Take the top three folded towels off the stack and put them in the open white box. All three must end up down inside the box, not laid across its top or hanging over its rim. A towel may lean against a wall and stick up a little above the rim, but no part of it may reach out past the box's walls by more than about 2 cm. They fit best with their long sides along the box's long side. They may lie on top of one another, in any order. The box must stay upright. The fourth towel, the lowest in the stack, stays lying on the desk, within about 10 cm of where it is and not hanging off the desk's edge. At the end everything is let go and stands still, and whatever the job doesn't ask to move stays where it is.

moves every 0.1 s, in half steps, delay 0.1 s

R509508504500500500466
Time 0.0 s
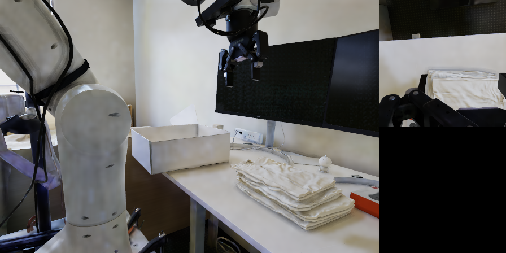C511 R533500389501598482453517587089e430436339

R518516508503500501466
R540534516504498500468
R561550524507498500479
R558548524507498500489
R564552525508498502500
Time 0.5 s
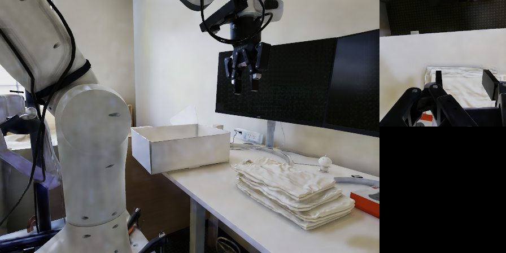C511 R538505391501599483453515587054e434435341

R570554528509498504500
R565548527509496504500
R568552529511496503500
R574552531511496503500
R568544529510496501500
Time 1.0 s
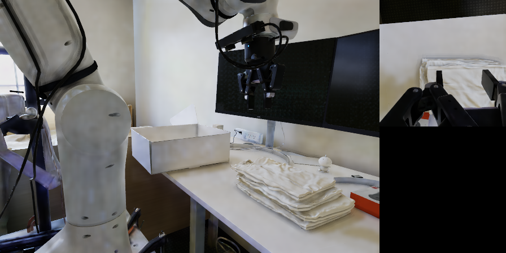C511 R547515395501599487453512587054e443433345

R574546531510496501500
R579548532511494503500
R573542529511496503500
R577546529509496504500
R579548532510496501500
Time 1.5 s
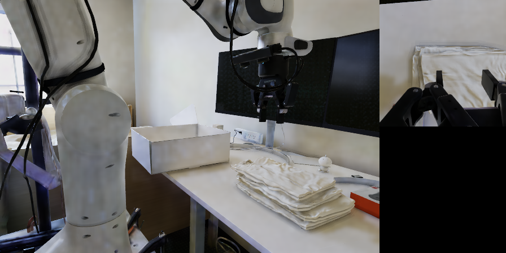C511 R558524400500600492452507587054e453431350

R576544530510496501500
R572540527508496502500
R564534522508496502500
R559528521507496500500
R551522519507496500500
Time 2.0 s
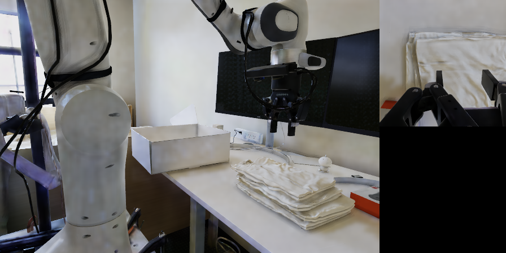C511 R568533404500600496451503587054e465432356

R544516516504496500500
R538512513504496500500
R536510509504496500500
R534508510506496499500
R533508508506496499500
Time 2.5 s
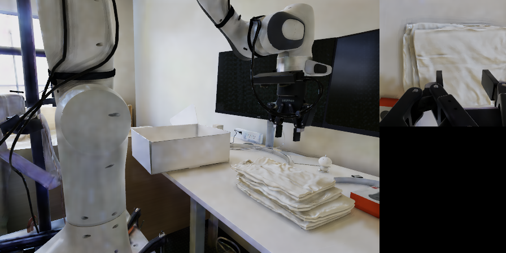C511 R573537406499600497450502587054e470433359

R533510508506496499500
R529506506
R525504506
R521500504
R519498505
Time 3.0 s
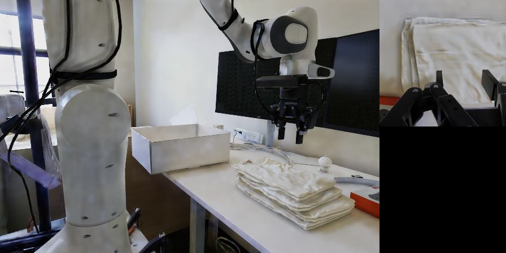C511 R574538407499600498450501586054e472433360

R518496503
R518496503
R515498502
R510500501
R505502501
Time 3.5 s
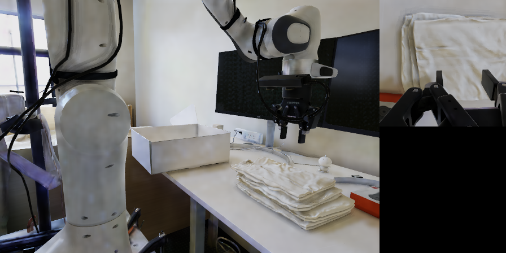C511 R576538407500600500449500586054e472434360

hold
hold
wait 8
R504510495
R512520488
R529544478
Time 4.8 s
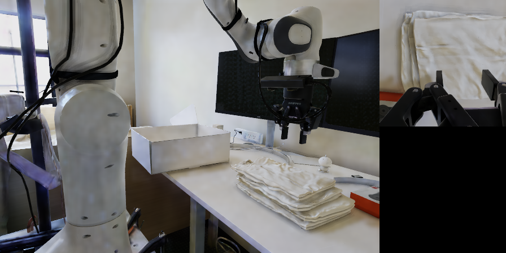C511 R577538407500600500449500586054e474434361

R542564468499498503500
R543572467
R547578465499496503500
R553578468
R554574470500494500500
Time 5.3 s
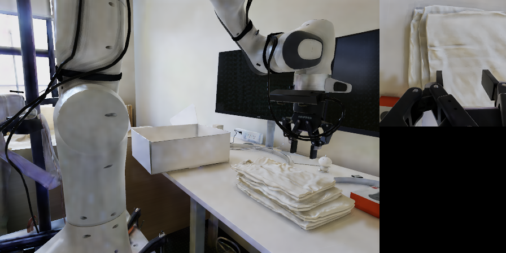C511 R583549401499600500448500585054e480436362

R548572476
R538568482
R530560487
R524548493
R519540496
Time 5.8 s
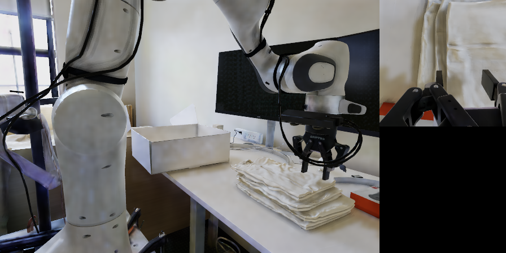C511 R590562397499600500446500584054e489440365

R513532499
R509526499
R507524500
R506522499
R506518499
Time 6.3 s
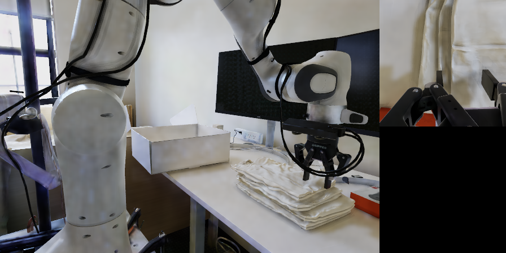C511 R591567397499600500446500584054e492442367

R506518499
R504520500
R504516500500498500460
R502514499500498500460
R502512499500498500460
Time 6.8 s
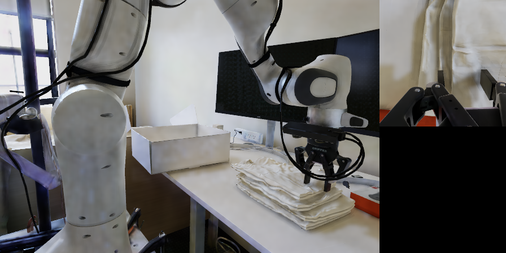C511 R592568397500600500446500584040e494442367

R502512499498500501460
R499512498498500501471
R499512498498500501481
R499512498498500501491
R499510498498500501492
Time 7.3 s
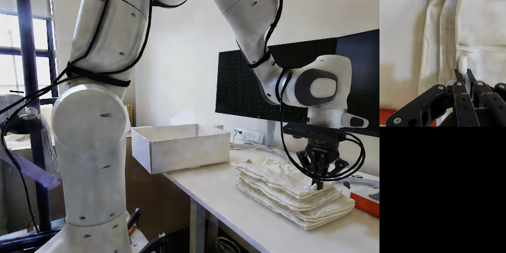C511 R592569396500600500446500584009e494443367

R499508498498500501492
R499506498498500501492
R499504498
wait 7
R497488502
R495474503
R493438509497500499492
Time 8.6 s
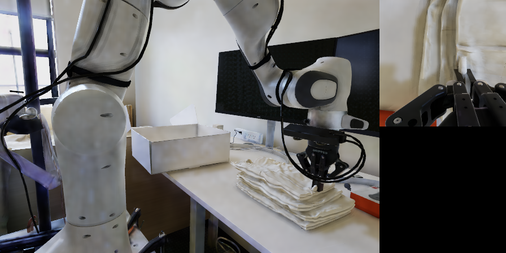C511 R592570396500600499445500584009e494443367

R491402512
R484366521496502498492
R479340527497502495492
R469326534497504495492
R470366527498504497492
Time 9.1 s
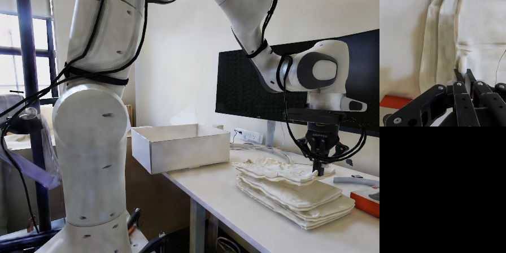C511 R592554400501600496444504583009e489440366

R469370530497504495492
R464372538497504495492
R459360548495504496492
R451348562497504495492
R447344568496502493492
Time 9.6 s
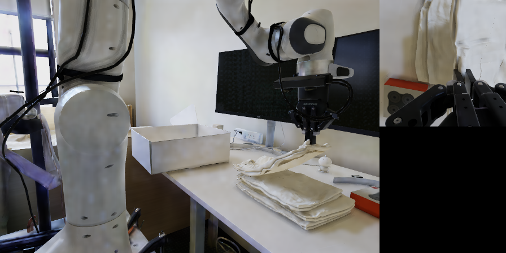C511 R587534408503600493445508583009e480436364

R442344571496502493492
R437348570494502494492
R433352568494500494492
R429354565494498494492
R425356561497486495492
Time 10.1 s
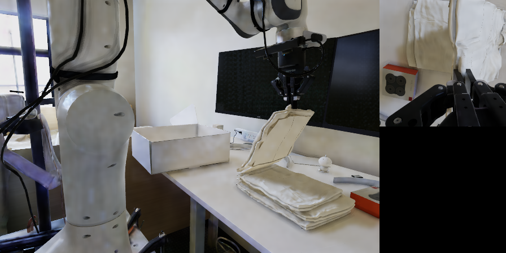C511 R577511422506599488444513582009e473434364

R420358557497478495492
R412358552498472497492
R407358548498466497492
R407362543499462498492
R408364541501462497492
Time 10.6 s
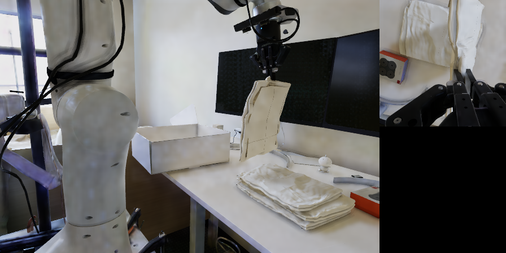C511 R563489435510599488432516571009e467433363

R426388528501468497492
R441410519499474498492
R463438504499482498492
R477458497500488500492
R484468493500492500492
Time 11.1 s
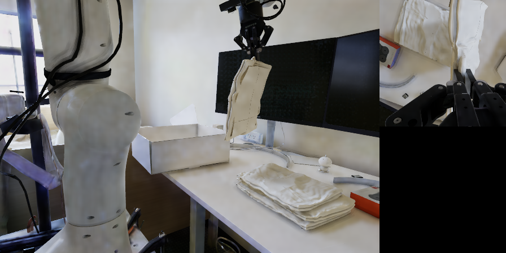C511 R555477440513598489423517562009e464433363

R486472492
R486472492
R484472493
R485474495
R488482495
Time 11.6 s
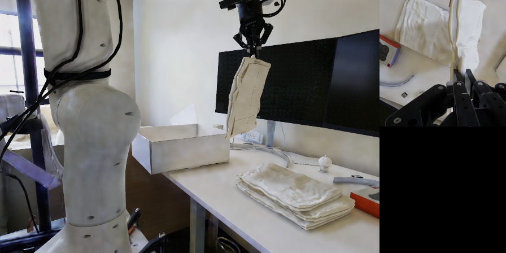C511 R554476439513598489422517560009e464433363

R489490497
R493498497
R497502499
R498506501
R498506501
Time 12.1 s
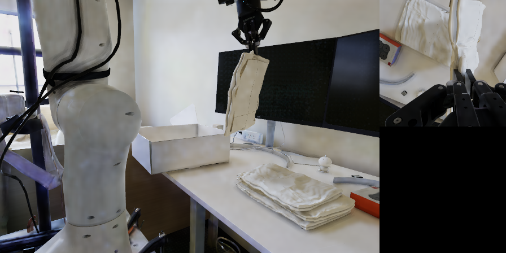C511 R553473439514598489421518559009e463432362

R500506500
R500506500
R500504500
hold
hold
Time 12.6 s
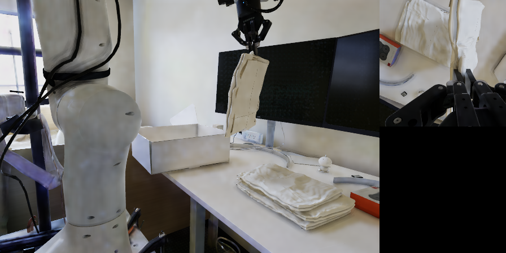C511 R553474439513598489421518559009e463432362

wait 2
R489500509502496499492
R477500516502492499492
R451500531501484497492
R432500543500478496492
R430498544501476495492
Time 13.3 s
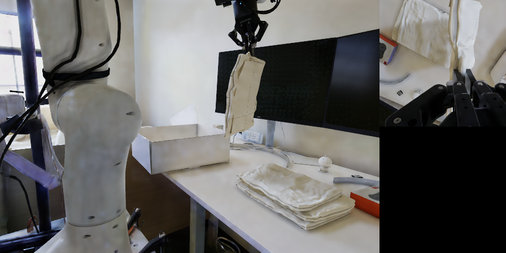C511 R549474441513598489419517556009e462432362

R426498544501474495492
R426498544503472493492
R428500543503472493492
R427500546503472493492
R425500547503470493492
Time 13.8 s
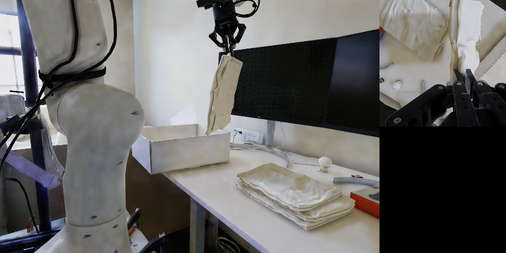C511 R534474450517598491411519542009e457432360

R427500546501472495492
R425500547501472495492
R425500549503470493492
R428500547503472493492
R426500548503470493492
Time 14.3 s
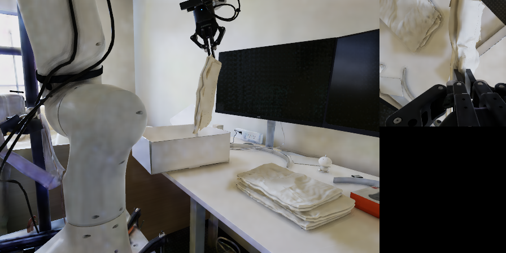C511 R517474461521598495405522523009e453432358

R426500548503470493492
R431500548501472495492
R429498549501472495492
R428498552501470495492
R431498552503472493492
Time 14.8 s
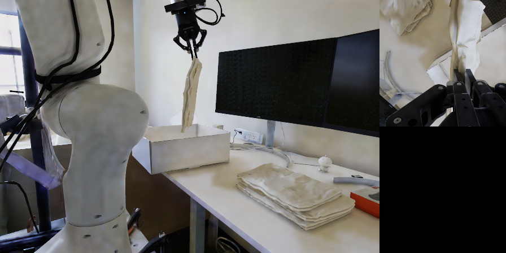C511 R504474468523597498403524508009e451432358

R430498555503470493492
R431498557502470492492
R433498556500472493492
R433498560500470493492
R436496564500470493492
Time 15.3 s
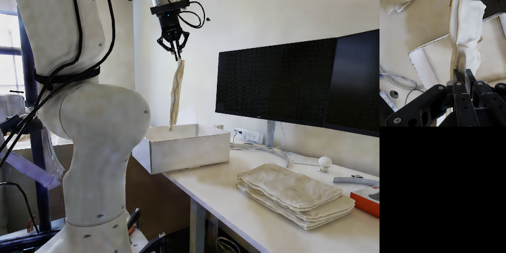C511 R488474476525597503404526490009e449432358

R439494566502470492492
R439498569502470492492
R434502569500470493492
R438506567501472495492
R442524562503474493492
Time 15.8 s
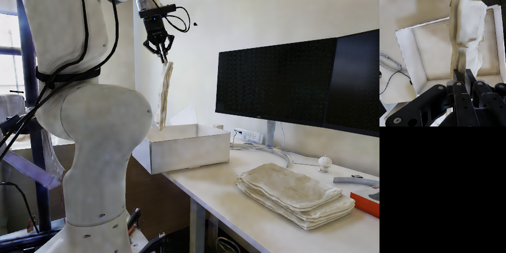C511 R473476484527596507408528473009e449432361

R448542557504476491492
R454552548504480491492
R467570534505482488492
R477580520506486487492
R488584512508488486492
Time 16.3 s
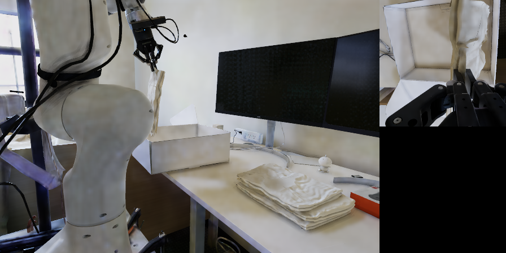C511 R462486492529595513414532460009e449432363

R495588503508490486492
R500586496510490485492
R499582491511492484492
R511580496511494484492
R519580500511494487492
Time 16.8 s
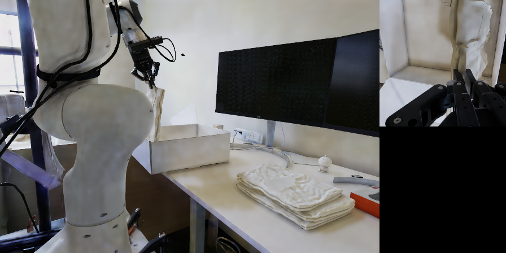C511 R460503493533593517419537454009e448432362

R525576506509494488492
R540572516508498490492
R553568527508500493492
R559562537507502496492
R564560546506502499492
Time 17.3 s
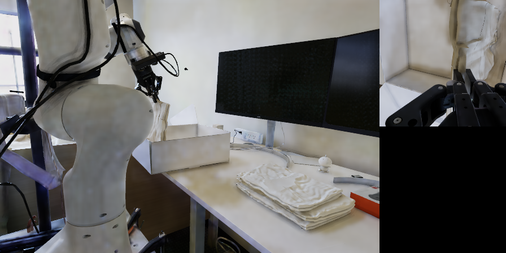C511 R467518493538591520423542452009e449433364

R567560554506502499492
R564556553
R565558555
R564558557
R562554558
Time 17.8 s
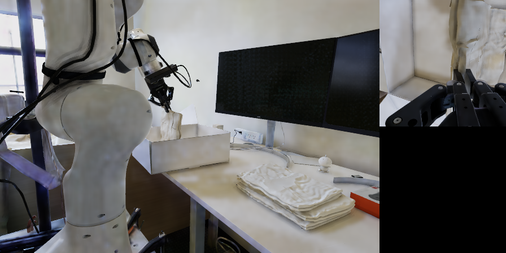C511 R480529499538590520424543452009e456434372

R563556563505502504492
R564558564503502505492
R561556564503502505492
R561560564501502506492
R561564564501500506492
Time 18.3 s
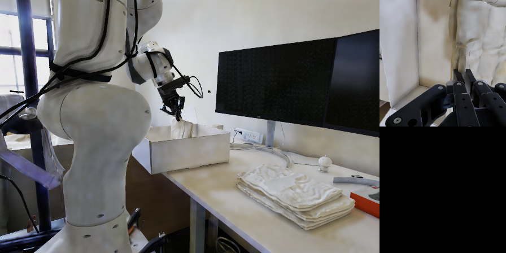C511 R490539505537591519422542453009e463437381

R558564563501500506492
R558568563500498507492
R558570563500498507492
R556570562500496507492
R555574561501496506492
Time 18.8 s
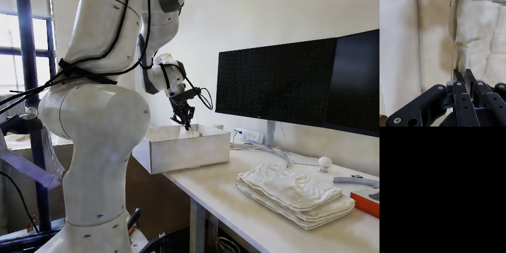C511 R502552511533593516419536453009e473444392

R551580558501496506492
R547582556501496506492
R541578550501496506492
R534570545
R529558541502496503492
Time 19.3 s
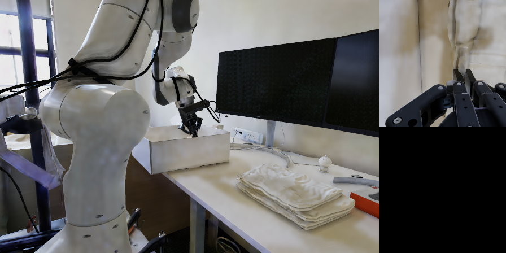C511 R510566516529595515418532453009e480452400

R522548538
R519538533
R516532530503498501492
R512530528
R508532525
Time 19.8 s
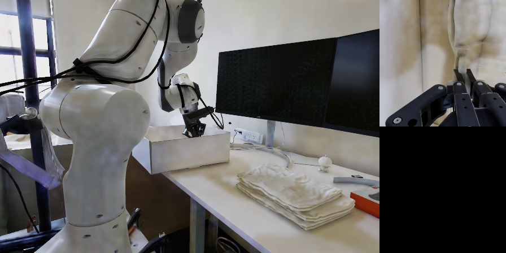C511 R513572518528595515418531453009e483457404

R507534524501496502492
R504538523
R503538521
R500536519501496502520
R496532516501498502520
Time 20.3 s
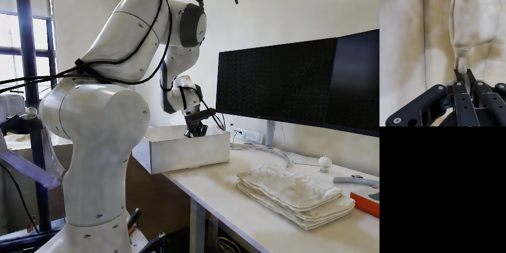C511 R515573520528595515418531452009e484459405

R493528516501498502519
R496518516501498502509
R497510518
R497506518
R498506515
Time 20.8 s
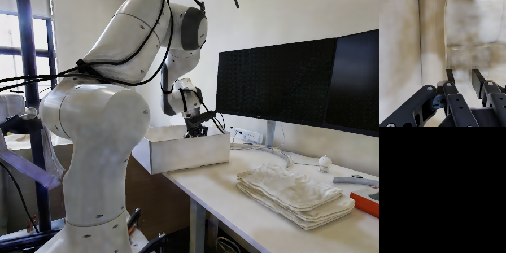C511 R515576520527595514418530452029e485460407

R498506513
R501504509
R500502504
hold
hold
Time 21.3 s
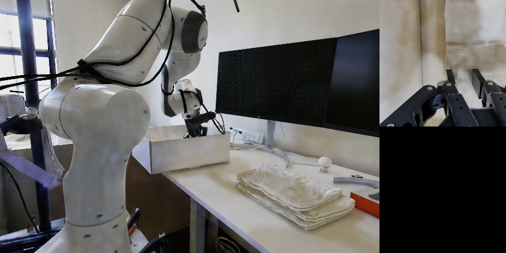C511 R514577522526595515418530452029e485462408

hold
hold
R502498496
R502498496
R502498496
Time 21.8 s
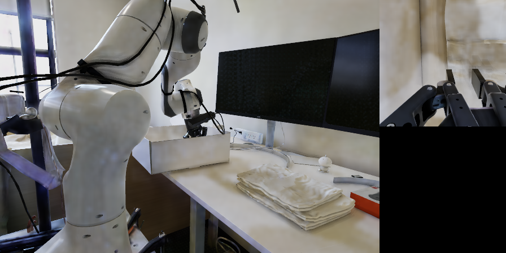C511 R514577522526595515418530452029e485462408

R502498496
R501498497
R502498496
R502498496
R501498497
R502498496
R501498497
R501498497
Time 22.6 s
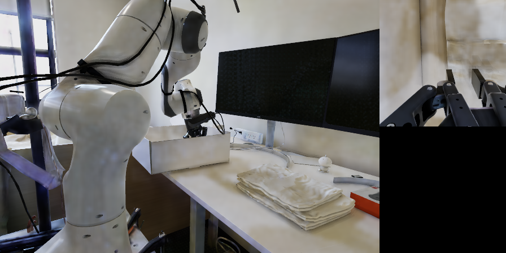C511 R514577522526595515418530452029e485462408

hold
hold
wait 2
R498482492500504500500
R495468487501508502500
R488430472500518504500
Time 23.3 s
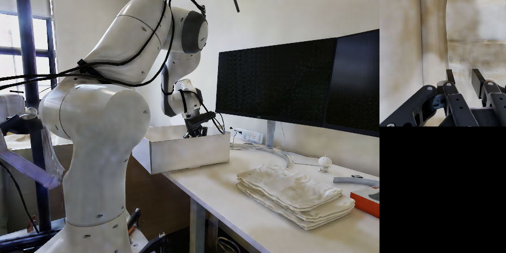C511 R515577522527595515418531452029e485461407

R479398457500530507500
R473370439501538509500
R469356428499544510500
R479364406499546510500
R493378390499546510500
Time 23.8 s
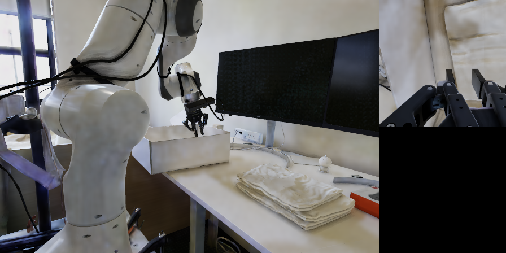C511 R513554517525596513409528468029e480450397

R510414383499542510526
R521446383499538510526
R524470391499534510523
R528488398499532510513
R531498403501532509500
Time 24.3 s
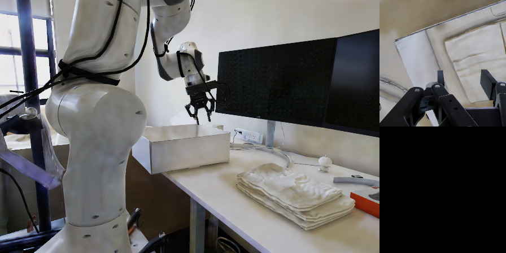C511 R519541499523597508404524487055e473440384

R532502409500530507500
R536504411502532508500
R537504413502532508500
R535504419504530507500
R536504420504530507500
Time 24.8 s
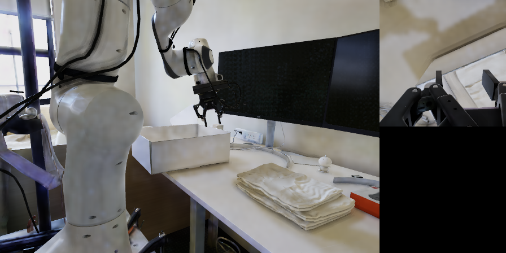C511 R529541482521598503402521503055e471437377

R537504422507530508500
R535504426507530508500
R537504425507530508500
R538504424506528506500
R536502427506528506500
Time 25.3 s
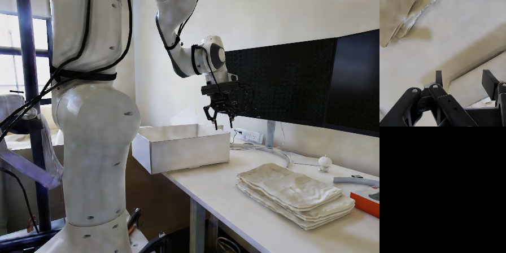C511 R538542467518598501403518519055e468435371

R538502426506528506500
R538504426507528508500
R537504429507526508500
R540504430507526508500
R542504429506526506500
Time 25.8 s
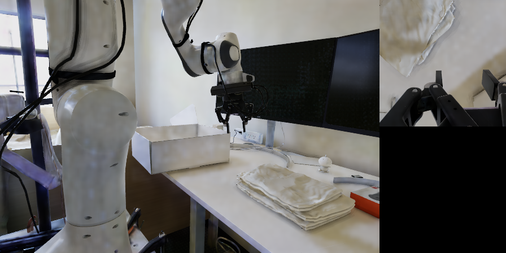C511 R547542454515599499407515533055e467434367

R539504433506524506500
R541504432506526506500
R542504429507526508500
R539504433507524508500
R541504432507524508500
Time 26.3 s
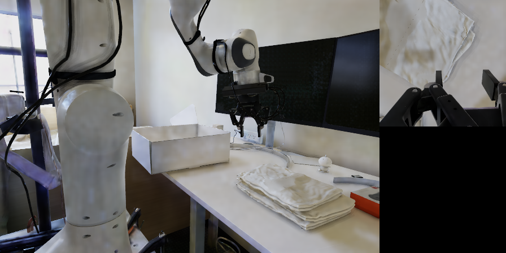C511 R558543438512599498414511549055e468433364

R541504432505524509500
R539504433504524507500
R541504432505524509500
R540504430505524509500
R537506434503524510500
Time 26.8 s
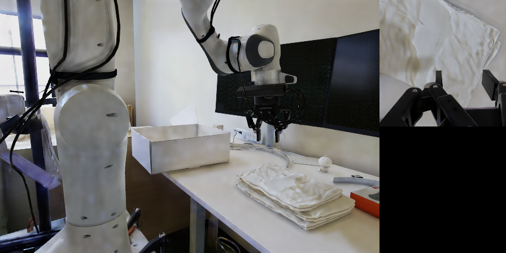C511 R568543423510599499422509562055e469433362

R539506433503524510500
R542508433504524511500
R542508438504524511500
R547508437503524512500
R552508439503526512500
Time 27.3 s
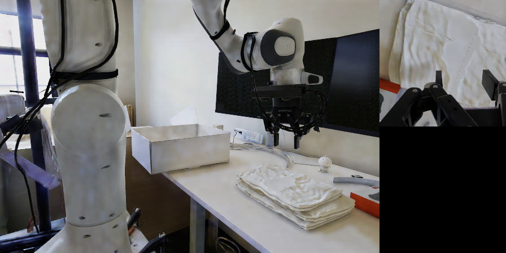C511 R576544408507600498432506573055e471433360

R554510442503524512500
R552510451504522511500
R545510459504520511500
R538510470503518510500
R533508478503514510500
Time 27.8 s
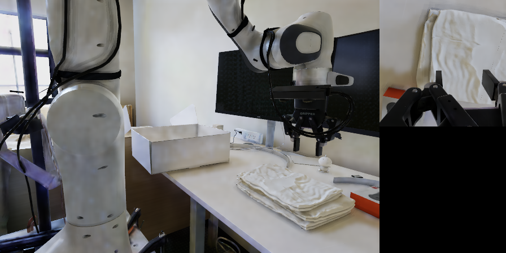C511 R584544395504600499442504581055e475434359

R529508485503512510500
R523506491503510510500
R520506495502508508500
R519506496502508508500
R519506496502508508500
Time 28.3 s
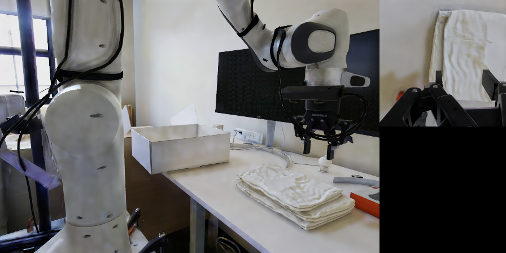C511 R587544391503600499446503584055e478435359

R518506494502508508500
R516508495502508508500
R513508502502506508500
R509506507502506508500
R508506509504504507500
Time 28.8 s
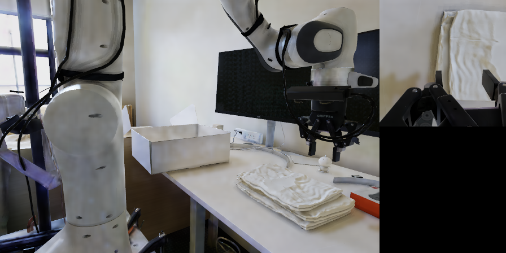C511 R589545388502600499448502585055e480435359

R507506512504504507500
R506506510503504505500
R507506508
R506504506
R504502502
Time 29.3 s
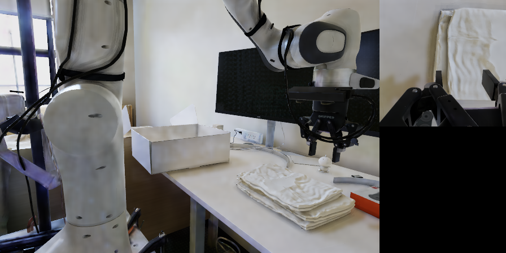C511 R590545389500600500449500586055e481436360

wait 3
R496498500
R496498500
R496498500
R496498500
R496498500
R496498500
R498510501
R501522502
R506550506
R512578509
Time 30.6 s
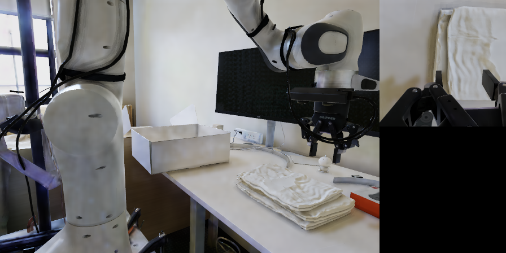C511 R590546390499600500450500586055e483437360

R517578509
R521590511501498497500
R523588512
R521576511
R518570510
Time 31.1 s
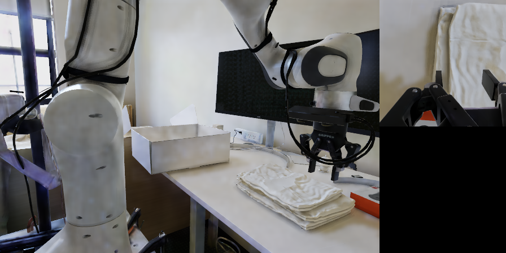C511 R591559390498600499449500586055e489439362

R515562510
R514554508
R512546509
R510540508
R509536507
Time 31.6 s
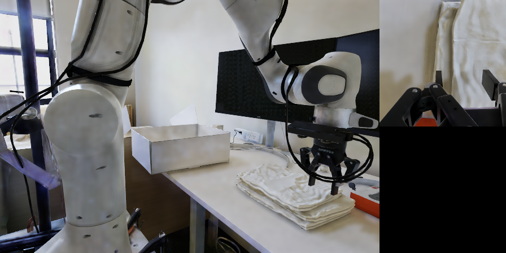C511 R592569391498600499450500586055e494442364

R509532507
R507532508
R507528508
R507526508
R506526506
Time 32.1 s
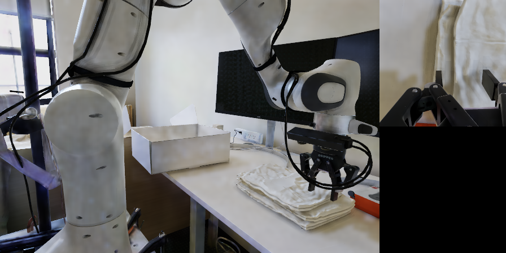C511 R593572391498600499450500586055e496444365

R506522506502498496460
R506518506502496496460
R507514508502496496460
R506512506502496496460
R506512506502498496470
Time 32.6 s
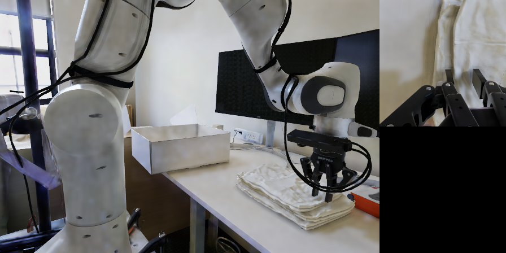C511 R593573391498600499450500586021e497444365

R506512506502498496480
R503514505501498497490
R502512503502498499492
R501510502502498499492
R501508502500500500492
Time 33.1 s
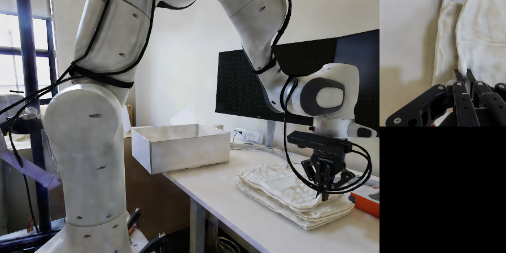C511 R593574391499600500449500586009e497444365

R498506501
R498506501
R498504501
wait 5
R498488501
R497474502
R495434508496500498492
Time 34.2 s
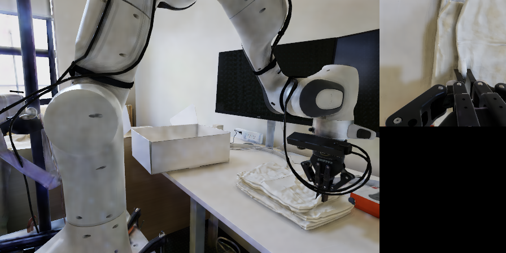C511 R593575392499600500448500586009e497444365

R493396511
R487356517493502497492
R483328519491502496492
R483358510492502498492
R477356516491502496492
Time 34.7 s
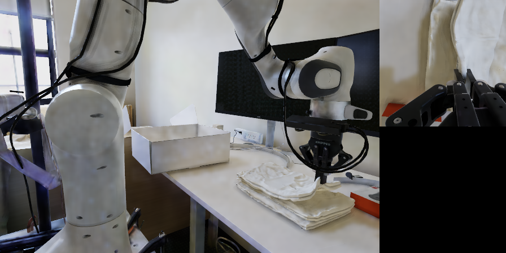C511 R593561396501600499448501585009e491441364

R473356518491502496492
R468344533489502497492
R464332545488502495492
R471366529491502496492
R468368533491502496492
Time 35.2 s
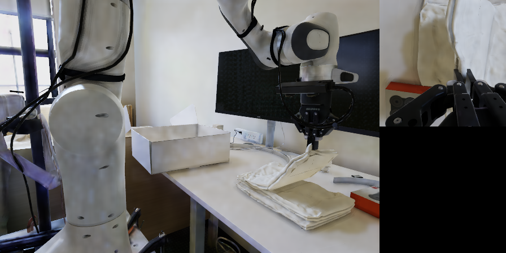C511 R588537406503600495447506585009e481436363

R464366538491504496492
R459352548488504495492
R450338557488504495492
R442330555490498494492
R457370530490498494492
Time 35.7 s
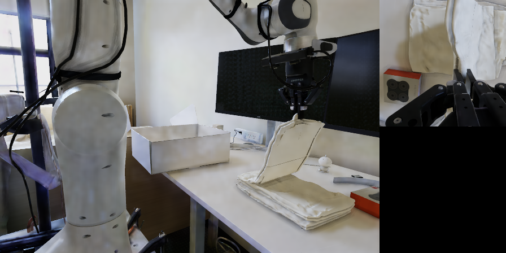C511 R582519417505600492447509584009e475435363

R456370524490494494492
R448368522491484496492
R435352532492474495492
R423340534492464495492
R439372515493472497492
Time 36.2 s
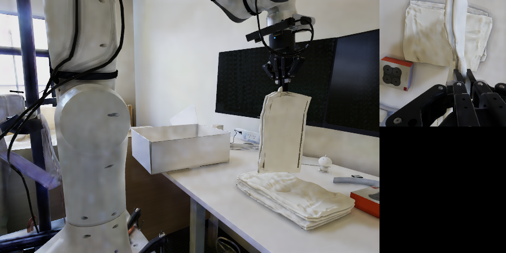C511 R573500427508599490439512579009e470434363

R436372510493470497492
R436372510493468497492
R429362517493462497492
R437374512492468495492
R447392501495474496492
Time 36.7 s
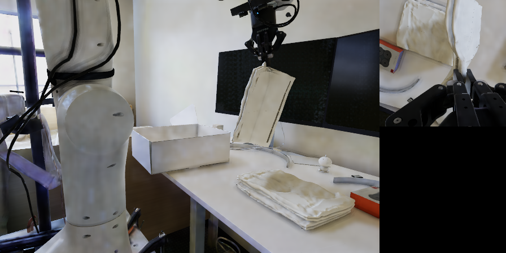C511 R561481435511599491425514565009e466433363

R468424489495484496492
R483448480495490499492
R492462475495494499492
R494466474495496499492
R494466474
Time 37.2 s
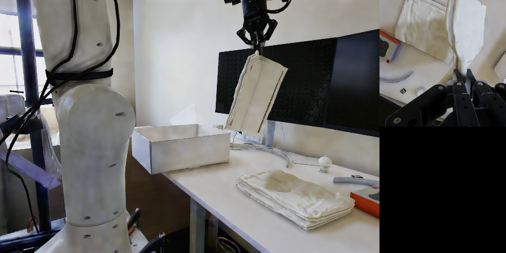C511 R557473438513599492420515558009e464433362

R494466474
R494470478
R494478485
R495488491
R495496496
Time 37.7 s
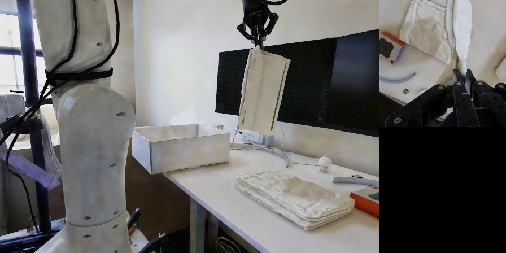C511 R556469435514599490420517557009e464432362

hold
hold
R500504500
R500504500
R502504499
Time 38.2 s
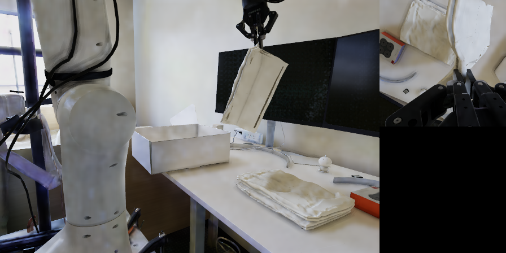C511 R556469435514599490420517557009e463432362

R500504500
R500504500
hold
hold
hold
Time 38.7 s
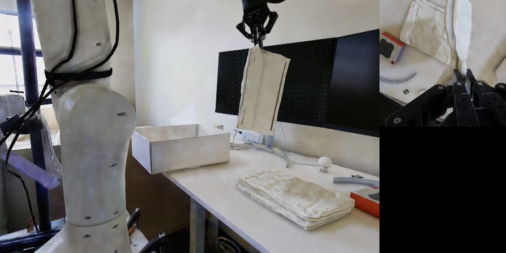C511 R556469435513599489420517557009e463432362

hold
hold
hold
hold
hold
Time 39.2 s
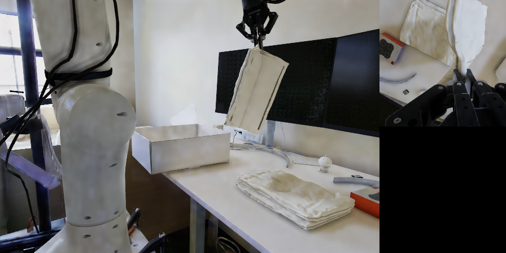C511 R556469435513599489420517557009e463432362

hold
hold
hold
hold
hold
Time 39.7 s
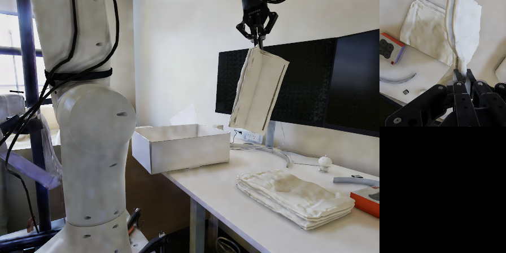C511 R556469435513599489420517557009e463432362

hold
hold
hold
hold
hold
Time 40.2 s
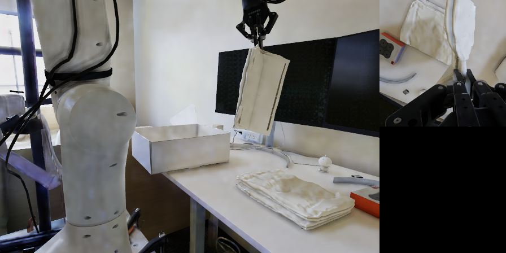C511 R556469435514599490420517557009e463432362

hold
hold
hold
hold
hold
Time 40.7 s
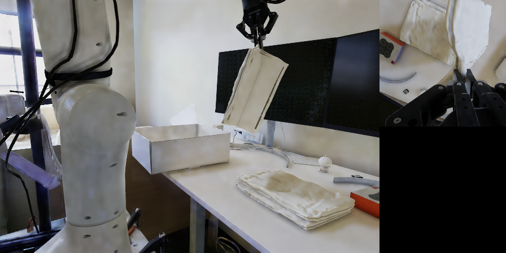C511 R556469435514599490420517557009e463432362

hold
hold
hold
hold
hold
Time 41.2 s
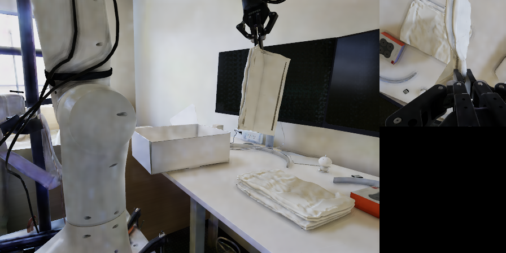C511 R556469435514599490420517557009e463432362

hold
hold
hold
hold
hold
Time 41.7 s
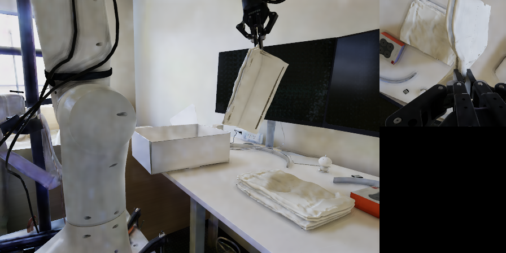C511 R556469435514599490420517557009e463432362

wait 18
R488500507500496500492
R477500516500492500492
R453500530499484498492
R434500541501478497492
R429500542501476497492
R422500541500472496492
R421500540501470497492
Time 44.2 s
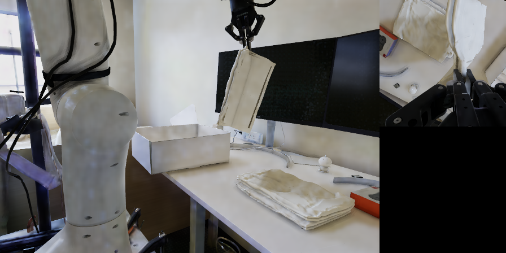C511 R545469443517598491415519549009e459432361

R421500540501468497492
R421500542499468498492
R420502545499466498492
R422502544499466498492
R423502546501466497492
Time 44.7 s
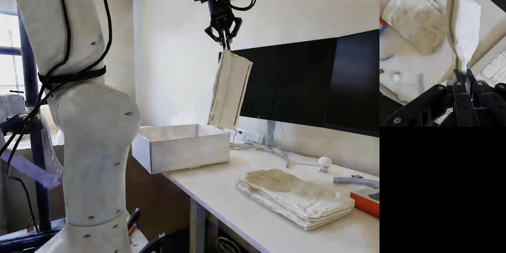C511 R531469451521598493409522535009e454432358

R423502546502466499492
R423500543500468500492
R422500544500468500492
R421500547500466500492
R424500548500466500492
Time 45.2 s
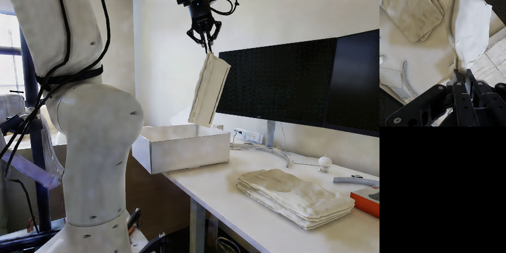C511 R516469460524597497405525519009e450432357

R422500549500466500492
R422498549500466500492
R424498548500468500492
R422498549500466500492
R423498550499466498492
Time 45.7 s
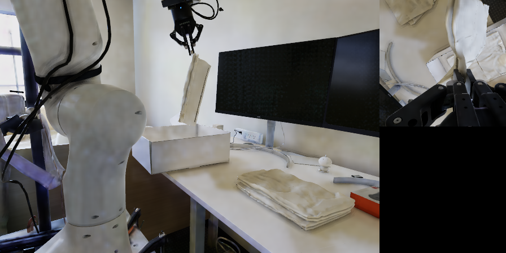C511 R499469470527596502404527500009e448432357

R426498551499466498492
R428498554497466499492
R430498558497466499492
R433496560497468499492
R431496564497466499492
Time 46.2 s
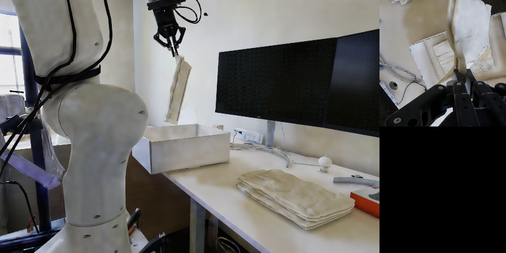C511 R485470477528596506405529485009e447432358

R430498567497466499492
R432500566497466499492
R435516559498468497492
R438532556500470496492
R442542548500472496492
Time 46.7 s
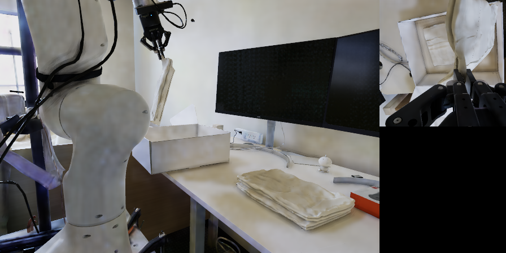C511 R469473487529595512411531467009e448432361

R457562533500474493492
R470576520501478490492
R480582509503480489492
R493588500505482488492
R499588491505482485492
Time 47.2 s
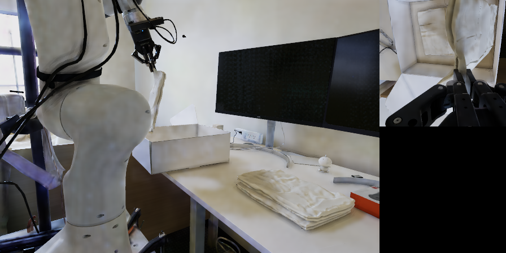C511 R461487493531593517417536458008e447432361

R506584487505484485492
R520580491504486486492
R532578499503488489492
R539574507502492492492
R553568519502494496492
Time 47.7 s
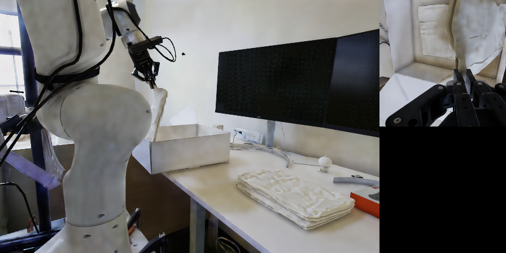C511 R463504493536591522423542452008e446432359

R564562530
R568558536
R570558544
R571558549
R570556551
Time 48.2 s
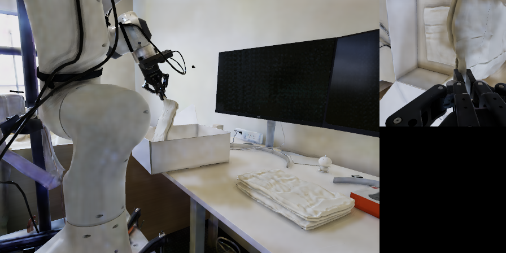C511 R474515496538590523424544452008e449433364

R568558553
R568560555
R564558557
R565560559
R566562561499502505492
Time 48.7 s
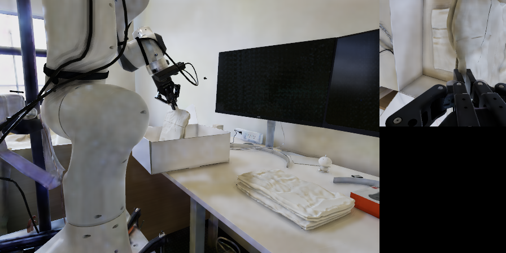C511 R486527502538590523425544451008e457434373

R565562559497502507492
R565566559496502509492
R568570560496500509492
R567570558498500508492
R565574559498500508492
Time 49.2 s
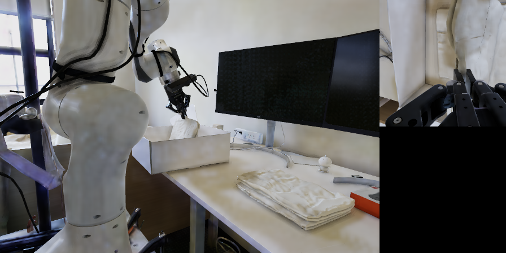C511 R497538508534592521422540451008e467439383

R564576557495498508492
R560576555495498508492
R559580553495496508492
R558586551495496508492
R555588549497496507492
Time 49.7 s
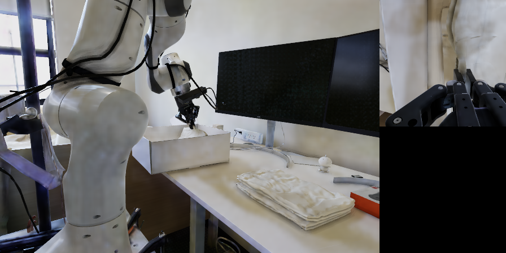C511 R507552514531593518420536451009e476446393

R550584545496496505492
R543576542496496505492
R536564537498496504492
R531552533
R526544529498496501492
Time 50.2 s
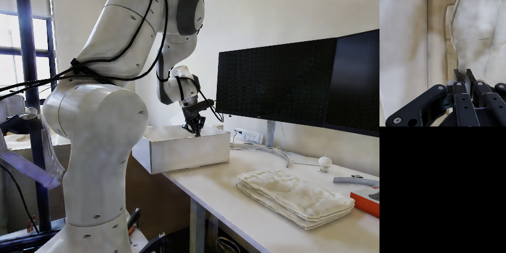C511 R512563518527595517419532451009e483452399

R524538525496494500492
R520534523496494500492
R519532521497496499492
R518530519
R520530518
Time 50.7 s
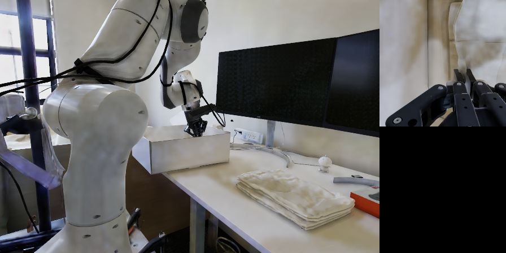C511 R514568520526595517419531451009e485456402

R517530518497496499492
R516526516497496499520
R514520515497496499520
R514516515496496498519
R513514513496494498509
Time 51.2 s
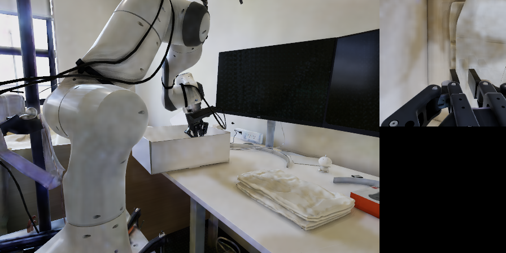C511 R515570520525595517418530451024e486458403

R513514513496494498500
R512514512496496498500
R511512510
R509510507
R504504502
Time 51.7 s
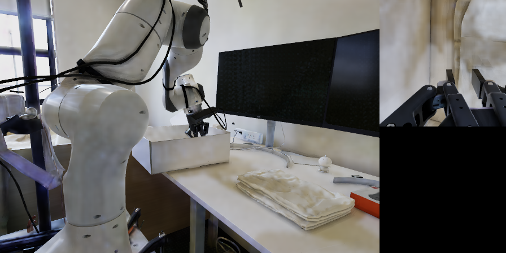C511 R516572522526595517419531449029e487459405

hold
R501496497
R500496496
R500496496
R500498496
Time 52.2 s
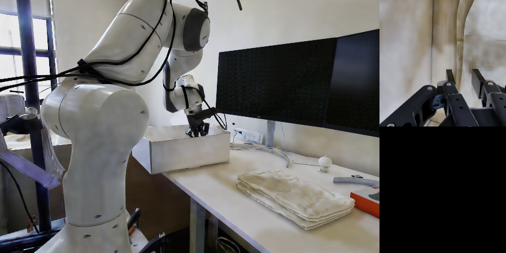C511 R517572522526595516420530449029e487460406

R500498496
R500498496
R500498496
R500498496
R500498496
R500498496
R500498496
R500498496
R500498496
R500498496
R497484490501504502500
R495468484501508502500
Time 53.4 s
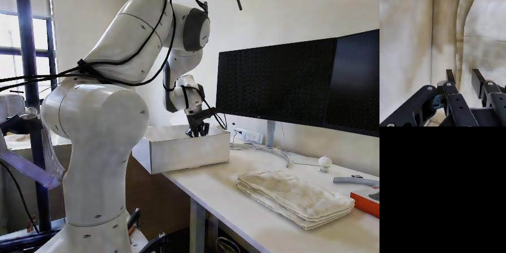C511 R517572522526595516420531449029e486459405

R489432469500520504500
R481398456502530508500
R477374437503538510500
R479364422503542510500
R496380400502544508500
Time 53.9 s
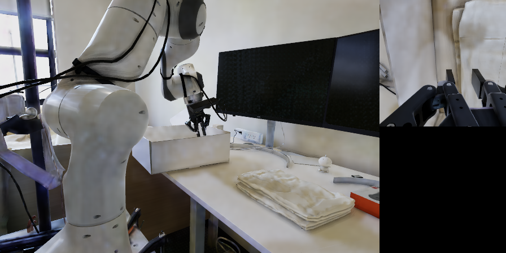C511 R516555517525596513412528462029e482452398

R512398383502544508500
R526436382502542508526
R531464388502538508526
R531484400502532508523
R532498409502530508513
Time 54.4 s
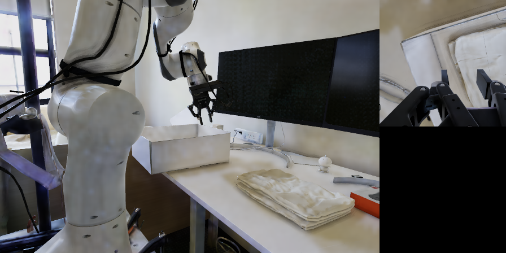C511 R522540498523597507404524484051e475441384

R537502413504530507500
R536504420506530506500
R540504423506530506500
R541504424508530505500
R540504430509528504500
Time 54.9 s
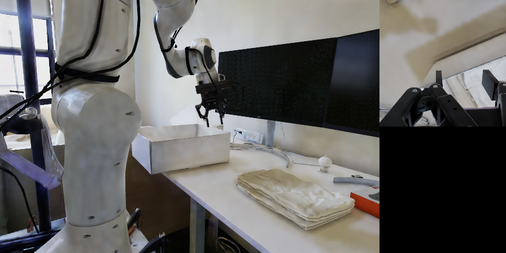C511 R530541482521598503402521499055e471437377

R543504431509528504500
R542502429509528504500
R542502433509528504500
R544502432509528504500
R544502432509528504500
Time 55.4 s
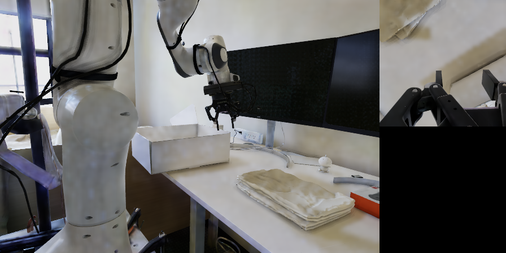C511 R540542466517598500403517517055e469435371

R543502435508528502500
R545502434508528502500
R546504433508528502500
R544504437508528502500
R546504436509528504500
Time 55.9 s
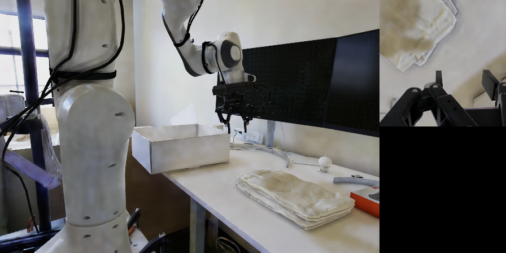C511 R549542451514599499407514533055e467434367

R547504435509530504500
R547504437508528502500
R548504436507528503500
R547504435507528503500
R547504437507528503500
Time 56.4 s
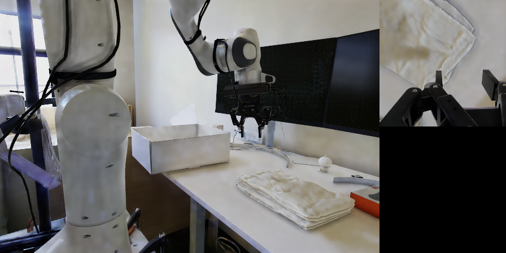C511 R557543438511599498412511546055e467433364

R547502435507528503500
R548502432505528504500
R546502436505528504500
R546504433505528504500
R545504431503530505500
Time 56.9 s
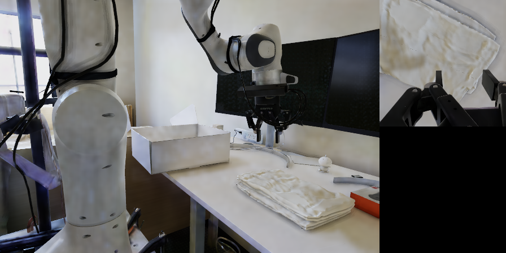C511 R567543422509600499421508561055e469433362

R545506434503528505500
R547506435504530507500
R550506435504530507500
R552506439504530507500
R558508438502530508500
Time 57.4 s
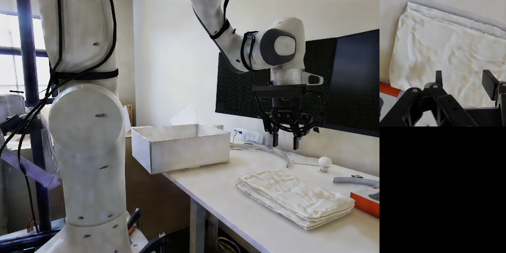C511 R574544408506600499431505572055e470433360

R564508439502530508500
R564510443502528508500
R561510450502526508500
R554512458501524506500
R549510469503522505500
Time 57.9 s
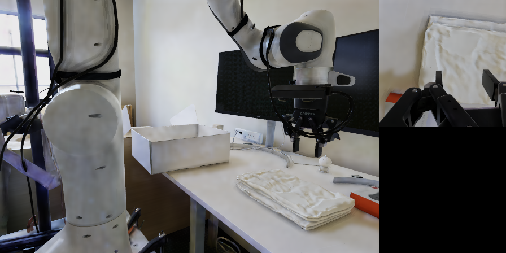C511 R582544392503600499444502583055e474434359

R544510476503518505500
R539508484503516505500
R535508489500514504500
R533508492500512504500
R531508493502510503500
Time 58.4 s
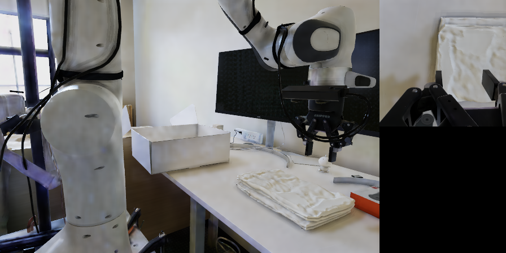C511 R586544387501600499450501587055e478435358

R531508493502510503500
R530508492502510503500
R528506493502510503500
R525506499501508502500
R521506504501506502500
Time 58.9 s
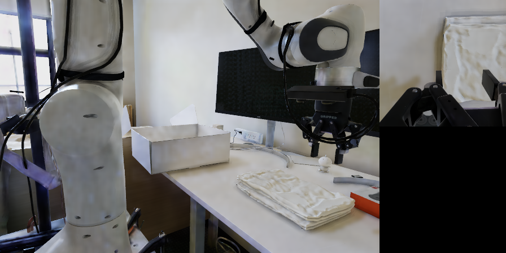C511 R588545384500600500453500588055e479435358

R518508508
R518508508
R518508508
R518508508
R517506509
R513506506
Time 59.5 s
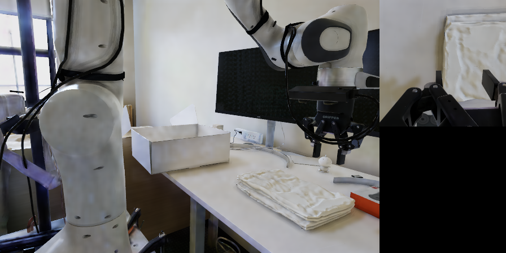C511 R590545385500600500455500589055e480436358

R508502505
hold
hold
R496496500
R496498500
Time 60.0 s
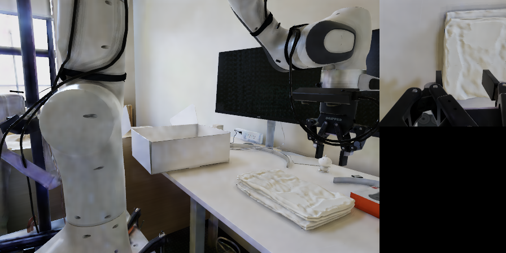C511 R591546385499600500455500589055e483437359

R496498500
R496498500
R496498498
R496498498
R496498498
R496498498
R500510500
R504524500
R514552501500502500500
R525578504500504500500
R534586506
R539598507501504497500
R545602508501506497500
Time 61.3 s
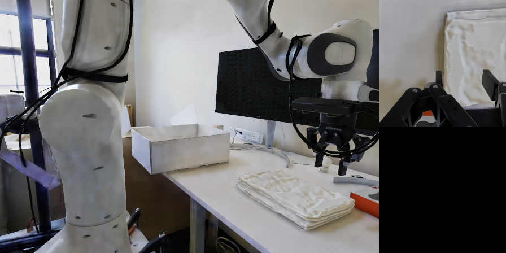C511 R592555385498600500457499590055e488439360

R545594508500506496500
R542588508
R539576507
R535566507
R532554507
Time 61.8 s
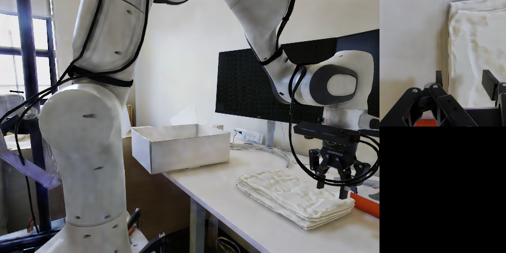C511 R595569386498600500459499591055e496443363

R527546507
R525540506
R523534507
R522532506
R522530506
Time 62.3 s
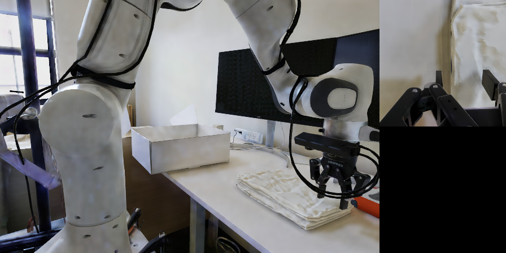C511 R596575386498600499459500591055e500446364

R522530506
R520530507
R520526507502500496460
R519520505502500496460
R519516505500500496460
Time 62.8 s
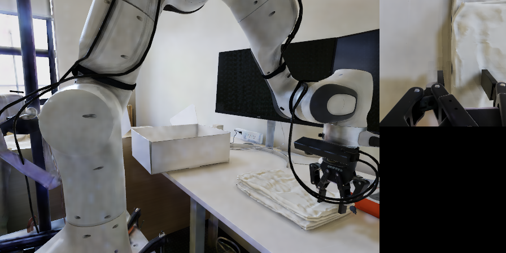C511 R597578386497600500460499592041e502447364

R521514504500500496460
R518514503500500496470
R518514503500500496480
R515514502501498497490
R513512502501498497492
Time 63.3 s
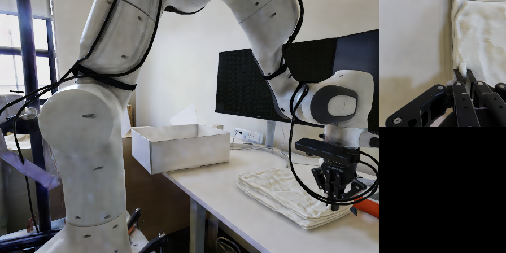C511 R598579386499600500460499592009e502447364

R508510502499500498492
R504508500499500498492
R502506499
R499504498
hold
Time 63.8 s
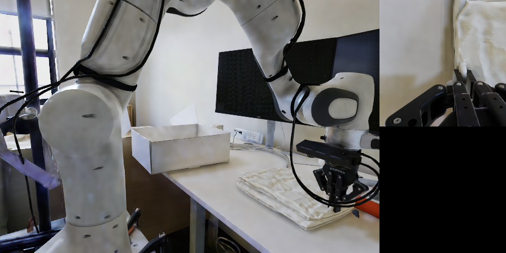C511 R599580387500600500460500592009e503448364

hold
hold
hold
hold
hold
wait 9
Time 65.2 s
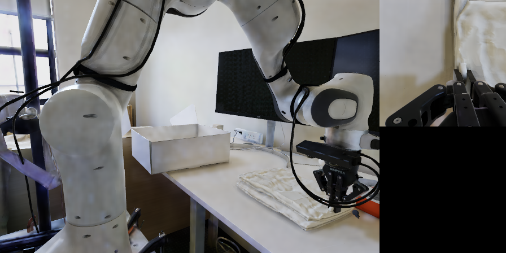C511 R599580387500600500460500592009e502448365

R496486500
R495472503
R492434507497498499492
R490398511
R485360518495500499492
R481332523495500499492
R482360517
R477360520496500500492
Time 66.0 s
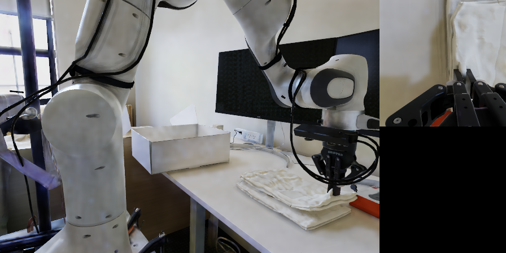C511 R599564390502600497459504591009e496443364

R474360522494500501492
R470348536493500500492
R468334547493500500492
R459328557493500500492
R466368541
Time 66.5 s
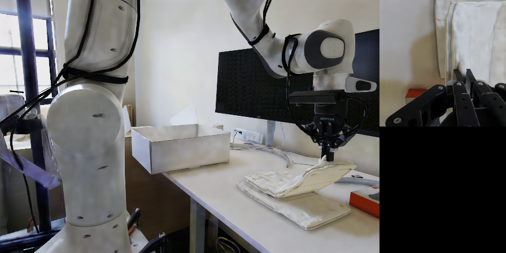C511 R596545396503600493460507591009e487439363

R464372542496500500492
R462370546495500499492
R456354556493498500492
R449340563493498500492
R458372543
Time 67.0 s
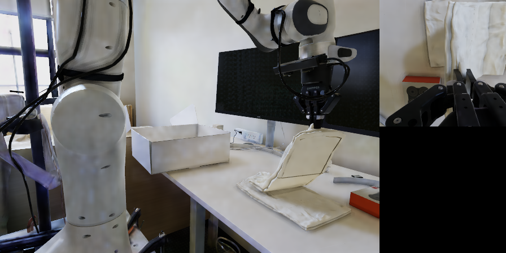C511 R589522408504599490460511591009e479436363

R456370540495500499492
R450368537495490499492
R439352546496480500492
R427340550496472500492
R440372533497476499492
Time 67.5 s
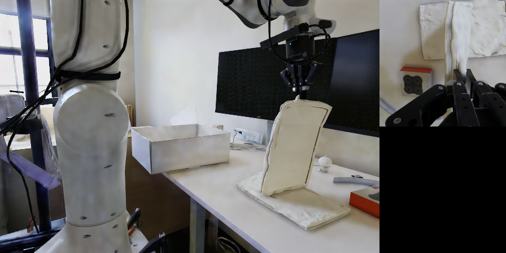C511 R582503418507599487455514588009e475435364

R439372527497470499492
R434370525497466502492
R422356530497460502492
R416346536496458500492
R434378523497468502492
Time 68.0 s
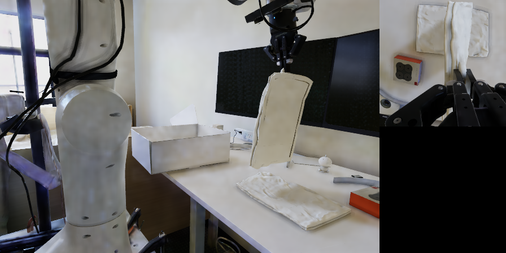C511 R573485425510599487443516581009e470434363

R435380520497468502492
R449402512497472502492
R454412509497474502492
R464432503497480502492
R473450497497484502492
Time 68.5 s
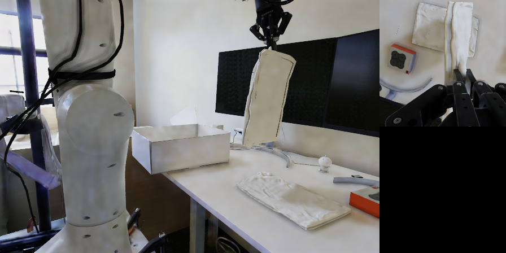C511 R564469431513598488432517571009e468433364

R480462493499488503492
R483468491499490503492
R483470491499490503492
R483470491499490503492
R484472493499492503492
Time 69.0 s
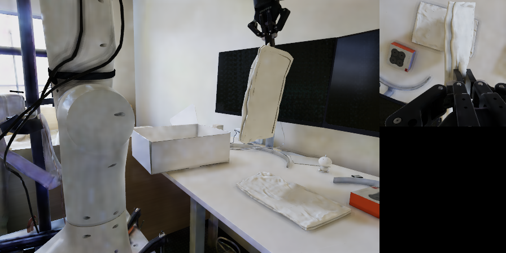C511 R563467431513598488430518569009e468433364

R488480495
R491488496
R496496498
hold
hold
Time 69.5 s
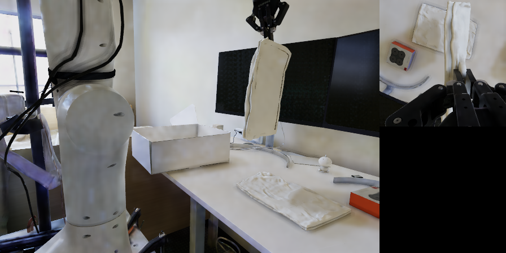C511 R562464430513598488428518567009e468433364

R498504501
R497504502
R497504502
R498504501
hold
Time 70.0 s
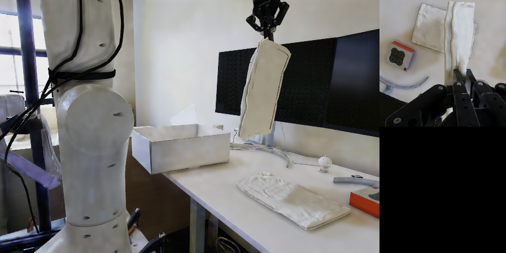C511 R562464430512599488428517567009e468433364

hold
hold
hold
hold
hold
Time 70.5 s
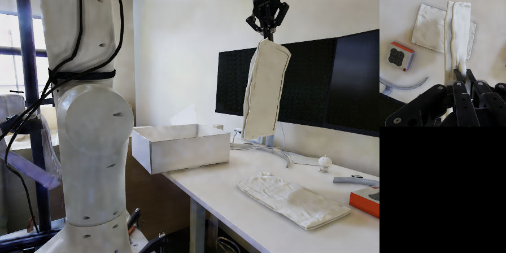C511 R561465430512599488428517567009e468433364

hold
hold
hold
hold
hold
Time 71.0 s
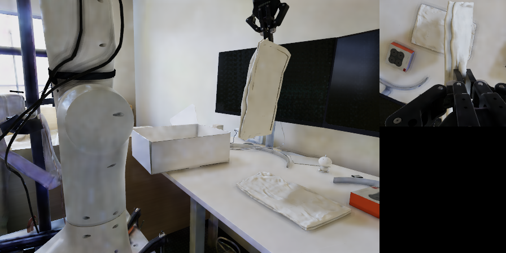C511 R561465430512599488428517567009e468433364

hold
hold
hold
hold
hold
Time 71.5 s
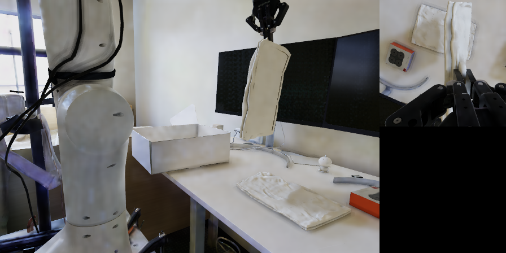C511 R561465430512599488428517567009e468433364

hold
hold
hold
hold
hold
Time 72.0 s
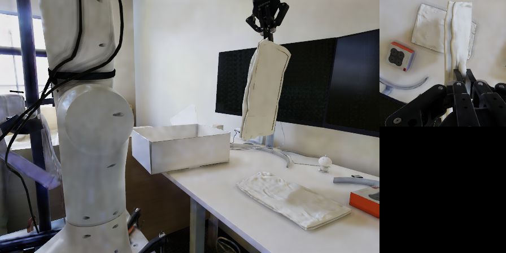C511 R561465430512599488428517567009e467433364

hold
hold
hold
hold
hold
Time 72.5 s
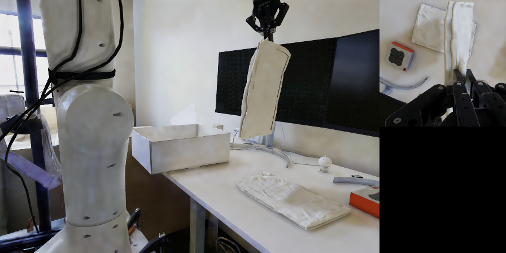C511 R562465430512599488428517567009e468433364

hold
hold
hold
hold
hold
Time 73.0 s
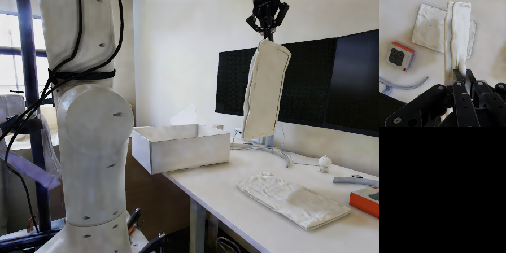C511 R562465430512599488428517567009e468433364

hold
hold
hold
hold
hold
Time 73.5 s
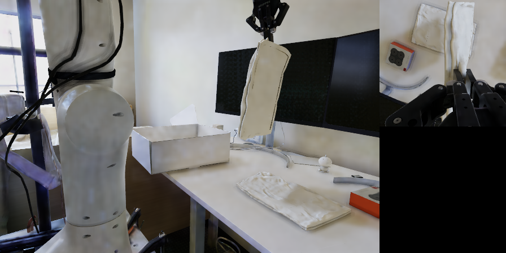C511 R561465430512599488428517567009e467433364

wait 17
R486500508500496500492
R476500514499492498492
R453500530499486498492
R433498540498480497492
R431498541498478497492
R425498542500474496492
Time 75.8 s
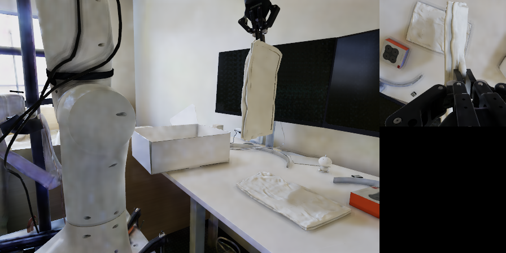C511 R553465436514598489423518562009e464433363

R425500542500474496492
R426502539498472497492
R424502540498470497492
R425502542497468495492
R428502540497470495492
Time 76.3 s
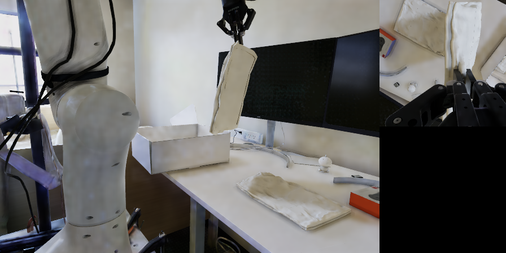C511 R538465445518598491416519550009e458432360

R427502541497470495492
R428500543498468497492
R430500544498468497492
R429500545498468497492
R427500546497468495492
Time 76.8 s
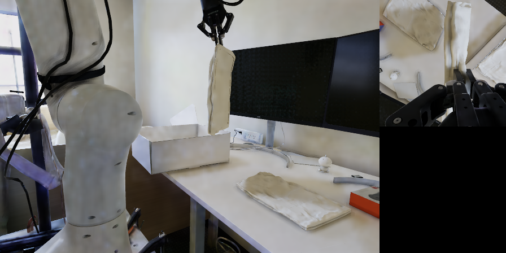C511 R523465454521598494409522536009e453432359

R429500545495470496492
R429500545495470496492
R430498546497468495492
R434498546497468495492
R434498546497468495492
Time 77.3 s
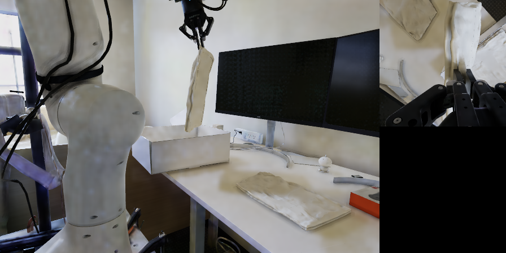C511 R508465464524597497405524521009e450432358

R433496547497468495492
R435496548497470495492
R435496550497470495492
R437496554496468493492
R440496556496468493492
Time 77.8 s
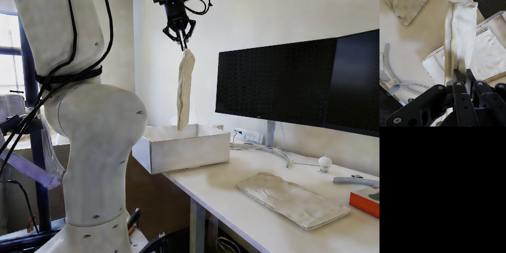C511 R492465472526597502403526505009e449432359

R441494561496468493492
R440492563496468493492
R443490564494470494492
R441494565495468496492
R439500566495468496492
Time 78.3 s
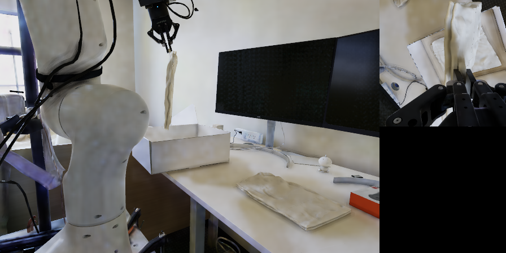C511 R477466480528596505405529489009e449432362

R443502564495468496492
R446520558498470492492
R450536553499472491492
R457546544500476488492
R472564528501478486492
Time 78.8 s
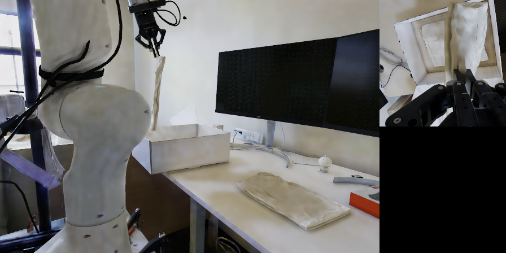C511 R464471489529595510408531475009e449433365

R485578514501478483492
R495582503503480482492
R512584497502482480492
R525584495504482479492
R530578496502484480492
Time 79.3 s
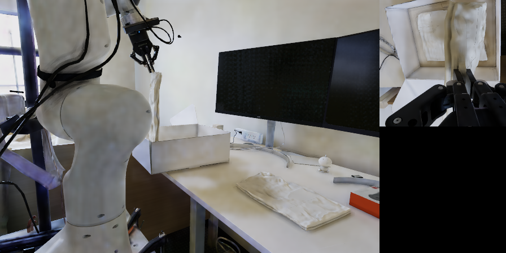C511 R460486492534593515413536468009e448432363

R547574505501486483492
R559566514500490488492
R566560521499494491492
R574554531499494494492
R577552540500494496492
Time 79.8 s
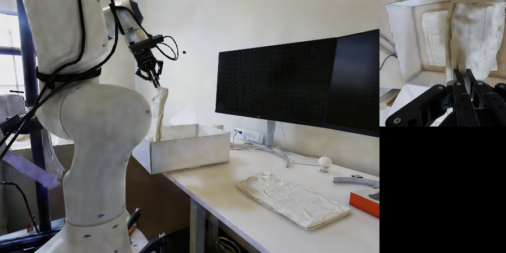C511 R468502493539591517417542465009e448432362

R577550547498494497492
R576552550498494497492
R576556553498494497492
R573554552498494497492
R571558553
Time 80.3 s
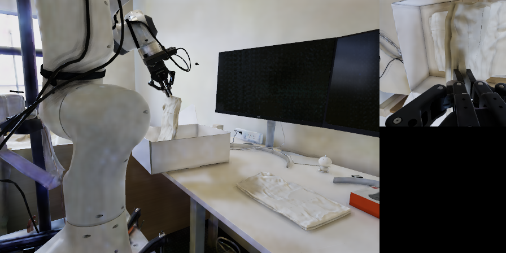C511 R479511499539590518417543465009e453433368

R571558553497496499492
R567556554
R568558555498498504492
R567560558
R567560558499498505492
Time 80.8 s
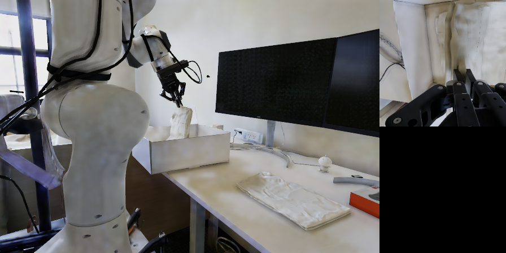C511 R492524504538591517417542463009e461436377

R565564559499498505492
R565568559499496505492
R564566557498496504492
R564570557496496505492
R564572557496496505492
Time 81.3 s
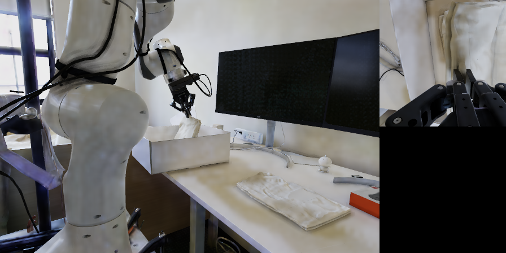C511 R502537510535592515415538463009e470441387

R563570556496496505492
R560576555498494504492
R559580553498494504492
R556580551498494504492
R551576547496494505492
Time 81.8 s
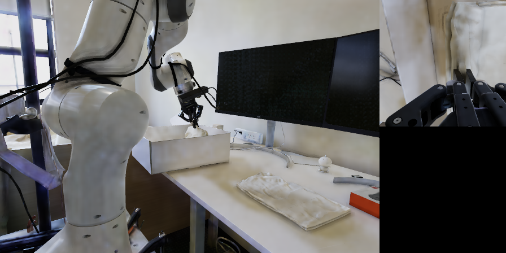C511 R510551515532594513413534464009e478448395

R544566543498494504492
R539556538498492504492
R534546533498492501492
R530538531498492501492
R528530528497494499492
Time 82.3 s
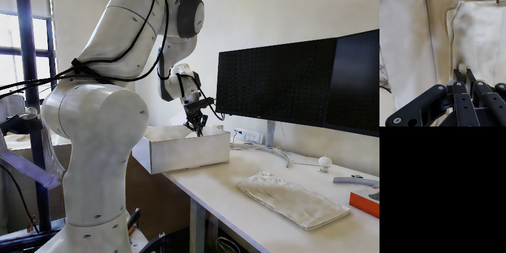C511 R515562519529595512412531463009e483454401

R524526525497494499492
R523524523499494498492
R523524523499494498492
R523522523499494498492
R523522523499494498492
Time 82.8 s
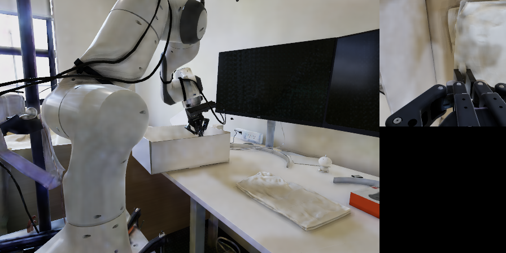C511 R516565520528595512412530463009e485456403

R522516522499492498520
R519510521499492498520
R518506519499494498519
R517504518499494498509
R516506516499494498500
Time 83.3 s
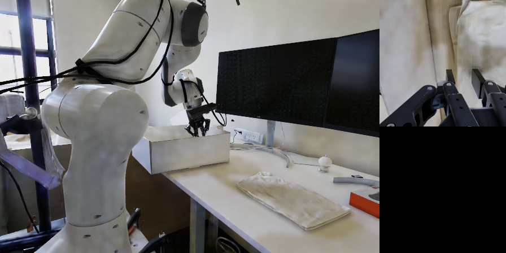C511 R517567520527595512412530463029e485458404

R516506516498494497500
R515506514
R512506509
R507504503
hold
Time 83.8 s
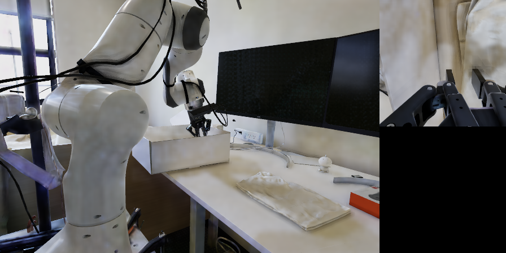C511 R519568523528595513413531461029e486459405

R500498496
R499496494
R497496495
R497496495
R498496497
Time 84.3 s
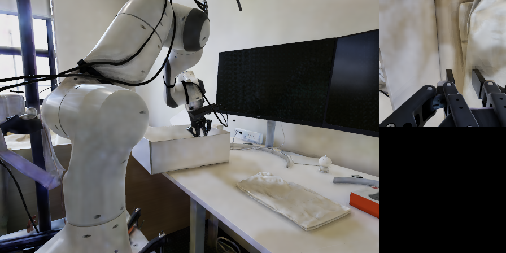C511 R519568523528595512414531460029e487460406

R498496497
R500496496
R500496496
R500496496
R500496496
R498496497
R498498497
hold
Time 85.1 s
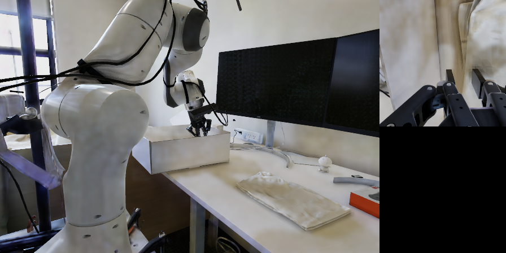C511 R519567523528595512414531460029e486460406

hold
R498502497
R494488494499500503526
R489472493500500504526
R476434486498498508522
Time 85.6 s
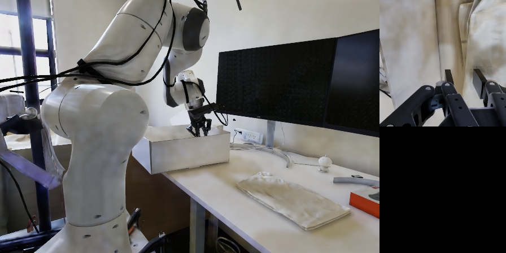C511 R519566523529595512414531460041e486458404

R464402479494496513513
R453378468493494516500
R447366462492492518500
R440370450492492518500
R435378441492492518500
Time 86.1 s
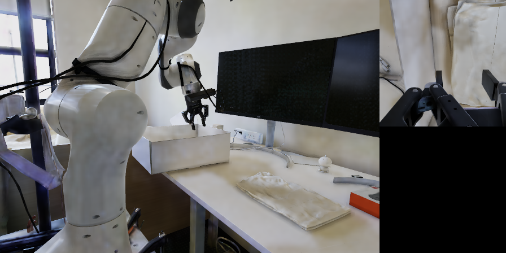C511 R511545518521597508412522458054e481451397

R430388432492492518500
R426394426494492517500
R426400426493492516500
R428402426493492516500
R445424439495494512500
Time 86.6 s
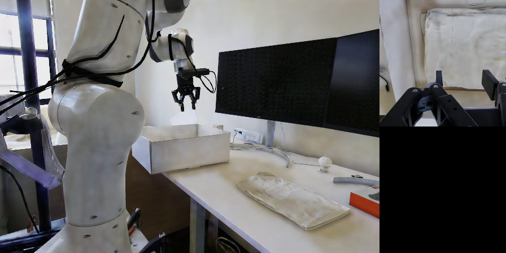C511 R496524507511599504412511454054e473442387

R462442455497494511500
R482472473500496507500
R493492488501496506500
R499502498501496506500
R501504502501496506500
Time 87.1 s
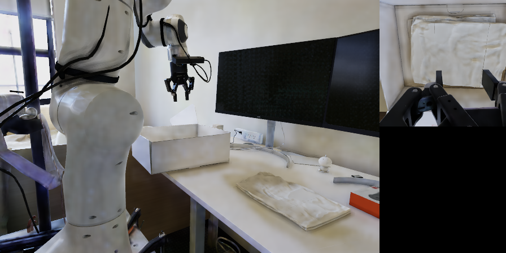C511 R491516500509600502412509453054e467438381

R500502504501498506500
R500500504503498505500
R501500506503498505500
R501500506
R500500507
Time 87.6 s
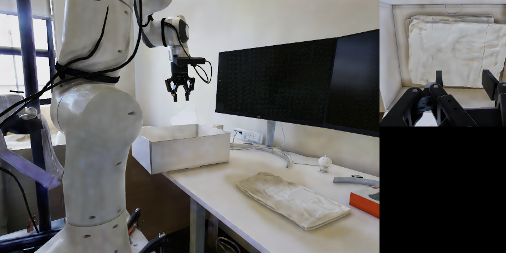C511 R491517500507600502413507452054e468438380

R500500507
R498500508
R500500507
R501502506
R502502503
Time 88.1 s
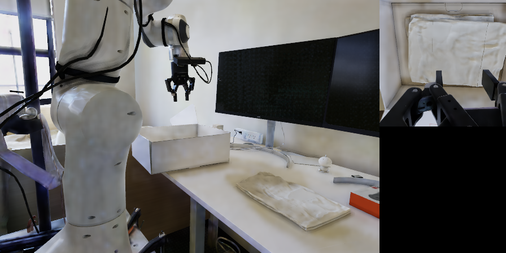C511 R491516501506600503413507452054e468438380

hold
hold
hold
hold
hold
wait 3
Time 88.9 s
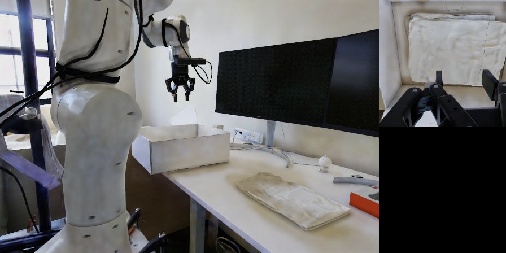C511 R491517501506600503413507452054e468438381

hold
hold
hold
hold
hold
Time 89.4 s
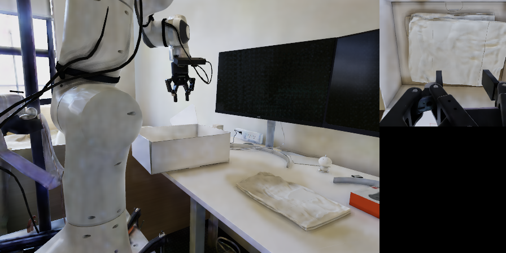C511 R491517501506600503413507452054e468438381

done
